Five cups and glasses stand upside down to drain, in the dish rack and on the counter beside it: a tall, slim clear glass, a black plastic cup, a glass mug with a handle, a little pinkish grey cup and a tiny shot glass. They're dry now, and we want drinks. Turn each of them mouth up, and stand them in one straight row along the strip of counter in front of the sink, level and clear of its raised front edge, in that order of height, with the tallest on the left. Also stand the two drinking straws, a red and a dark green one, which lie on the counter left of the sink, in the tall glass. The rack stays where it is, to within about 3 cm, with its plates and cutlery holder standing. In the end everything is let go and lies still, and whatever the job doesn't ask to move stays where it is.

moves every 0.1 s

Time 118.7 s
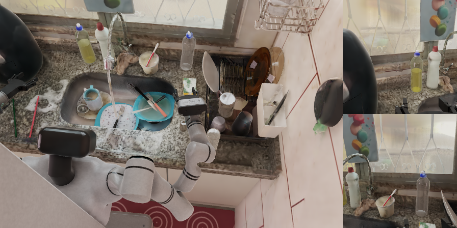C558 R514725415486527595599501515064e506741309 L352724433534528590593502464065e339741330

R503499494496501500500
R506498489492503501500
R515495475483506500500
R520493464475507500500
R526489457470507497500
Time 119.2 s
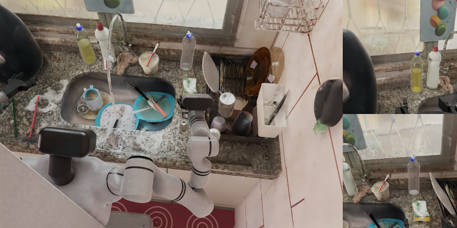C558 R519724404492553584599510503064e523727310 L352724433534528590593502464065e339741330

R527488454468508497500
R528486452467509498500
R527486452467509499500
R527485452467509499500e516411497
R527485451467509500500e505415494
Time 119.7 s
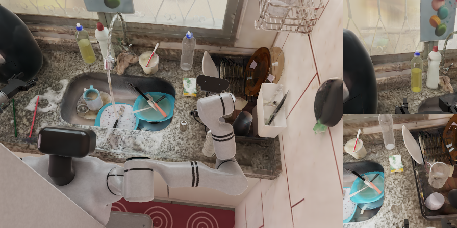C558 R532720379501592539598507482064e542686315 L352724433534528590593502464065e339741330

R527489455470510500500
R523493460473509500500
R512504479485505500500e495474501
R503513497497501500500e498490490
R501511500
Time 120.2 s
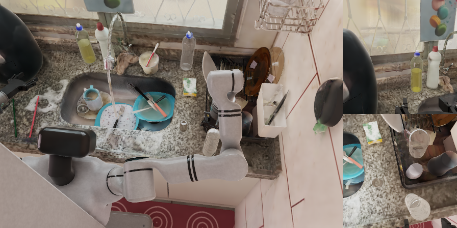C558 R540722367503599511596500472064e541669315 L352724433534528590593502464065e339741330

R501504498
hold
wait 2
R501505503
R501511507
R501518510
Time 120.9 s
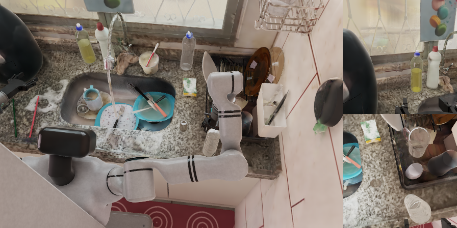C558 R540725368503599510596500472064e541670315 L352724433534528590593502464065e339741330

R501522512e500500501
R500521508e500498497
R501517504
R501517502
R501519501
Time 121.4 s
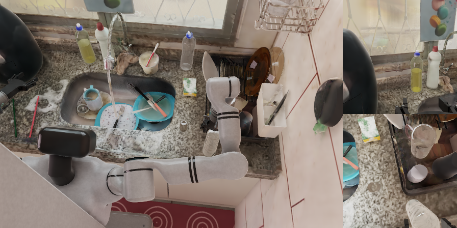C558 R541735371503599511596500472064e541672314 L352724433534528590593502464065e339741330

R500516500
R500514500
R500508501
R500504500
hold
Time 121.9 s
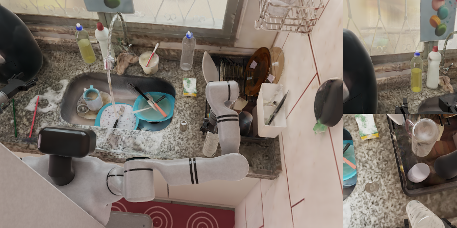C558 R541739372503599510596500472064e542674314 L352724433534528590593502464065e339741330

hold
R500501500500501500460
R500501500500501500460
R500501500500500500460
R500501500500500500460
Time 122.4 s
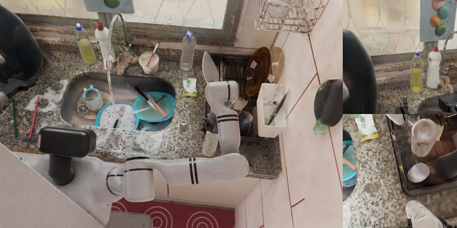C558 R541739372503599510596500472053e542674314 L352724433534528590593502464065e339741330

R500501500500500500460
hold
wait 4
R500493500 L504498498497501498472
R500485500 L508496496495503495472
R500463501 L517489491490507490481
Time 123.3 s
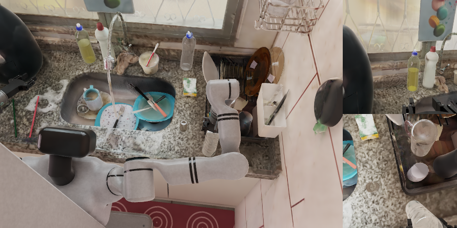C558 R541735371503600509596500472053e541672315 L355723431539532587592492462039e336739333

R500447502 L523485487484510485500
R493437506502499502490 L529480484481512483500
R485436507502499506490 L531479482480513481500
R462456515504498516490e489476514 L532478481480514481500
R442477521507498524490e496492508 L532478482479513481500
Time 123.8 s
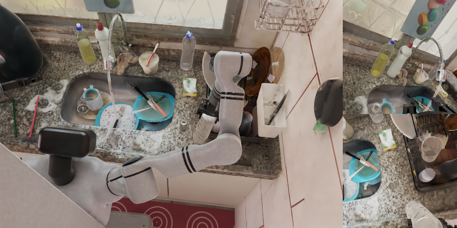C558 R530711375486598512595517473053e537661322 L370714423567540562572446456037e324727345

R434488523507498528490 L533478482479513480500
R433492523507497529490 L534479481479514480500
R433495523506497530490 L534479480479514480500
R433495522506497530490 L534479480479513479500
R434495521506497530490e507535502 L533479481479513479500
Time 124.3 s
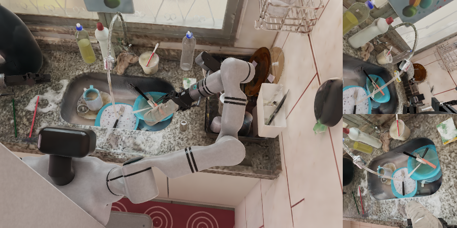C558 R496707386439577521575564482053e539673326 L386704414591527531536411472037e325721356

R434494521507497530490e505540503 L533479481479514479500
R434494521506497530490 L531480482480513480500
R433493521506497530490 L529482483481511481500
R433492521506497530490 L520487487487508487500
R434491521506497531490 L513491492493505492500
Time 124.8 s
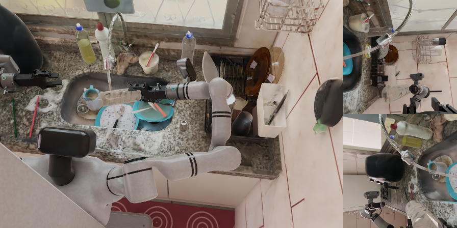C558 R463704397409534523534594494053e537697330 L399696406600504508504400498037e332724360

R439492519505497529490 L506496497497502496500
R443492517504498527490 L503499499
R458493512503498519490
R473495507502498512490
R488495504501499506490
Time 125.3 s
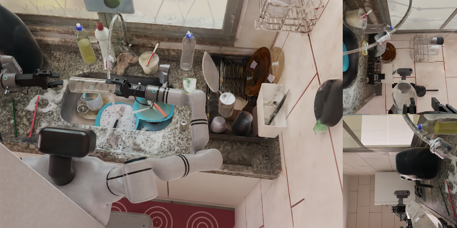C558 R442702403402502521502600500053e527717336 L400695406600502507502400500037e333724361

R496498501e494507502
R500498501
R500497501
R500497500
R500497500
R500497500
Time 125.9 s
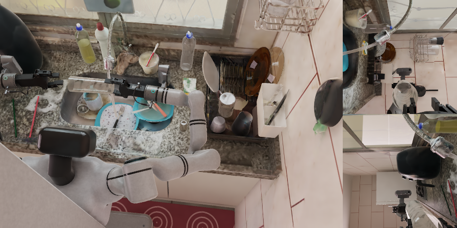C558 R442702404402500521500600500053e525719336 L400695406600502507502400500037e333724361

hold
hold
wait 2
L508500500
L516501500
L524502501
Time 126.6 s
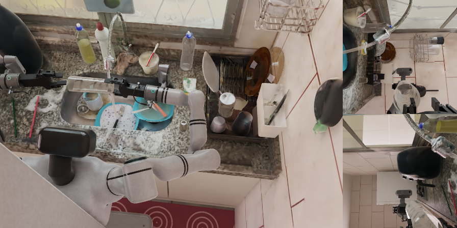C558 R442702403402500521500600500053e525718337 L405695406600502507502400500037e335726361

L528502502
L525501501
L519500501
L510500501
L504501501
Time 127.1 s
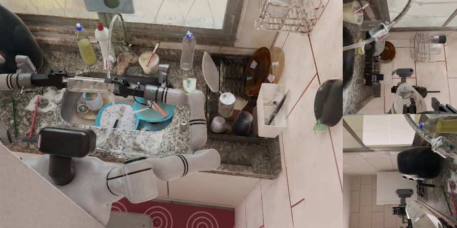C558 R442702403402500521500600500053e525718337 L414695406600501507501400500037e340728362

L500501501
hold
hold
L500500501500500500463
L500500501500500500463
L500500500500500500475
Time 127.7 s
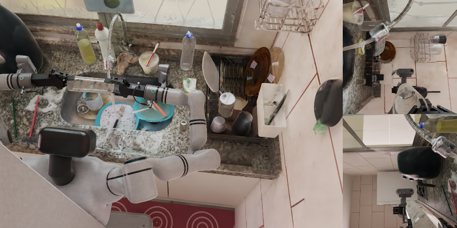C558 R442702403402500521500600500053e525718337 L414695406600502507502400500005e340728362

L500500500500500500495
hold
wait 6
R500501500500500500514
R500501500500500500512
R500501500500500500511
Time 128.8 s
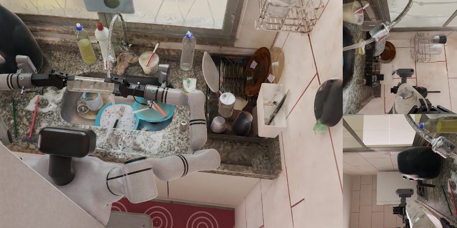C558 R442702404402500521500600500062e525718337 L414696406600502507502400500005e340728362

hold
hold
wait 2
R507500499
R514500498
R533500497500501499500 L498502499500500504496
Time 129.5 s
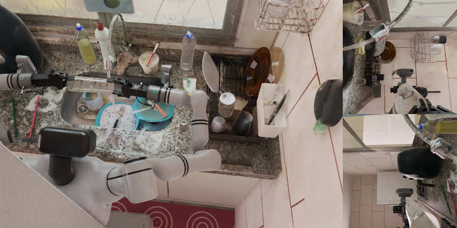C558 R446702403402500521500600500063e527717335 L414696406600502507502400500005e340727362

R547501495499502498500 L496505497501500508496
R558506495494508490500 L491512493503500517496
R562511495490512483500 L487517491503500525496
R566514495489515478500 L483520490505500531496
R567516494488516476500 L481521489506500533496
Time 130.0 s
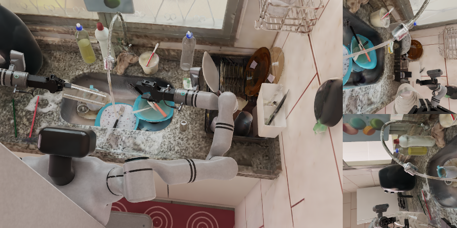C558 R475707401410526535522596484063e537703324 L408703402592539507539408497005e331714367

R566516494487517474500 L480522488506500534496
R566516494487517474500 L479521489506500534496
R566515494488516475500e506457484 L479520490506501534496
R567515493487516475500e502460489 L480519490506501534496e495442510
R567514493487517475500 L480519489506500533496e501440508
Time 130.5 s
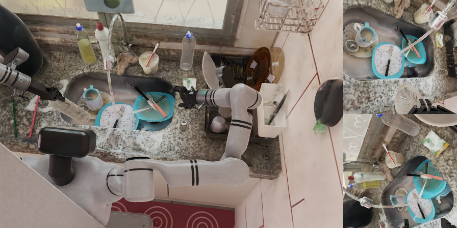C558 R508715398444569546550572453063e542681315 L398716395553584511585447492005e327689374

R567513493487517475500 L479517490506500533496
R567513493487516476500 L479517490506501533496
R565512494487516476500 L481516490506502533496e534451512
R564511494487516476500 L485525493505502525496e524469506
R565509495488515475500 L489532496504502517496
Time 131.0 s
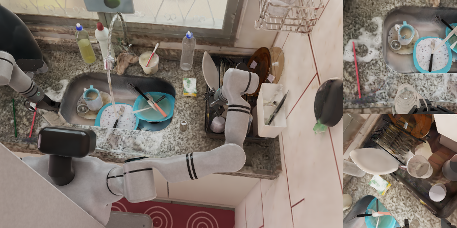C558 R542724394492593535554533423063e540666318 L389728389504599517599497490005e337669379

R564508496488515476500 L492530499502501508496
R563508496488515476500 L498522500e495504499
R554513499490513480500 L498512501e492497496
R545517501492510484500 L498503502
R525518503495505492500
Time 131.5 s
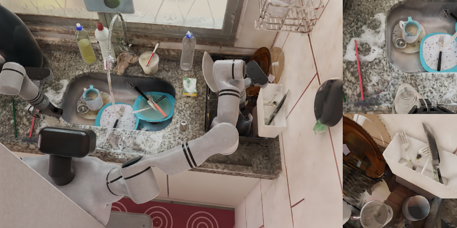C558 R571731392532594515540501409063e537666329 L387735389501598518599501489005e337670379

R509517505
R502510504
R501504500 Le499495498
Le499495498
hold
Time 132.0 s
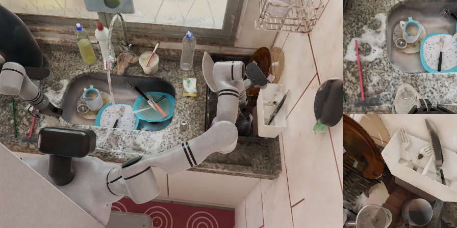C558 R572734393532594514540500408063e537668332 L387735389500598518599502489005e337669379

hold
hold
R504506501 L501501500
R508512503 L501503500
R509517503 L502505500
R509518504 L502506501
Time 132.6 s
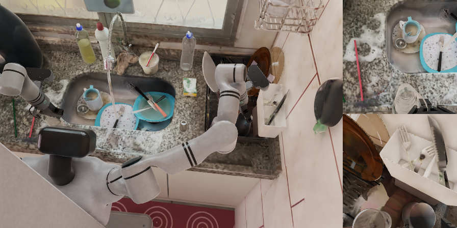C558 R575739395533593514540500408063e537671332 L388736389500598518599502488005e337669379

R507517503 L501506501
R505515502 L501506501
R504513501 L502506501
R504513501 L502506501
R503511501 L501506500
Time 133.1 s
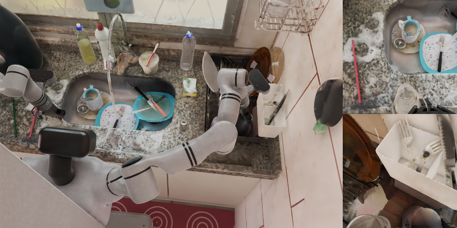C558 R577745396533594514540500408063e537674334 L389739390500598518599502488005e338671380

R503509501 L501505500
R502505500 L500503500
R501502499
R500501500
hold
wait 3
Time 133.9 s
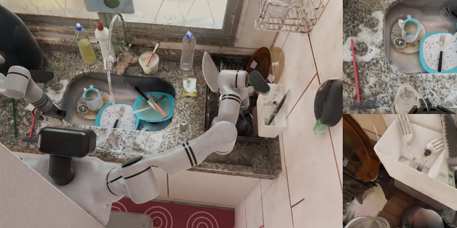C558 R578747396532594514540500408063e537675334 L389740390500598518599502488005e338671380

R500500500500500499460 L500500500500499500528
R500500500500500499460 L500500500500500500528
R500500500500500500460 L500500500500500500523
R500500500501500500460 L500500500500500500506
R500500500500500500460
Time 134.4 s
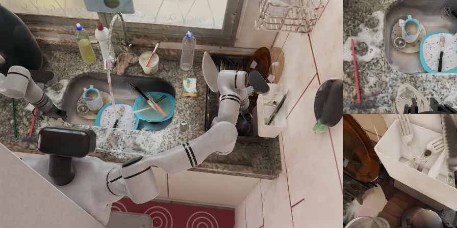C558 R578747396533593514540500408057e537675334 L389740390500598518599502489032e338671380

hold
hold
hold
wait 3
R499492500 L500495500
R498484500 L500490500
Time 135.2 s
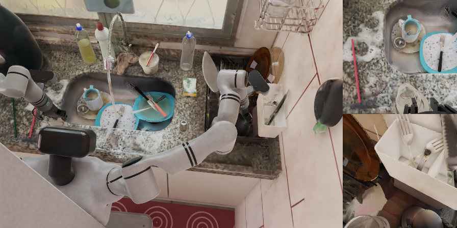C558 R578746396533594513540499408057e537674334 L389739390500598518599502489032e337670379

R498462500 L501477501
R497446500 L500467500
R488436503504499502490 L505462503499500490500
R479436503505498504490 L510463505498500481500
R458456503509493511490 L510471507496498476500
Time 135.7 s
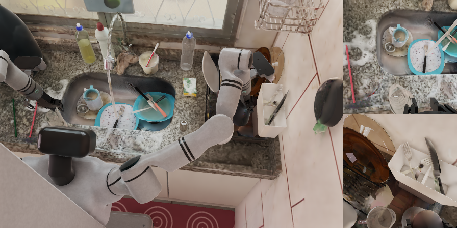C558 R569721396527594519543506410057e535664334 L392722391518597516598484487032e331667375

R440476505514490516490 L511478506496498475500e459516476
R435489499514489518490 L510482506495497474500e463523476
R437492497513489518490e511508460 L511481507495498474500
R436494498513489519490e510516466 L511482507495498473500
R436497499513489519490 L513481506495499473500
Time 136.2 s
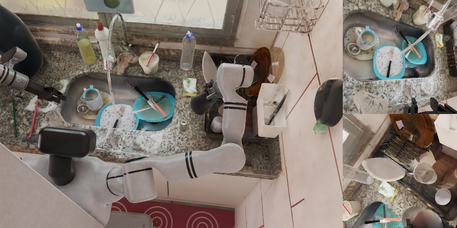C558 R534713398489589545553544427057e540666316 L399712395560579511580441489032e316680364

R435498499513489519490 L512481505495499473500
R434497500513489520490 L513480506495499473500
R433496501513489520490 L513481506495499473500
R432494502514489520490 L514479506495499472500
R431493503514488520490 L513479506495500472500
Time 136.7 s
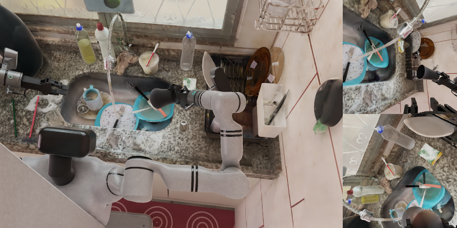C558 R499711399451566557545575453057e542685308 L406701398590544508544410494032e315701358

R431493503514488520490 L513479506495500473500
R430491503515488521490 L511481505495500476500
R431491502515488521490e484562510 L509483505496500479500
R431491502514488521490 L506488504497500486500
R430489504515488521490 L504492502498500491500
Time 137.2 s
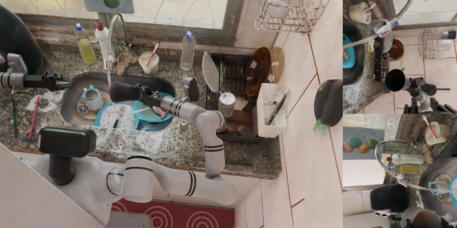C558 R464707400421528555522596482057e535712311 L410694401599512506512401499032e320716356

R434489503514489520490 L501495501500500495500
R439489502512490518490 L500498501
R457491502508493513490
R473493501506495509490
R489497502503499504490
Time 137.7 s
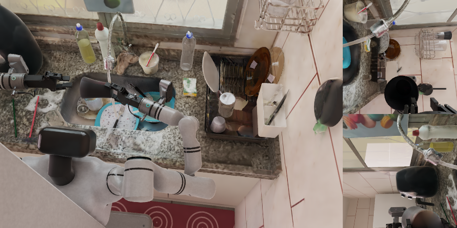C558 R442704400411501546501600500057e521730318 L411693401599509506510400498032e322718355

R496499501
hold
hold
hold
L508500501
L516501502
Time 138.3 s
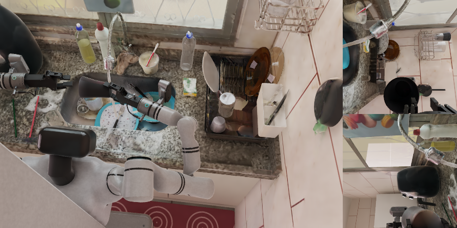C558 R441703400411500546501600500057e520731318 L412693402599509507509400499032e322718356

L526504501
L531504501
L528503500
L522501500
L512501500
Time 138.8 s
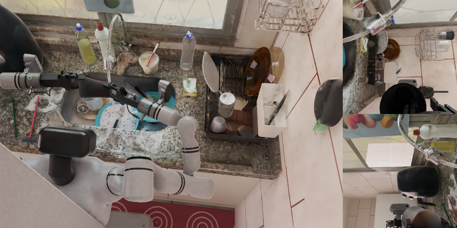C558 R441703400411500546501600500057e520731318 L424694403599509507509400499032e327720359

L505501499
L502501499
L502501499
L502501498
hold
hold
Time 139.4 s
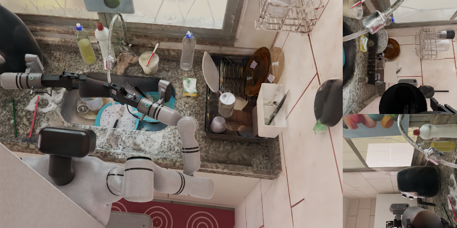C558 R441703400411500546501600500057e520731318 L425694402599509506509400498032e327720360

hold
hold
L500500500499500500468
L500500500499500500468
L500500500500500500479
L499498500500500499495
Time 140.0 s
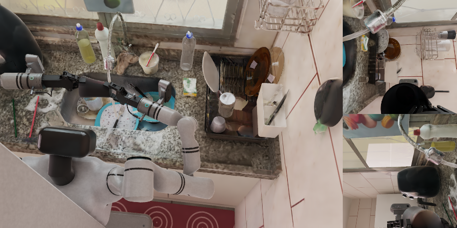C558 R441703400411500546500600500057e520731318 L425695402599509506509400499005e327720360

L499498500500500499495
L499499500500500499495
L500499500
L500498500
L500498501
L500499501
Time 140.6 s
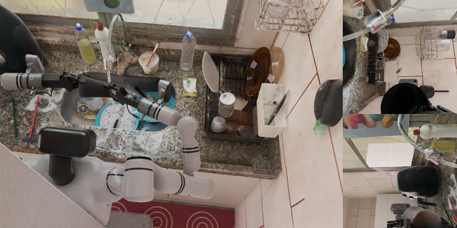C558 R441703400411500546500600500057e520731318 L425695402599509506509400499005e327720359

R500500500500500500514 L500499501
R500500500500500500508
R500500500500500500507
hold
hold
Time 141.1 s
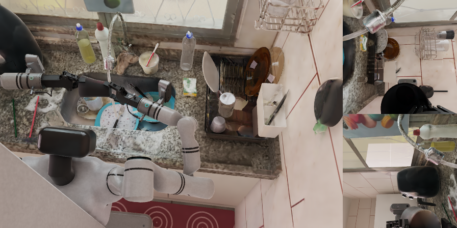C558 R441703400411500546501600500064e521731318 L425694402599508506508400499005e327720360

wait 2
R508500499
R515500498
R533502499500500498500 L499504498500500504495
R547503498501499495500 L498508496501500508495
R559508504503498484500 L497519492503500518495
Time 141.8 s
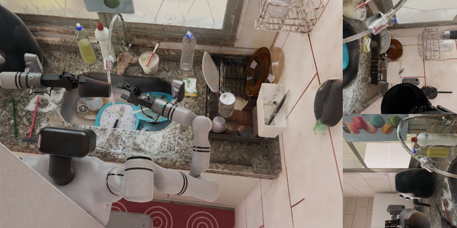C558 R457706400411506545507600502064e525726317 L424696402599516507516401499005e326716361

R562514507505497475500 L495527490503501526495
R563513510507497470500 L493532489505501531495
R562514510506496470500 L492534488506500534495
R563514511506496470500 L491535488506501535495
R563514512506497470500 L490533489506501534496
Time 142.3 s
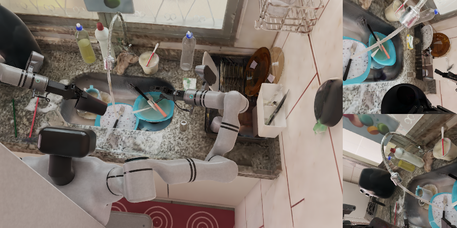C558 R489715405421545542555582515064e537702326 L422712396576564508564424495005e324692370

R563514512506497469500 L490532490506501534496
R563514512506497470500 L490531490507501534496
R563513512506497470500 L491529490507502534496
R564513512506497470500 L491528489506502534496
R563512512507497470500 L492528490506502533496
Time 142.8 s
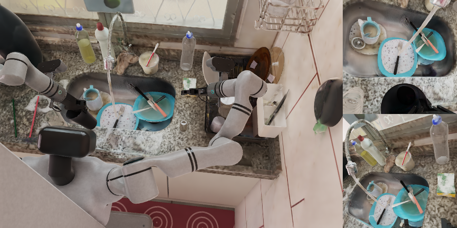C558 R522724411452575545588539528064e539685332 L417729390527595514596474491005e345670382

R564513513507497471500 L492528489506502533496
R565514513506497470500 L493534491504502525496
R564514513506498470500 L494540494503502517496e540517505
R555516514506498474500 L493534498501501509496e518522505
R548520514505498478500 L496524499500501503496
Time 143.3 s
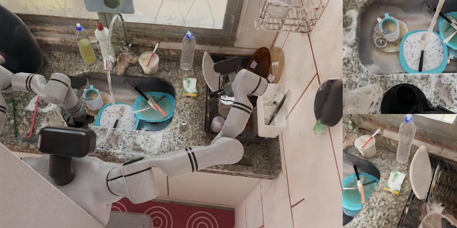C558 R553732417491584553593489534064e539683331 L414745387497598518599505489005e367670385

R524520513503499489500e498516504 L496512501
R505517511e497514508 L496505501
R497510508 L497501501
R498502505 L497501501
R499499503 L497501501
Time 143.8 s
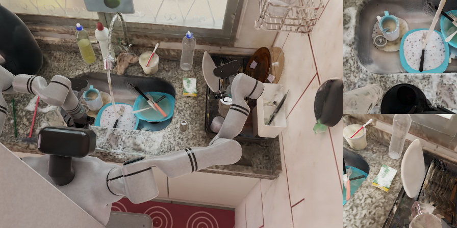C558 R557738420495584554592483534064e539687332 L414747387497598518599505489005e367672386

R499499502 L497501501
R499499502 L498500501
R499499502
R499499502
R499499502
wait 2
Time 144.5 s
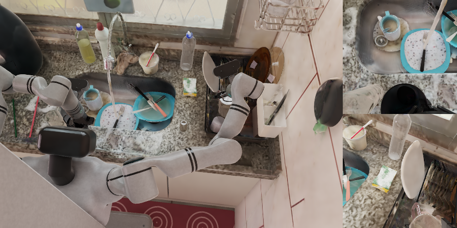C558 R557737421495584554592483534064e538687333 L413747387496598518599506489005e367672386

hold
R498506507500500500466 L500502501
R496511513500500500466 L500503500
R494517520499500501476 L500505499
R493520524499500501494 L500507498
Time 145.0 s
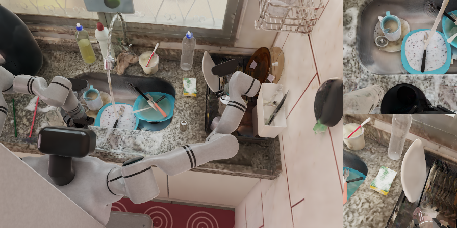C558 R555743427495584554593484534031e536689337 L413748387496598518599506489005e367673386

R493519521 L500508499
R495517515 L501507498
R498517512 L501507498
R498517512 L501507498
R498515510 L500507498
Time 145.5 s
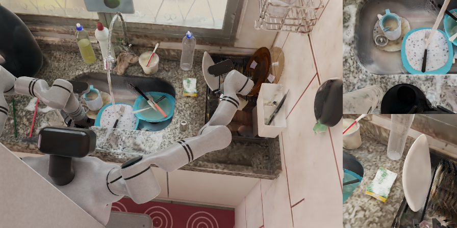C558 R554751434495584554593484534031e532691345 L413751387496598518599506489005e366675386

R499513509 L501506498
R500508505 L501503499
R499502502 L501501499
hold
hold
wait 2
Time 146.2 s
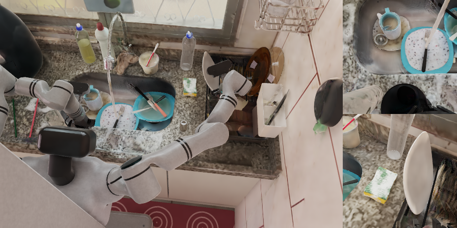C558 R553754436494584554593484534031e530691347 L413752387496598518599506489005e366675386

R501500500500500500469 L500501499500500500528
R500500500500500500470 L500501499500500500528
R500500500500500500481 L500500499500500500523
R500500500500500500491 L500500500500500500506
R501500500500501500491
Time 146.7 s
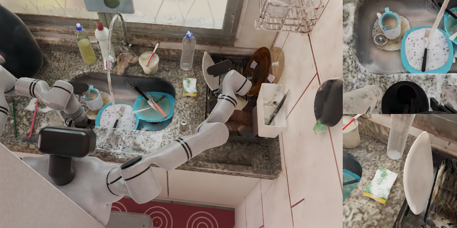C558 R553754436494584554593484534010e530691348 L413752387496598518599506489032e366675386

R501500500500501500491
hold
hold
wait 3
R500496500 L500493500
R500491500 L500486500
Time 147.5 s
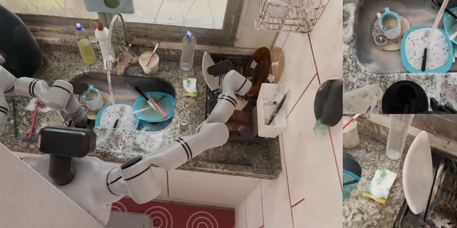C558 R553754435495585553593485534010e530691347 L413751387496598518599506489032e365675386

R500479499 L501468501500500498500
R499469499 L501454502500500495500
R497453497 L502455505499499483500
R496440495501499501491 L503464506497499473500
R475443494501501511491 L500471508496498470500
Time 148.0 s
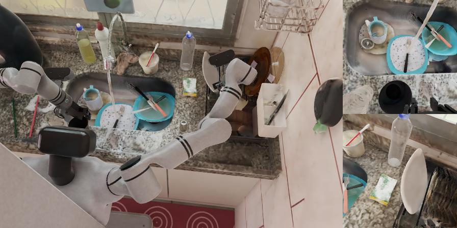C558 R551735432492585552594488533010e531683347 L416732388524596515597478487032e348671383

R454453492500504521491 L501473507495498469500
R439469490498504527491 L500474507495498469500e437542474
R436476490498505528491 L500475507495497470500e449550470
R434482488497504529491 L501476505494498470500
R435486487497504529491 L502475504494499469500
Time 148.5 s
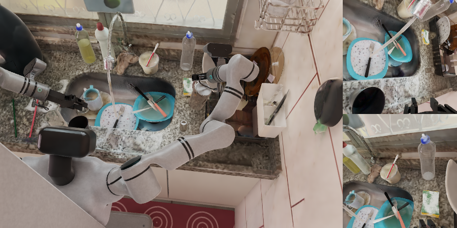C558 R521721427458575551591535522010e533683344 L418717391571569510570430489032e322693369

R434485488497504530491 L503474505493498468500
R434485487497504530491 L503474505493498468500
R434485487497504530491 L503473505493499468500
R434484488498505530491e492553488 L504471505494499468500
R434484488498505531491e485557488 L504473504494499470500
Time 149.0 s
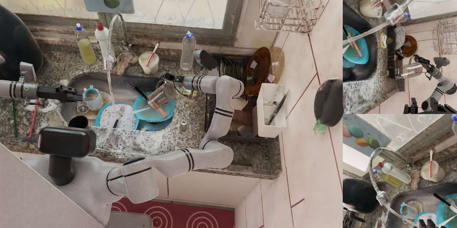C558 R488713421430548553562578510010e532704337 L420703393597522507523403496032e322719354

R434485488498505531491 L503475504495500472500
R434484488498505531491 L502482503496500480500
R434481488498505531491 L501488502497500488500
R440482489498505529491 L500494501499500494500
R445484490498504527491 L499498502
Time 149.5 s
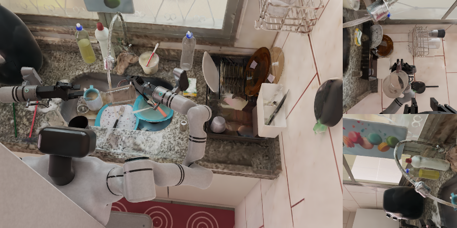C558 R456705415420512559516599501010e518730328 L421697394600498506498400500032e329730349

R462488493499503520491
R476491495499502513491
R491495499499502507491
R496497500
R500498501
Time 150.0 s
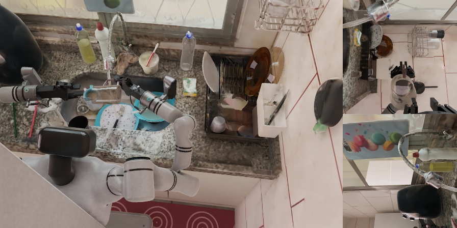C558 R447703413421501561501600500010e508738324 L420697395600497506497400500032e329730348

R500498500
R500497499
R499497499
R500498500
hold
hold
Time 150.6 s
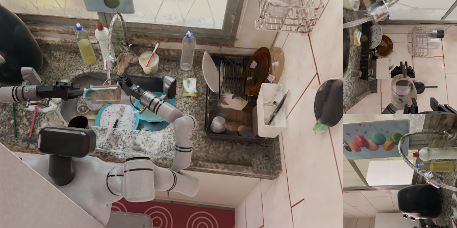C558 R447703413421500561500600499010e508738324 L420697395600497506497400500032e330730349

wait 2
L509501500
L517502501
L527502501
L531501502
L528500501
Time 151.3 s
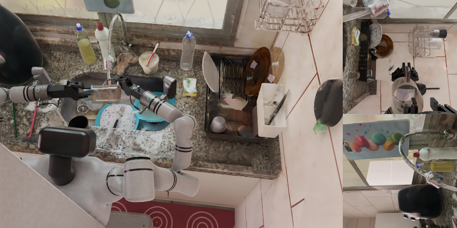C558 R447703413421500561500600500010e508738324 L431697396600497506497400500032e334732351

L522499501
L512499500
L505499499
hold
hold
hold
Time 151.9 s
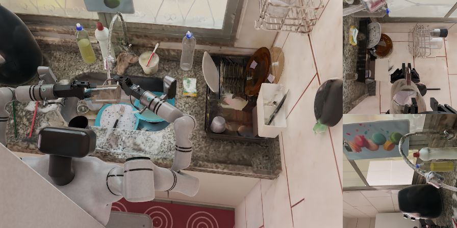C558 R447703413421500561500600500010e508738324 L435697396600497506497400500032e336732353

L501500499500500500468
L500500500500500500468
L500501500500500500479
hold
hold
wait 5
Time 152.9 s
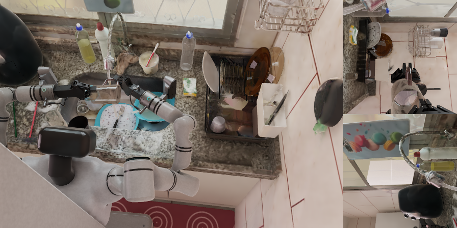C558 R447702413420500560500600500010e508738325 L435697396600497506497400500005e336732353

R500501500500500499540
R500500500500500499540
R499499499500500500540
R499499499500500500528
R499500499500500500515
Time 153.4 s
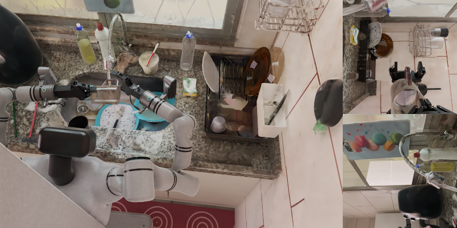C558 R447702413421500561500600500060e509738325 L435698396600497506497400500005e336732353

R500501499500500500507
hold
hold
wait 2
R507500499
R515500498
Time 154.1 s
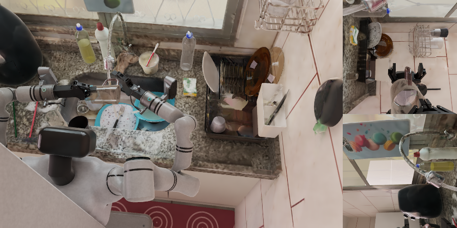C558 R449702412420500561500600500063e510737324 L435697396600497506497400500005e336731353

R537501497499501499500 L501503499500500504496
R552503494497502498500 L501507498501500508496
R560511494488509493500 L502518494503500518496
R558520493479514488500 L502527492504500525496
R556524492477516484500 L502532491506500531496
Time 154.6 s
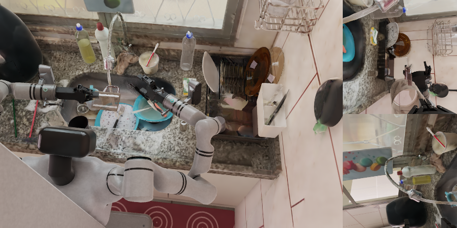C558 R474708410430521568508597478063e524726317 L436705393597524506524403500005e331721361

R556524492476517483500 L501534492506500534496
R555523492475517483500 L501534491508501535496
R556523492475517483500 L501533493508501534496
R555522492475516483500 L501532493508502534496
R555521492475516483500 L501530494508501534496
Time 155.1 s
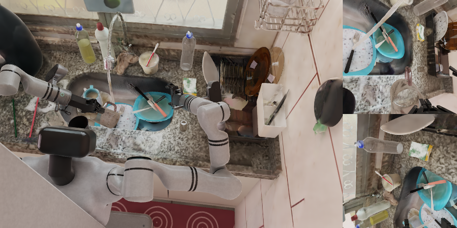C558 R501721405462568563517572433063e539701316 L437724387566575508575434494005e339691380

R555519493476516483500 L501528494507501533496
R555518493476516483500 L502528493507502533496
R554516493475516484500 L503529492507502533496
R554514493476516485500 L504529491506502533496
R553513494476516485500 L501535493505502525496
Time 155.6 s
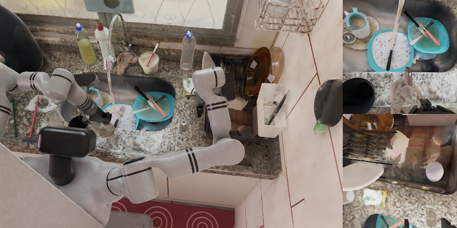C558 R529733400500596529506529404063e539679330 L437739383516598515598486490005e374672385

R551515494476516485500 L498541495504502517496
R543517496479514487500 L495535500502500509496e520522498
R537521496481512489500 L496524501501500503496e506520501
R521521499490507494500 L496512502
R505518503498502498500 L497504503
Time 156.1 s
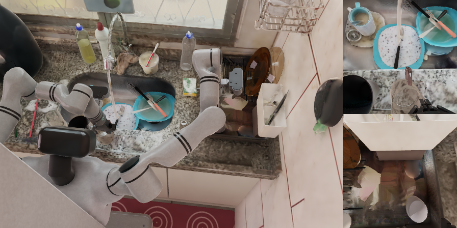C558 R548743397520598498489500401063e529677349 L436752381505599516599497488005e383678384

R502511501 L498500504
R501504500 L498500504
L498500504
L498500504
L498500503
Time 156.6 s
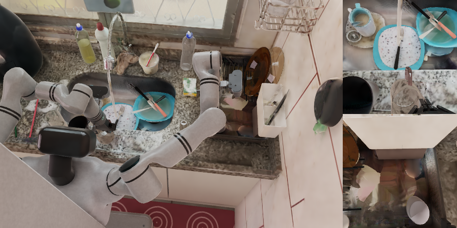C558 R548745397521598497489500401063e529678349 L436752382505598517599497488005e383678384

L499500502
hold
hold
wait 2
R503507499 L500502500
R506514499 L500504500
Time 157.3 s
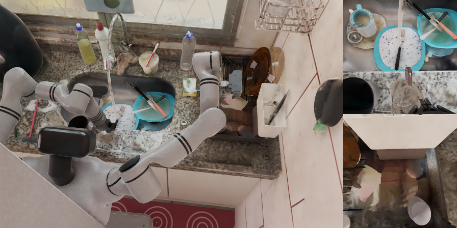C558 R549747398521598498489500401063e529679349 L436752383505598517599497489005e383678384

R507521497 L500506499
R507523498 L500507499
R506523497 L501507498
R506521497 L501507499
R505518497 L501507498
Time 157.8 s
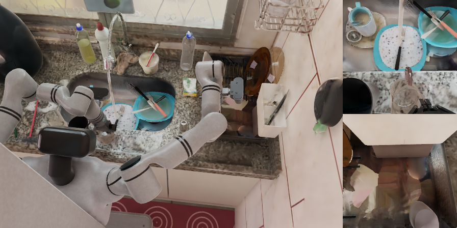C558 R551757398521598498489501401063e531684348 L436755383505598517599497489005e383680384

R504516497 L500506499
R502510497 L501503498
R501504498 L501501499
hold
hold
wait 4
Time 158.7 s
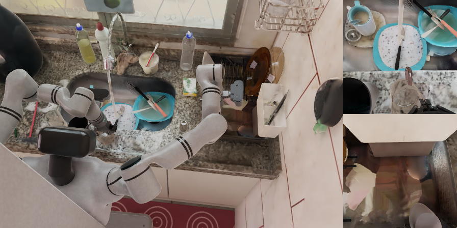C558 R552760397521598498489500401063e531686347 L436756382505598517599497489005e383681384

R500500499500500500460 L500500500500500500529
R500500500500500500460 L500500500500500500529
R501500499500500500460 L500500499500500500523
R501500499500500500460 L500500499500500500506
R500500499500500500460
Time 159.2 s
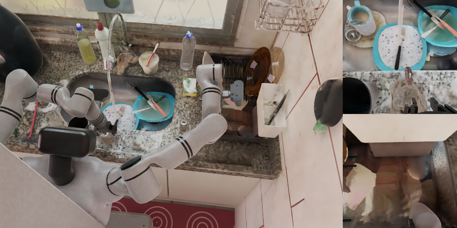C558 R552760397521598498489500401047e531686347 L436756382505598517599497489032e383681384

R500500500500500500460
hold
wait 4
R500493500 L500494500
R500485500 L500488500
R500465501 L500473502
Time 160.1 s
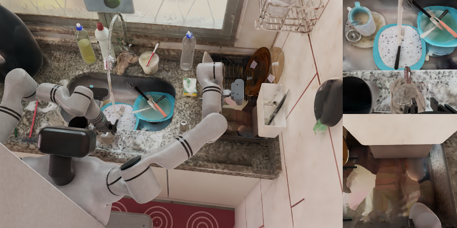C558 R552756396521598497489499401047e531684346 L436753382505598517599497488032e381679384

R499450502 L500461502500499499500
R483446504508494505490 L499457506499499487500
R466450504514488510490 L498458510498499477500
R457465499517485513490 L493464515497497473500
R452477498519483515490 L494467514497498472500
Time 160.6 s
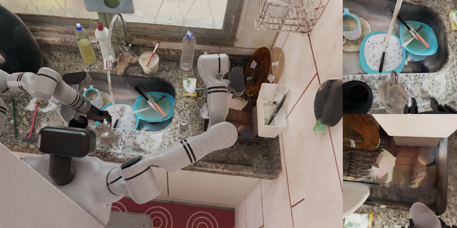C558 R536733399503598520506520402047e536677336 L437732385536592514593465488032e361677385

R449483497520482516490 L493470514497498472500e430535493
R449484497520482516490 L493470514496497471500e436544485
R448485497519482516490 L493472513495497471500
R446485498519483517490 L493472513495497472500
R445484499520482517490 L494471512495498472500
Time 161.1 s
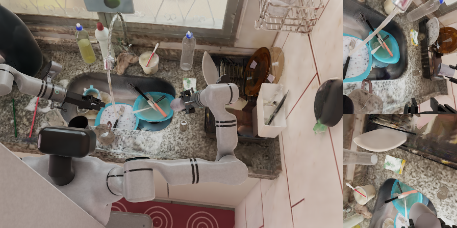C558 R509723399465580548526558423047e541689318 L435716391577563511564423491032e334698376

R444484499520482517490 L495471511495498471500
R443484500520482518490 L495471511495498471500
R443482500520482519490 L495470512495498471500
R443481500520482519490 L495472510494498473500
R443480500521481518490 L496475509495499476500
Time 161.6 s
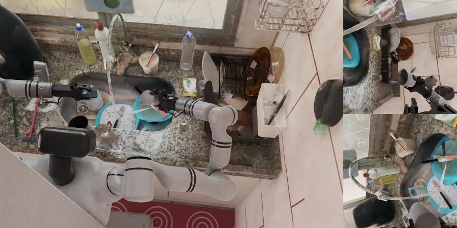C558 R481715398428545553524588459047e535712316 L433701395597520510521402496032e330722360

R442479500521481518490 L497483507497499484500
R441478500520481519490 L498489505497499490500
R446480499518482517490 L499495502498500495500
R450481499517483516490 L499498502
R464486499512488512490
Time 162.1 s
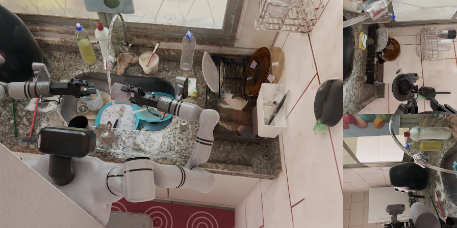C558 R455705398407506536505600496047e521729326 L432697397599508510508400499032e333728356

R476490499506492508490
R489494499503496504490
R495498499
hold
hold
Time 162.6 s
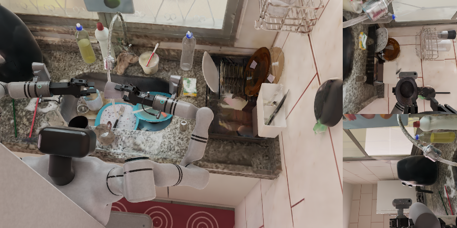C558 R451704398405500531500600500047e517731329 L432696397599508510508400499032e333728357

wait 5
L508501502
L517502504
L527503504
L532502505
L528501503
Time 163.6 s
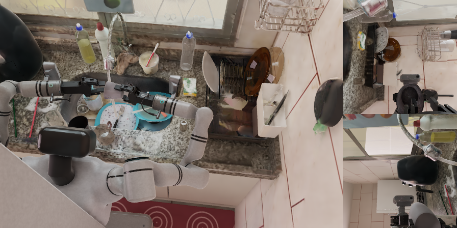C558 R451704398405500531500600500047e517731329 L441698399599508510508400500032e338728360

L523500501
L513500500
L505499500
hold
hold
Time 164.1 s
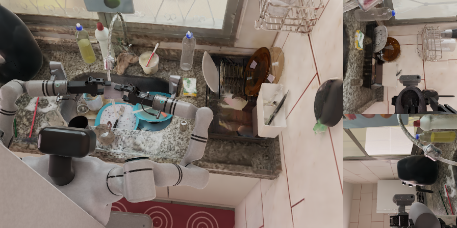C558 R451704398405500531500600500047e517731329 L446698400599508510508400499032e341728362

hold
L501500500500499500467
L501500500500499500467
L501500499501500500479
L500499500500500500495
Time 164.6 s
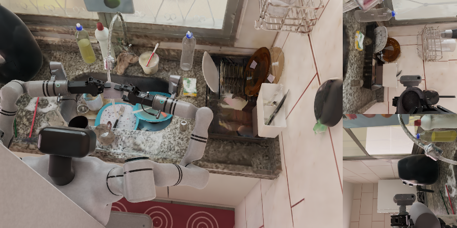C558 R451703398405499531499600500047e517731329 L447698400599508510508400499005e341728362

L500499500500500500495
L500499500500500500495
L500500500
hold
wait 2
R501501500500501499518
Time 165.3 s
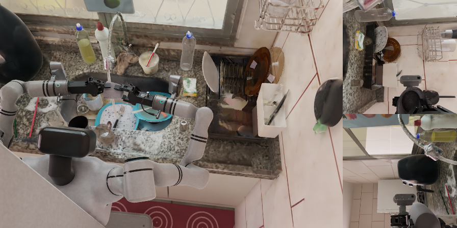C558 R451703398405500531500600500047e517731329 L447698400599508510508400499005e341728362

R501501500500501499518
R501500500500500500516
R500496499
R499496499
R499498499
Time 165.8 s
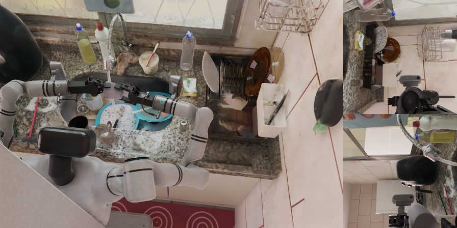C558 R451704398405500531500600500063e517731329 L447698400599508510508400499005e341728362

hold
R507499499
R514499498
R532502497499501497500 L501504498501501504496
R545506495498501495500 L502509496502502507496
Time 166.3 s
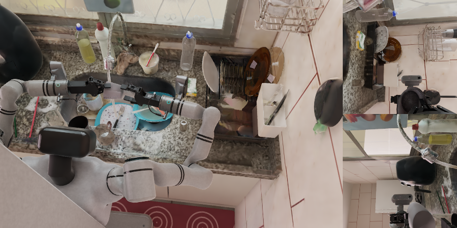C558 R459704397405502531502600500063e521727329 L447699399599511510511401498005e341726364

R547517497495501484500 L505521491506504517496
R541527498492501473500 L507531488508505525496
R537529499492501468500 L508534487511506530496
R536530499492501468500 L508537487512506532496
R536530499492501468500 L508537487512507532496
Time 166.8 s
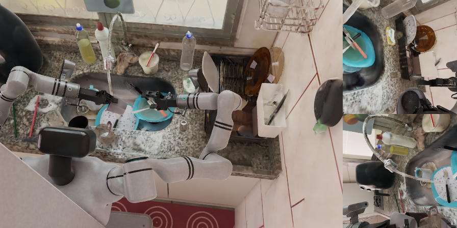C558 R479718396418548529547587487063e534708331 L451716392584554505554417483005e345707378

R536530499492501468500 L507536488512507532496
R537529499492501469500 L508535488512507532496
R537529498493501469500 L509534487512508532496
R537528499493501468500 L509534486512508532496
R536528499492501468500 L509534485511507532496
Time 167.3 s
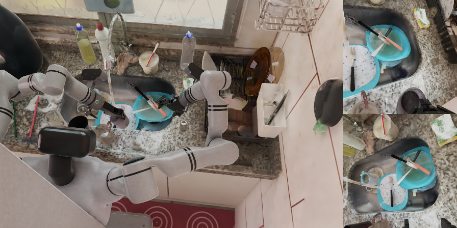C558 R497734395457588521585547476063e537692336 L454735387542590511586464463005e372684386

R536526500492501469500 L510535484511507532496e583477478
R536526499493501469500e494478516 L510535483511508532496e585486465
R531527500494500473500e494486514 L505540484508507524496
R526528502495500478500 L501544489506504516496
R514524503498500488500 L498537496503501508496
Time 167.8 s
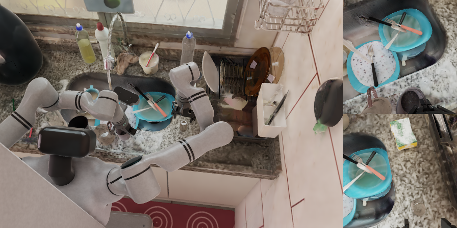C558 R513748395502599510596501472063e534685343 L457754381505598522588506453005e402680374

R502520503500499497500 L499526498501501503496
R500512501 L498512501
R500506499 L498504500
hold
hold
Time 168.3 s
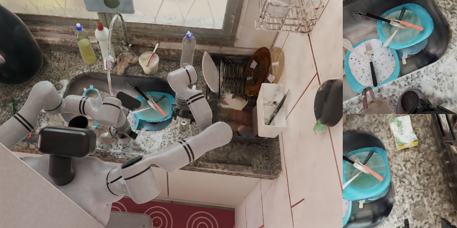C558 R513752396503599511596500472063e533688343 L457759380503598522588508452005e403683374

hold
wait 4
R501506501499500500483 L500502501
R501513503500500500483 L500504501
R501519504500500500488 L500506501
R501522504 L501507501
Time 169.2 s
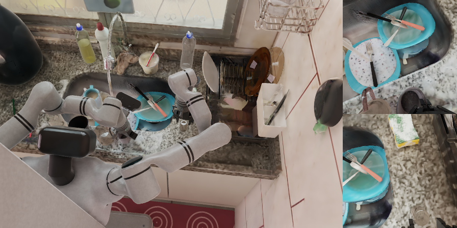C558 R514758397503599510596500472047e533691343 L457761381503597522588508453005e403684374

R500521503 L501507501
R500519502 L501507501
R500516502 L501507501
R500514501 L501506501
R500508501 L501503501e499495501
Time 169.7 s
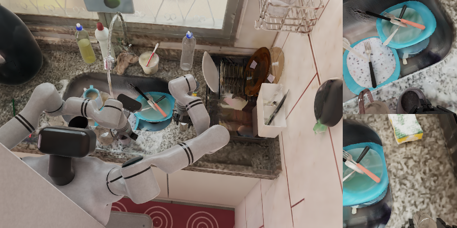C558 R514766398503599510596500472047e532695343 L457764381503597522588508452005e403686374

R500503500 Le499494501
hold
hold
hold
R500500500500500500460 L501500499500500500529
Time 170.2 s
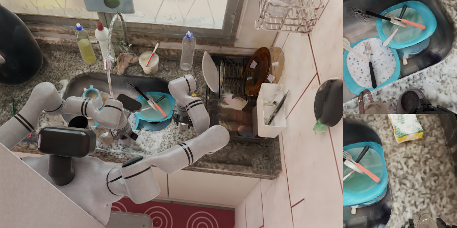C558 R514766398503599510596500472041e532696343 L457764382503597522588508453007e403684374

R500500500500500500460 L500500499500500500529
R500500500500500500465 L500500499500500500523
R500500500500500500470 L500500499500500500506
R500500500500500500470
R500500500500500500470
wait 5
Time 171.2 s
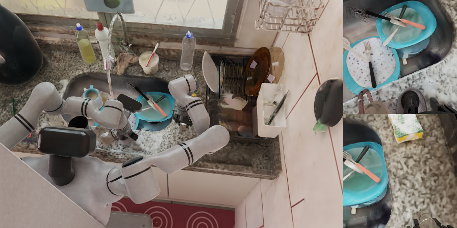C558 R514766398503599510596500472030e532695343 L457764381503597522588508453032e403684374

R500492500 L500493500500500500521
R500485500 L500486500500500500521
R500465502 L499467502499500497515
R500451502 L498453503498499494500
R489444503503500509490 L493454508496496483500
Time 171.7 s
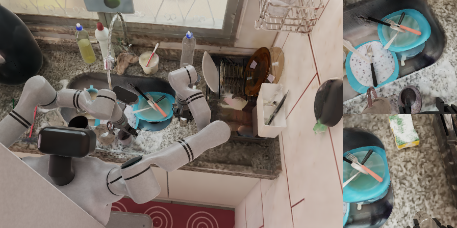C558 R513752398500600510596503472030e532689344 L457750381511597520588500453054e397679377

R477444502505499518490 L489462510493494474500
R467455501506498525490 L483468516491492471500
R462466500506498529490 L484469516490492470500
R460472498506498531490 L484471515490492470500
R459471499507498531490 L483471515490491470500
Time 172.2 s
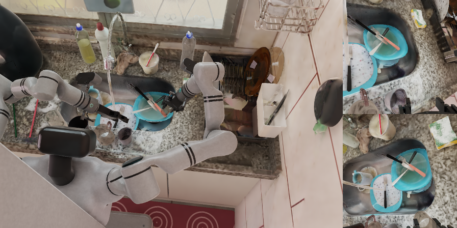C558 R494732398454587519585549479030e535689339 L451732385558581509578448466054e359689385

R458471499506497532490 L483472514490492470500e432553480
R458471499506497532490 L483472514490492471500e442558468
R458471499506498532490 L484473513489492471500
R458470499506497532490 L485472512489492470500
R458470499507497533490 L484471512489492469500
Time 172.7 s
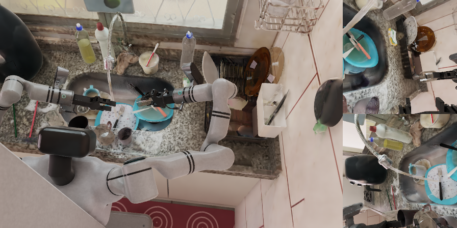C558 R473717397415547523546588490030e533704335 L444716391590542508543411483054e335716369

R458469499507497533490 L484470511489492469500
R461472499506497530490 L486473511489493471500
R464473499505497528490 L487475511490494474500
R475480499504498520490 L490482508492495482500
R485487499503499513490 L493488506494497488500
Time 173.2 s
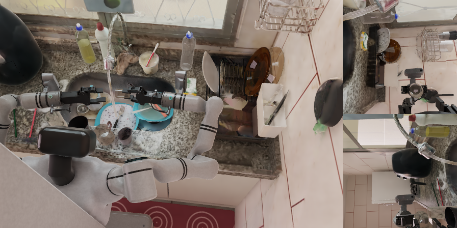C558 R457705397402504521504600499030e524722334 L439704395599503514503400498054e335734349

R494492500502500506490 L497495504498498494500
R498496500 L498499503
R500497500
R501498500
R501498500
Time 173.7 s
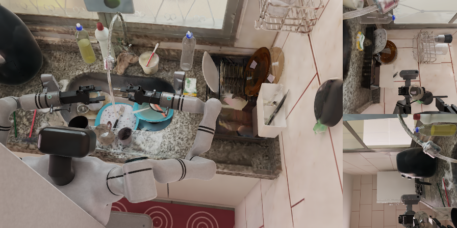C558 R456704397402500521500600500030e522724334 L438703396599500515500400500054e337735347

hold
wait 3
L508500502
L517500504
L527500504
L531500505
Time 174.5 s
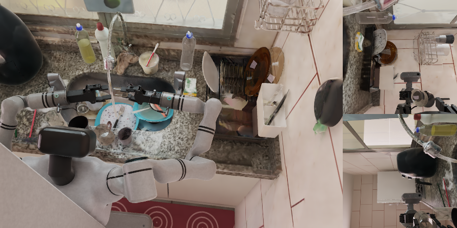C558 R456704397402500521500600500030e522724334 L445704398599500516500400500054e340736350

L527499503
L522499502
L512500501
L504500500
hold
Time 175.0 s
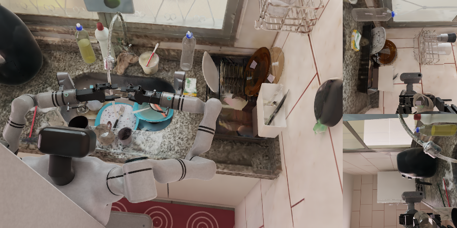C558 R456704397402500521500600500030e522724334 L452704398599500515500400499054e345736353

hold
L501500500499500500460
L501500500499500500460
L501500500500500500460
L500500500500500500469
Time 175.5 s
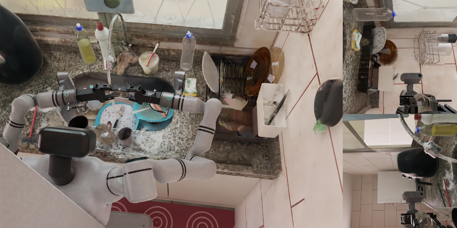C558 R456703397402500521500600501030e522724334 L452704399599500515500400500032e345736353

L500500500500500500469
L500500500500500500469
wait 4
R500501500500500500534
R500501500500500500534
R500500500500500500531
R500499499500500500512
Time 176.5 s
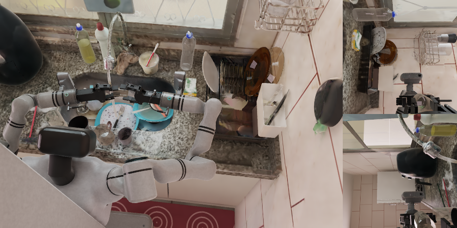C558 R456704397402500521500600500063e522724334 L452704399599500515500400500032e345736353

hold
hold
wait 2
R508500499
R516500498
R537502494499500497500 L502504498502502503490
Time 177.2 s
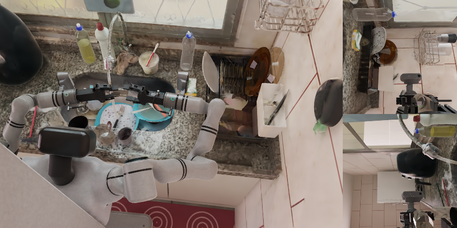C558 R461704396402501521501600500063e524721333 L452704398599500515500400500032e345735354

R552503490499500493500 L504508497504503507490
R562506485498500483500 L509518492508506515490
R564510479497500475500 L512526490512509522490
R563511479498500473500 L515530488514511527490
R559512480497500475500 L515531488516511528490
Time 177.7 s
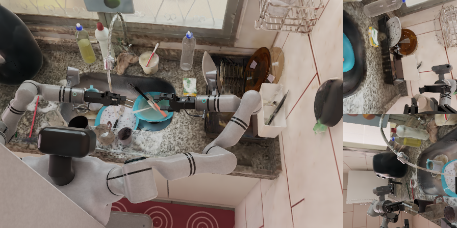C558 R492709388408534520534594497063e536700332 L458715394595532504532407482032e345722369

R542507485497500482500 L515532487517512529490
R526503491498500488500e506469495 L515532488516512529490
R512502496499500495500e504482494 L516531488517512529490
R504498500 L516530488517512528490
L516529488517512528490
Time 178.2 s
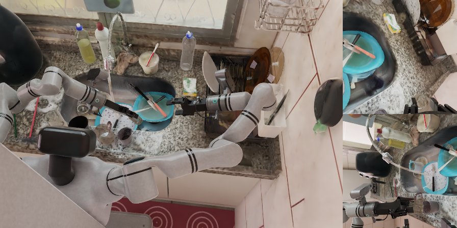C558 R501711384414546520546588495063e539688331 L465733388567574501565443450032e365698384

L516529487516512528490
L517529485516513529490
L517530485516513529490
Re502494494 L515534485514512525490
Re502493494 L511538486512510522490
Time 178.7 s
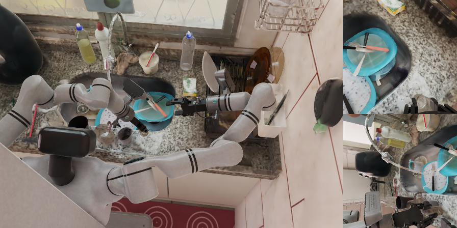C558 R501711384414546519546588495063e539687331 L473749383527595514568491428032e398682377

L503540491507505513490
L499539494503502505490
L497529500
L498519500
L500511500
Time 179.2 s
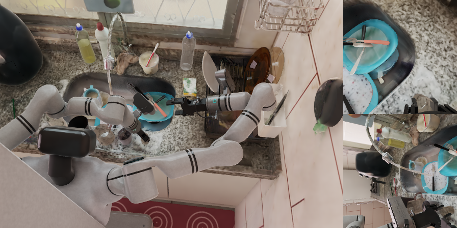C558 R501711384414546520546588495063e539686330 L473763381519597517566500425032e405687372

Re502493495 L499508500
Re502494495 L500504500
L499502501
hold
hold
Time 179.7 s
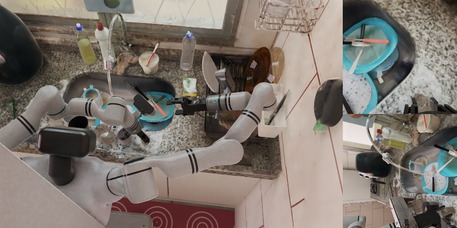C558 R501711385414547520547588495063e540684330 L473765380519597517566500425032e405688372

hold
hold
hold
hold
hold
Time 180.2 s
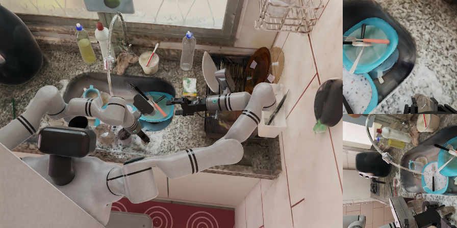C558 R501711384414546520546588495063e540684329 L473765381519597517567500425032e405688372

L500501500500500500515
L500501500500500500515
L500500500500500500514
hold
hold
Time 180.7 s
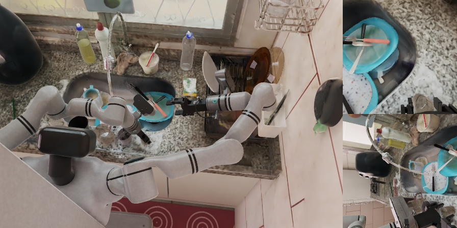C558 R501711384414546520546588495063e540684329 L473765381519597517567500425046e405687372

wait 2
L500492500
L500485500
L499466500
L497452501
L479453512499494500500
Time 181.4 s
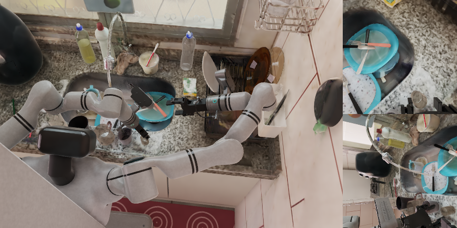C558 R501711384414546520546588495063e540684329 L471751381519597517568500426046e403681373

L460462522498487500500
L446475529497484501500
L443482531496483501500
L439488529496483501500
L438489527496483501500
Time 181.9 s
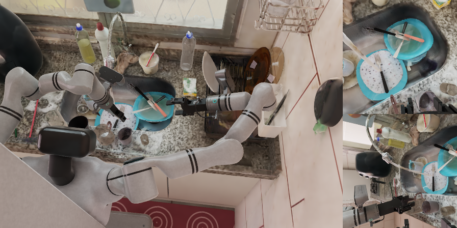C558 R501711384414546520546588495063e540684329 L444740394513598516585497448046e384676383

L436492524496484501500
L435494522496484501500
L434497519496485501500
L433498517497486501500
L432499515497486501500
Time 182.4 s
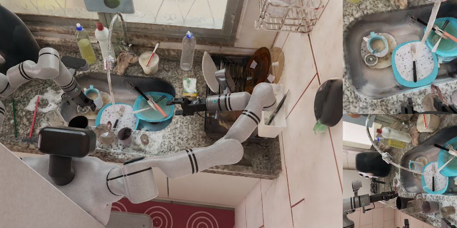C558 R501711384414546520546588495064e540684329 L412738403508599513596496471046e358678386

L432499515497486501500
L432501512497486501500
L432503508497485501500
L432507502497485501500
L432510499497485501500
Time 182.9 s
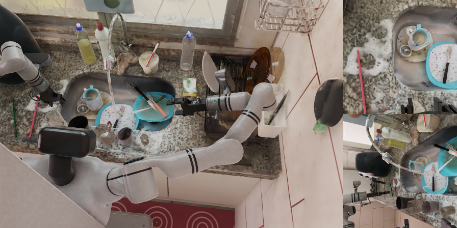C558 R501711384414546520546588495064e540684329 L382740407504599510600496493046e335679380

L432513493496486501500e451499468
L434515489496486501500e454498463
L434517485497485501500
L436518483497485501500
L436519482496485501500
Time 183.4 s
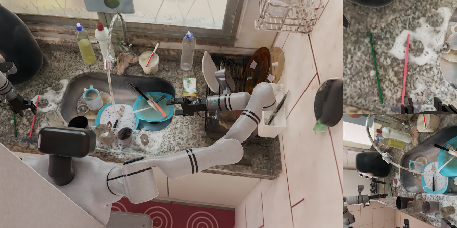C558 R501711384414546520546588495064e540684329 L346748401501600504598498520046e313680360

L436519482497486501500
L443522485497487501500
L451524486497488501500
L474522493499493500500
L491520497
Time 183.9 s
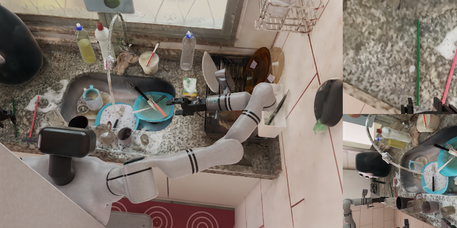C558 R501711384414546520546588495064e540684329 L325759395500600500593500537046e305683347

L501511500e500512499
L500504499e500508501
hold
hold
hold
hold
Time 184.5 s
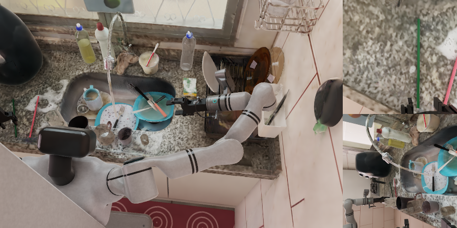C558 R501711384414546520546588495064e540684329 L325761395500600500593500536046e305686346

L500508500500501500476
L501515501500501500476
L502524501500501500484
L501528502
L501522501
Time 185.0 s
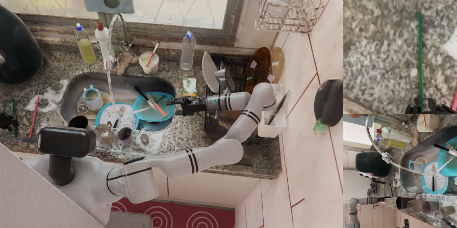C558 R501711384414546520546588495064e540684329 L325770395500600500594500535023e306691346

L501515500
L501509500
L500507500
L500504501
L500502500
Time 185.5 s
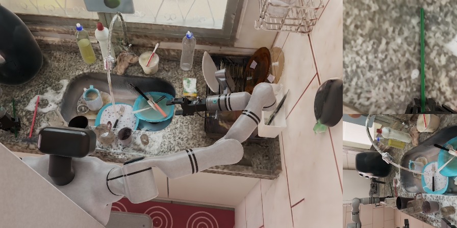C558 R501711384414546520546588495064e540684329 L325774395500600500594500535023e306693346

hold
hold
L500501500500500500477
L500501500500500500477
L500500500500500500487
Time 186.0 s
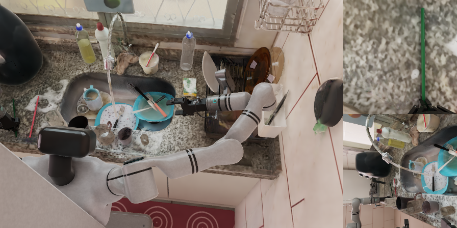C558 R501711384414546520546588495064e540684329 L325774395500600500594500535005e306693346

L500500500500500500495
L500500500500500500495
L500500500500500500495
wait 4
L500492500
L500484500
L506465501499496494495
L512451500498492489495
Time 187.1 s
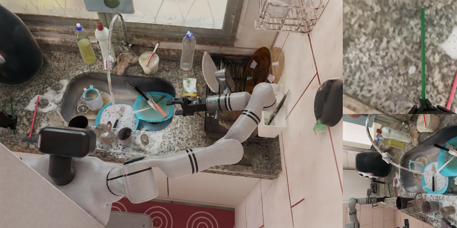C558 R501711384414546520546588495064e540684329 L327765395506600499592495539005e305689346

L520446499497486482495
L527448497495482476495
L529449497493481473495
L529449497492481473495
L530448497490482474495
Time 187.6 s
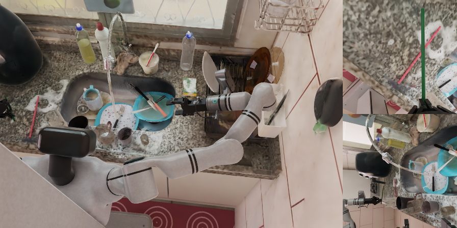C558 R501711384414546520546588495064e540684329 L340739394548588497565467568005e305683347

L530448497489484474495
L531447498488485473495
L530448497486486473495
L530448497484488473495
L530448497484490473495e501501502
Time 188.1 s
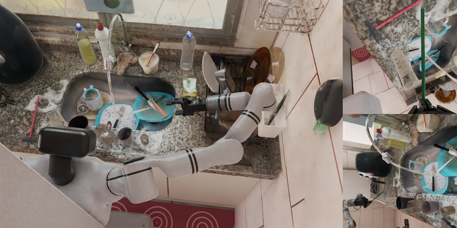C558 R501711384414546520546588495064e540684329 L355713392584555496526467591005e306683349

L530447497483492473495e500504499
L528447497481492473496
L528449496481494473496
L527449496481495473496
L535462497485497479496
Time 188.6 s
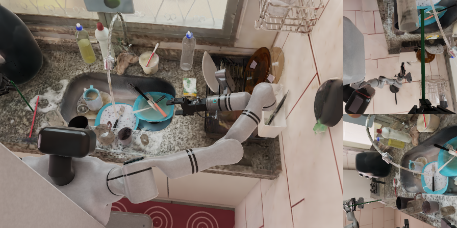C558 R501711384414546520546588495064e540684329 L371687391599511497504494600005e305689346

L543475497490498485496
L535490498495499492496
L523498500499499497496
L511501500
L503501500
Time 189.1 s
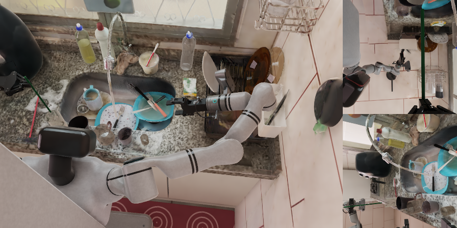C558 R501711384414546520546588495064e540684329 L383683390600500498502499600005e305695342

hold
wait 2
L502508500
L505515501500500502496
L506531500500500504496
L505541500500500505496
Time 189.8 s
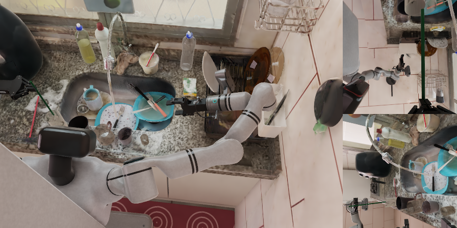C558 R501711384414546520546588495064e540684329 L385692391600504498502499600005e305698341

L504552499499500505496
L504555499500500505496
L504556499500500505496
L504553500500500504496
L503540500499500503496
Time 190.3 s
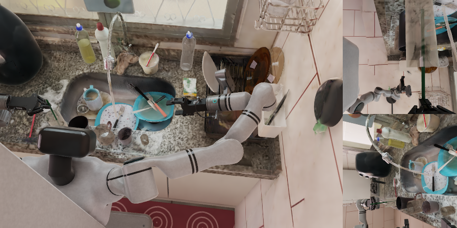C558 R501711384414546520546588495064e540684329 L387719390599513498502499600005e308707340

L502528499
L501518500
L500515499
L500507499
L501502499
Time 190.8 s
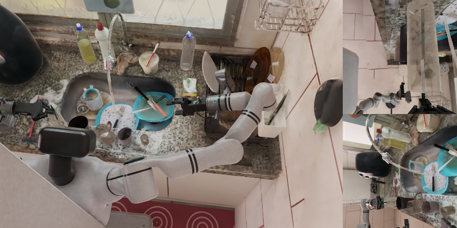C558 R501711384414546520546588495064e540684329 L387726390599514498502500600005e309711340

hold
hold
L500500499501500500520
L500500499501500500520
L500500500500500500516
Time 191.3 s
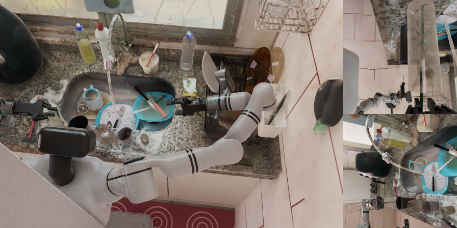C558 R501711384414546520546588495064e540684329 L387726390599514498502499600022e309711340

hold
hold
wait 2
L492498501
L485497501
L470497501504501504500
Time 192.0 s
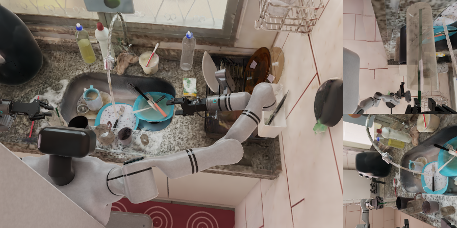C558 R501711384414546520546588495064e540684329 L383726390599515498502499600023e309709341

L459498502508503507500
L465506503515505515500
L478513502520507521500
L481516503522509523500
L480517504522510523500
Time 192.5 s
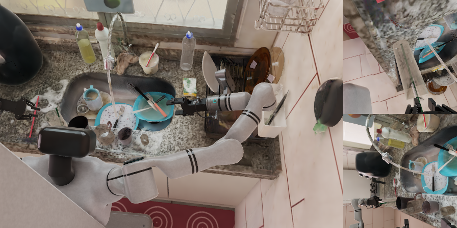C558 R501711384414546520546588495064e540684329 L368732392589544496518471594023e306698344

L481518504521512522500
L480519504520513523500
L480519504519515523500
L480519505518516523500
L481520504516517523500
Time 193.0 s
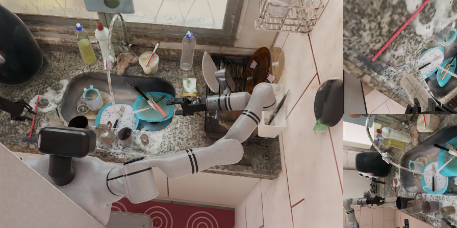C558 R501711384414546520546588495064e540684329 L359742393563577497556457571023e305689345

L480521504515519523500
L480522504513520523500
L480522504511521523500
L480522504509522522500
L480522505508523522500
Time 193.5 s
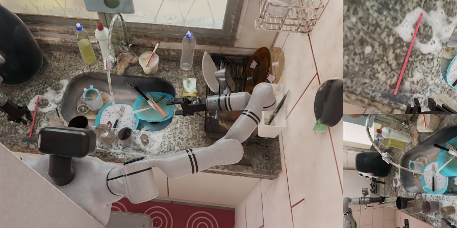C558 R501711384414546520546588495064e540684329 L348753395526596497590477536023e307684350

L483521504507522521500
L485520504505520520500
L490514503503514514500e507506512
L494508503502510508500e505507508
L497504500501505504500
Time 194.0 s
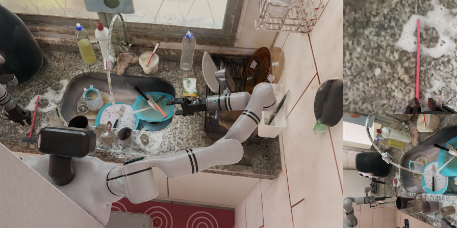C558 R501711384414546520546588495064e540684329 L342761397501600500599499510023e310685356

hold
hold
hold
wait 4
L501508501
L501515501
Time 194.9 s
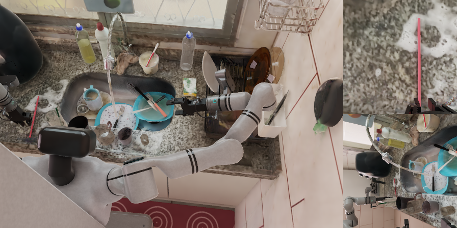C558 R501711384414546520546588495064e540684329 L342763396499600500600501509023e310687356

L502523502
L501528501500501499500
L501523500
L501515500
L501509501
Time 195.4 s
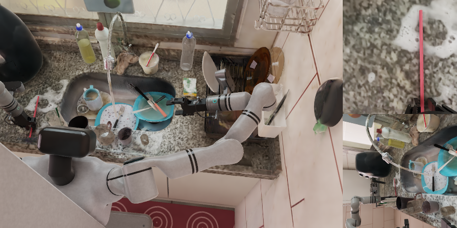C558 R501711384414546520546588495064e540684329 L343772397500600500600500508023e310692356

L500507500
L499504500
L499502500
hold
hold
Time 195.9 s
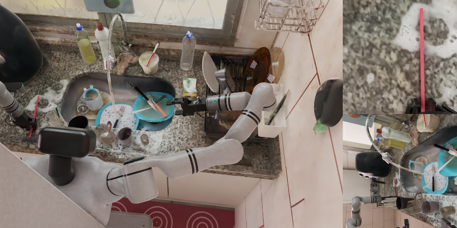C558 R501711384414546520546588495064e540684329 L343774397500600500600500508023e310693355

L500501500500499500476
L500501500500500500476
L500500500500500500487
L500500500500500500496
L500500500500500500495
L500500500500500500495
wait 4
L500492500
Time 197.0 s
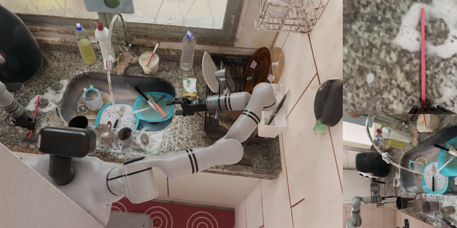C558 R501711384414546520546588495064e540684329 L343774397500600500600500508005e310692355

L500485500
L503467501499496496495
L507453500498492491495
L511450500497484484495
L514454498495480479495
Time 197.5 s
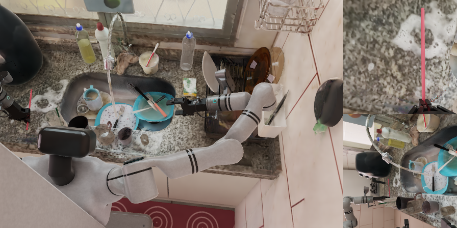C558 R501711384414546520546588495064e540684329 L347755397518598498595483525005e308685353

L514456496493478477495
L515455496492478477495
L516455496490480477495
L516455496488481476495e498500497
L517454497487482476496
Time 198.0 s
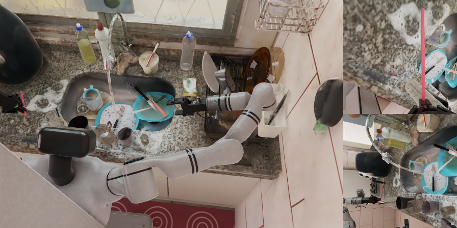C558 R501711384414546520546588495064e540684329 L354732396558582497565456562005e306682349

L517455496485483476496
L517454497484485476496
L517454497483486477496
L518453497482488477496
L517453497482490476496
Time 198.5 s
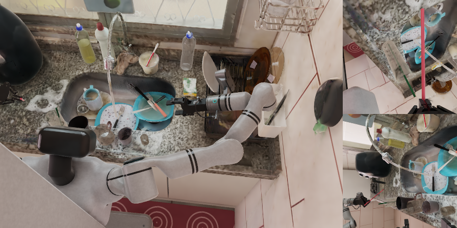C558 R501711384414546520546588495064e540684329 L363709394587550496525462589005e306684350

L517453497481492476496
L517453497479493476496e499507498
L516454497479494476496e498509495
L514454498479495477496
L526467497484497482496
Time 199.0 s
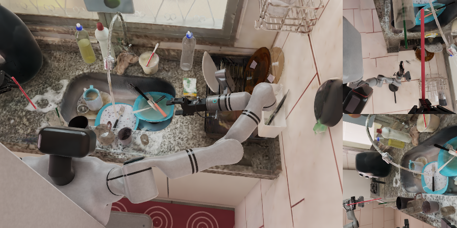C558 R501711384414546520546588495064e540684329 L372686393599510497504493600005e306689348

L538478497489498486496
L532491498494499493496
L522499499498499498500
L511501499
L503500499
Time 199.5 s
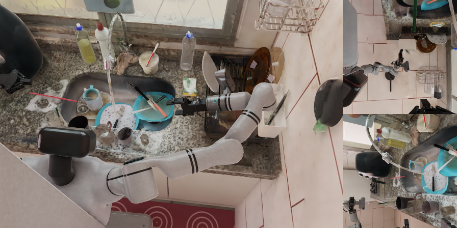C558 R501711384414546520546588495064e540684329 L383683393600501498502500600000e305694343

L500500500
hold
hold
hold
hold
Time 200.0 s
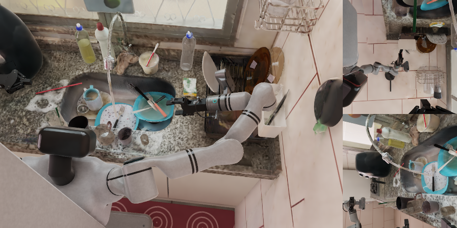C558 R501711384414546520546588495064e540684329 L383683393600501498502500600000e305694343

hold
hold
hold
hold
L500506505500498504528
L500512510500497507528
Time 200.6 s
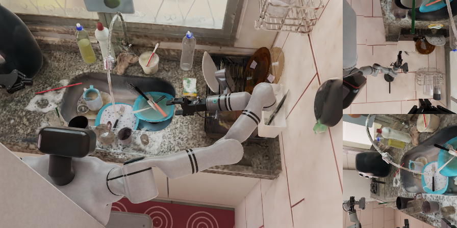C558 R501711384414546520546588495064e540684329 L383685394600504500500500600014e305692344

L500526523501494516522
L500537533502491523505
L499545540503489528500
L499549542502488531500
L498551544503488532500
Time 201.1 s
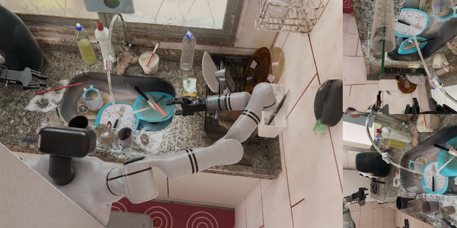C558 R501711384414546520546588495064e540684329 L383706412587546517484495599027e306681348

L498550544504489532500
L498551544503490532500
L500549544504490531500
L501549543504491531500
L502549543504492530500
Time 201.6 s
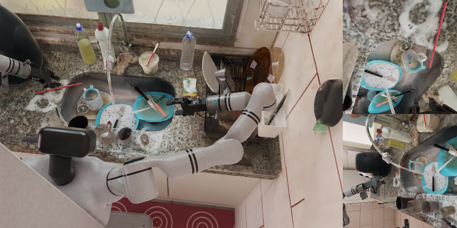C558 R501711384414546520546588495064e540684329 L380735434543584532470480593027e318671363

L504548542504493530500
L505549542503493530500
L506546537502494527500e569519544
L507545532501494525500e574527535
L505535521500496518500
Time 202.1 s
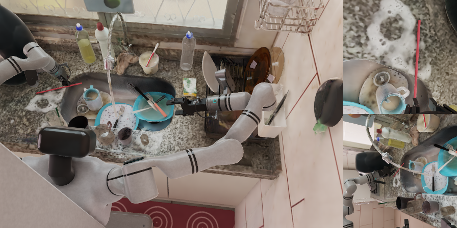C558 R501711384414546520546588495064e540684329 L379758453495593538470463588027e346676384

L507523511499499511500
L502510505500499505500
L502504500
hold
hold
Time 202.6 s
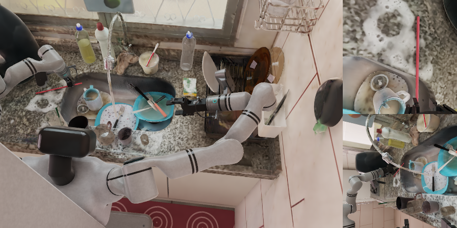C558 R501711384414546520546588495064e540684329 L380762456488592537471461587027e355680386

hold
L498507502
L498514505500501501500
L497522507
L497526508499502500500
L497523507
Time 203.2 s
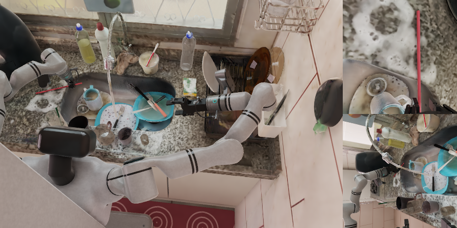C558 R501711384414546520546588495064e540684329 L379770459488592537474461588027e358685386

L498518505
L500513503
L500510502
L500506501
L500503500
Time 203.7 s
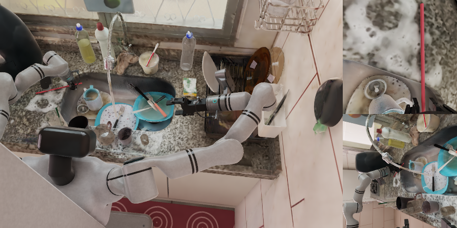C558 R501711384414546520546588495064e540684329 L379774460488592537474461588027e360688387

hold
hold
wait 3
L500500500500500500473
L500500500500500500473
L500500500500500500484
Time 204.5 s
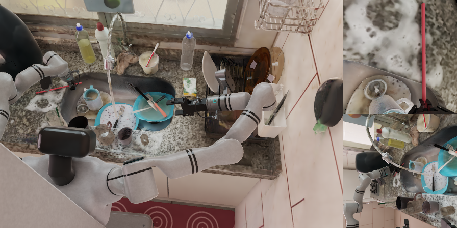C558 R501711384414546520546588495064e540684329 L379775460489592537474461588006e360688387

L500500500500500500495
L500500500500500500495
L500500500500500500495
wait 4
L500492500
L500485500
L500466494501501496495
L500453488500503491495
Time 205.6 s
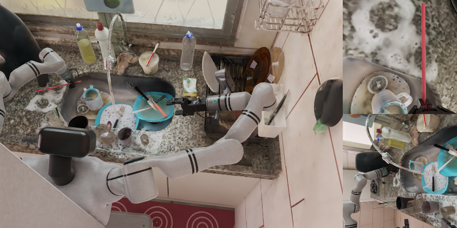C558 R501711384414546520546588495064e540684329 L380766458493593537474463589006e353684385

L491445476500505482495
L489445465500507475495
L483445461499507473495
L484446462499507473495e436497453
L487448460498507472495e449504454
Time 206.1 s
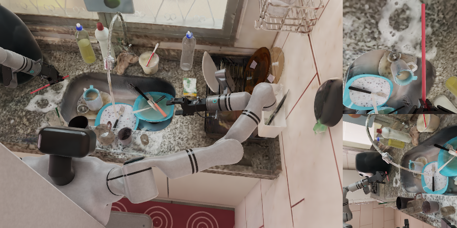C558 R501711384414546520546588495064e540684329 L379738440541585533476475594006e320675368

L487452457497507473495
L489450457496507473495
L490449458496508472495
L492449457496509472495
L493449456496509472495
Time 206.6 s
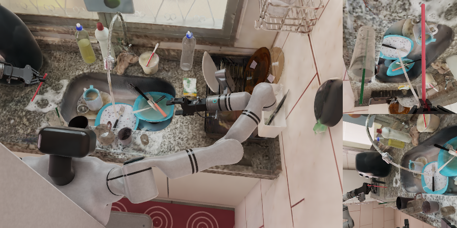C558 R501711384414546520546588495064e540684329 L375711418581555520483490598006e308680352

L494448456497510472495
L494449457497510472495
L495448457497511472495
L494448457497511472495
L510461466498509478495
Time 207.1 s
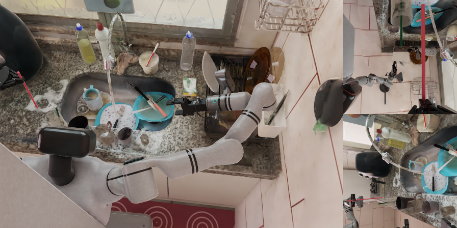C558 R501711384414546520546588495064e540684329 L374685397599510502498499600006e306689347

L526475475499506485495
L527489487499503492495
L520499496e501514497
L511501499e502509500
L504501499
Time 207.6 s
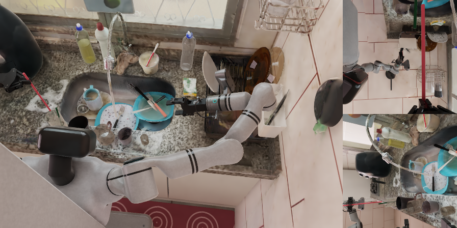C558 R501711384414546520546588495064e540684329 L383681393600500498502500600006e306696344

hold
hold
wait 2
L501508500
L502515501
L501532500
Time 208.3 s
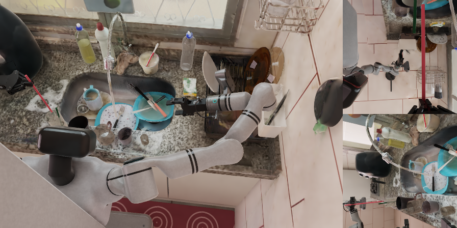C558 R501711384414546520546588495064e540684329 L384686393600500498502499600006e306699344

L501544500
L500553499500500500495
L499555499
L499554498499500499495
L499552498
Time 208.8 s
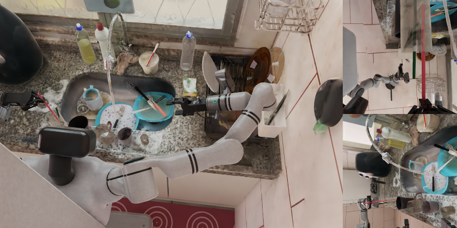C558 R501711384414546520546588495064e540684329 L383712393600500498502498600006e310710343

L500539499
L501527499
L501517499
L501514499
L501507499
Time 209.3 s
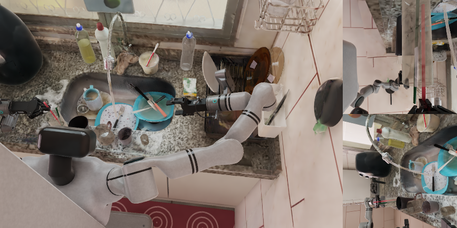C558 R501711384414546520546588495064e540684329 L383724393600500499501499600006e314716344

L501502499
hold
hold
L500500499500501499534
L500500499500501499534
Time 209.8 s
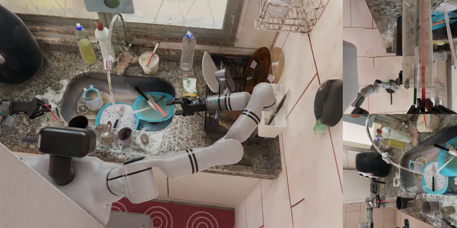C558 R501711384414546520546588495064e540684329 L383724392600499498502499600021e314716344

L501500499500501500527
L500500500500500500508
hold
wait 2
L494498501500498500500
L489496501500495500500
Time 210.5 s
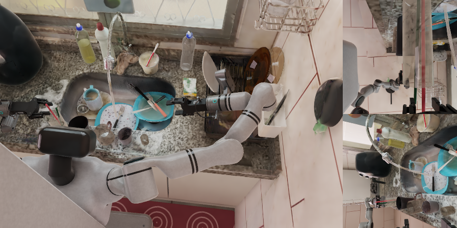C558 R501711384414546520546588495064e540684329 L382724392600499499501499600038e313715343

L476490502500489500500
L465487502500484500500
L459486503500482500500
L459487502500482500500
L470490502500487500500
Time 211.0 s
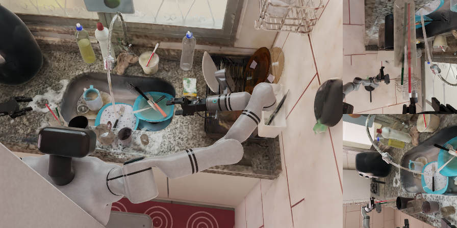C558 R501711384414546520546588495064e540684329 L366717394597498525475499597038e308712327

L480494501499492500500
L492496500500496500500
L497498500
hold
hold
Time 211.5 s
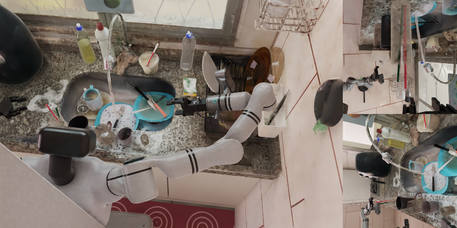C558 R501711384414546520546588495064e540684329 L362716394595499530470499595038e307711322

hold
hold
hold
hold
hold
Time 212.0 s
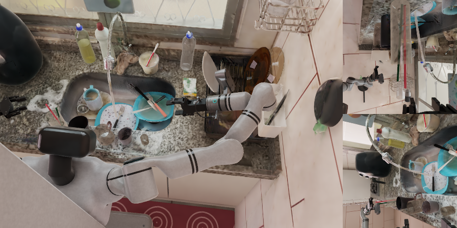C558 R501711384414546520546588495064e540684329 L362716394595499530470499595038e307711322

hold
hold
hold
hold
hold
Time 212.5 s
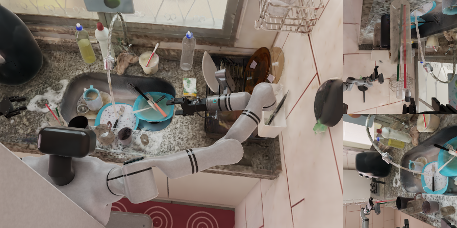C558 R501711384414546520546588495064e540684329 L362716394595499530470499595038e307711322

done
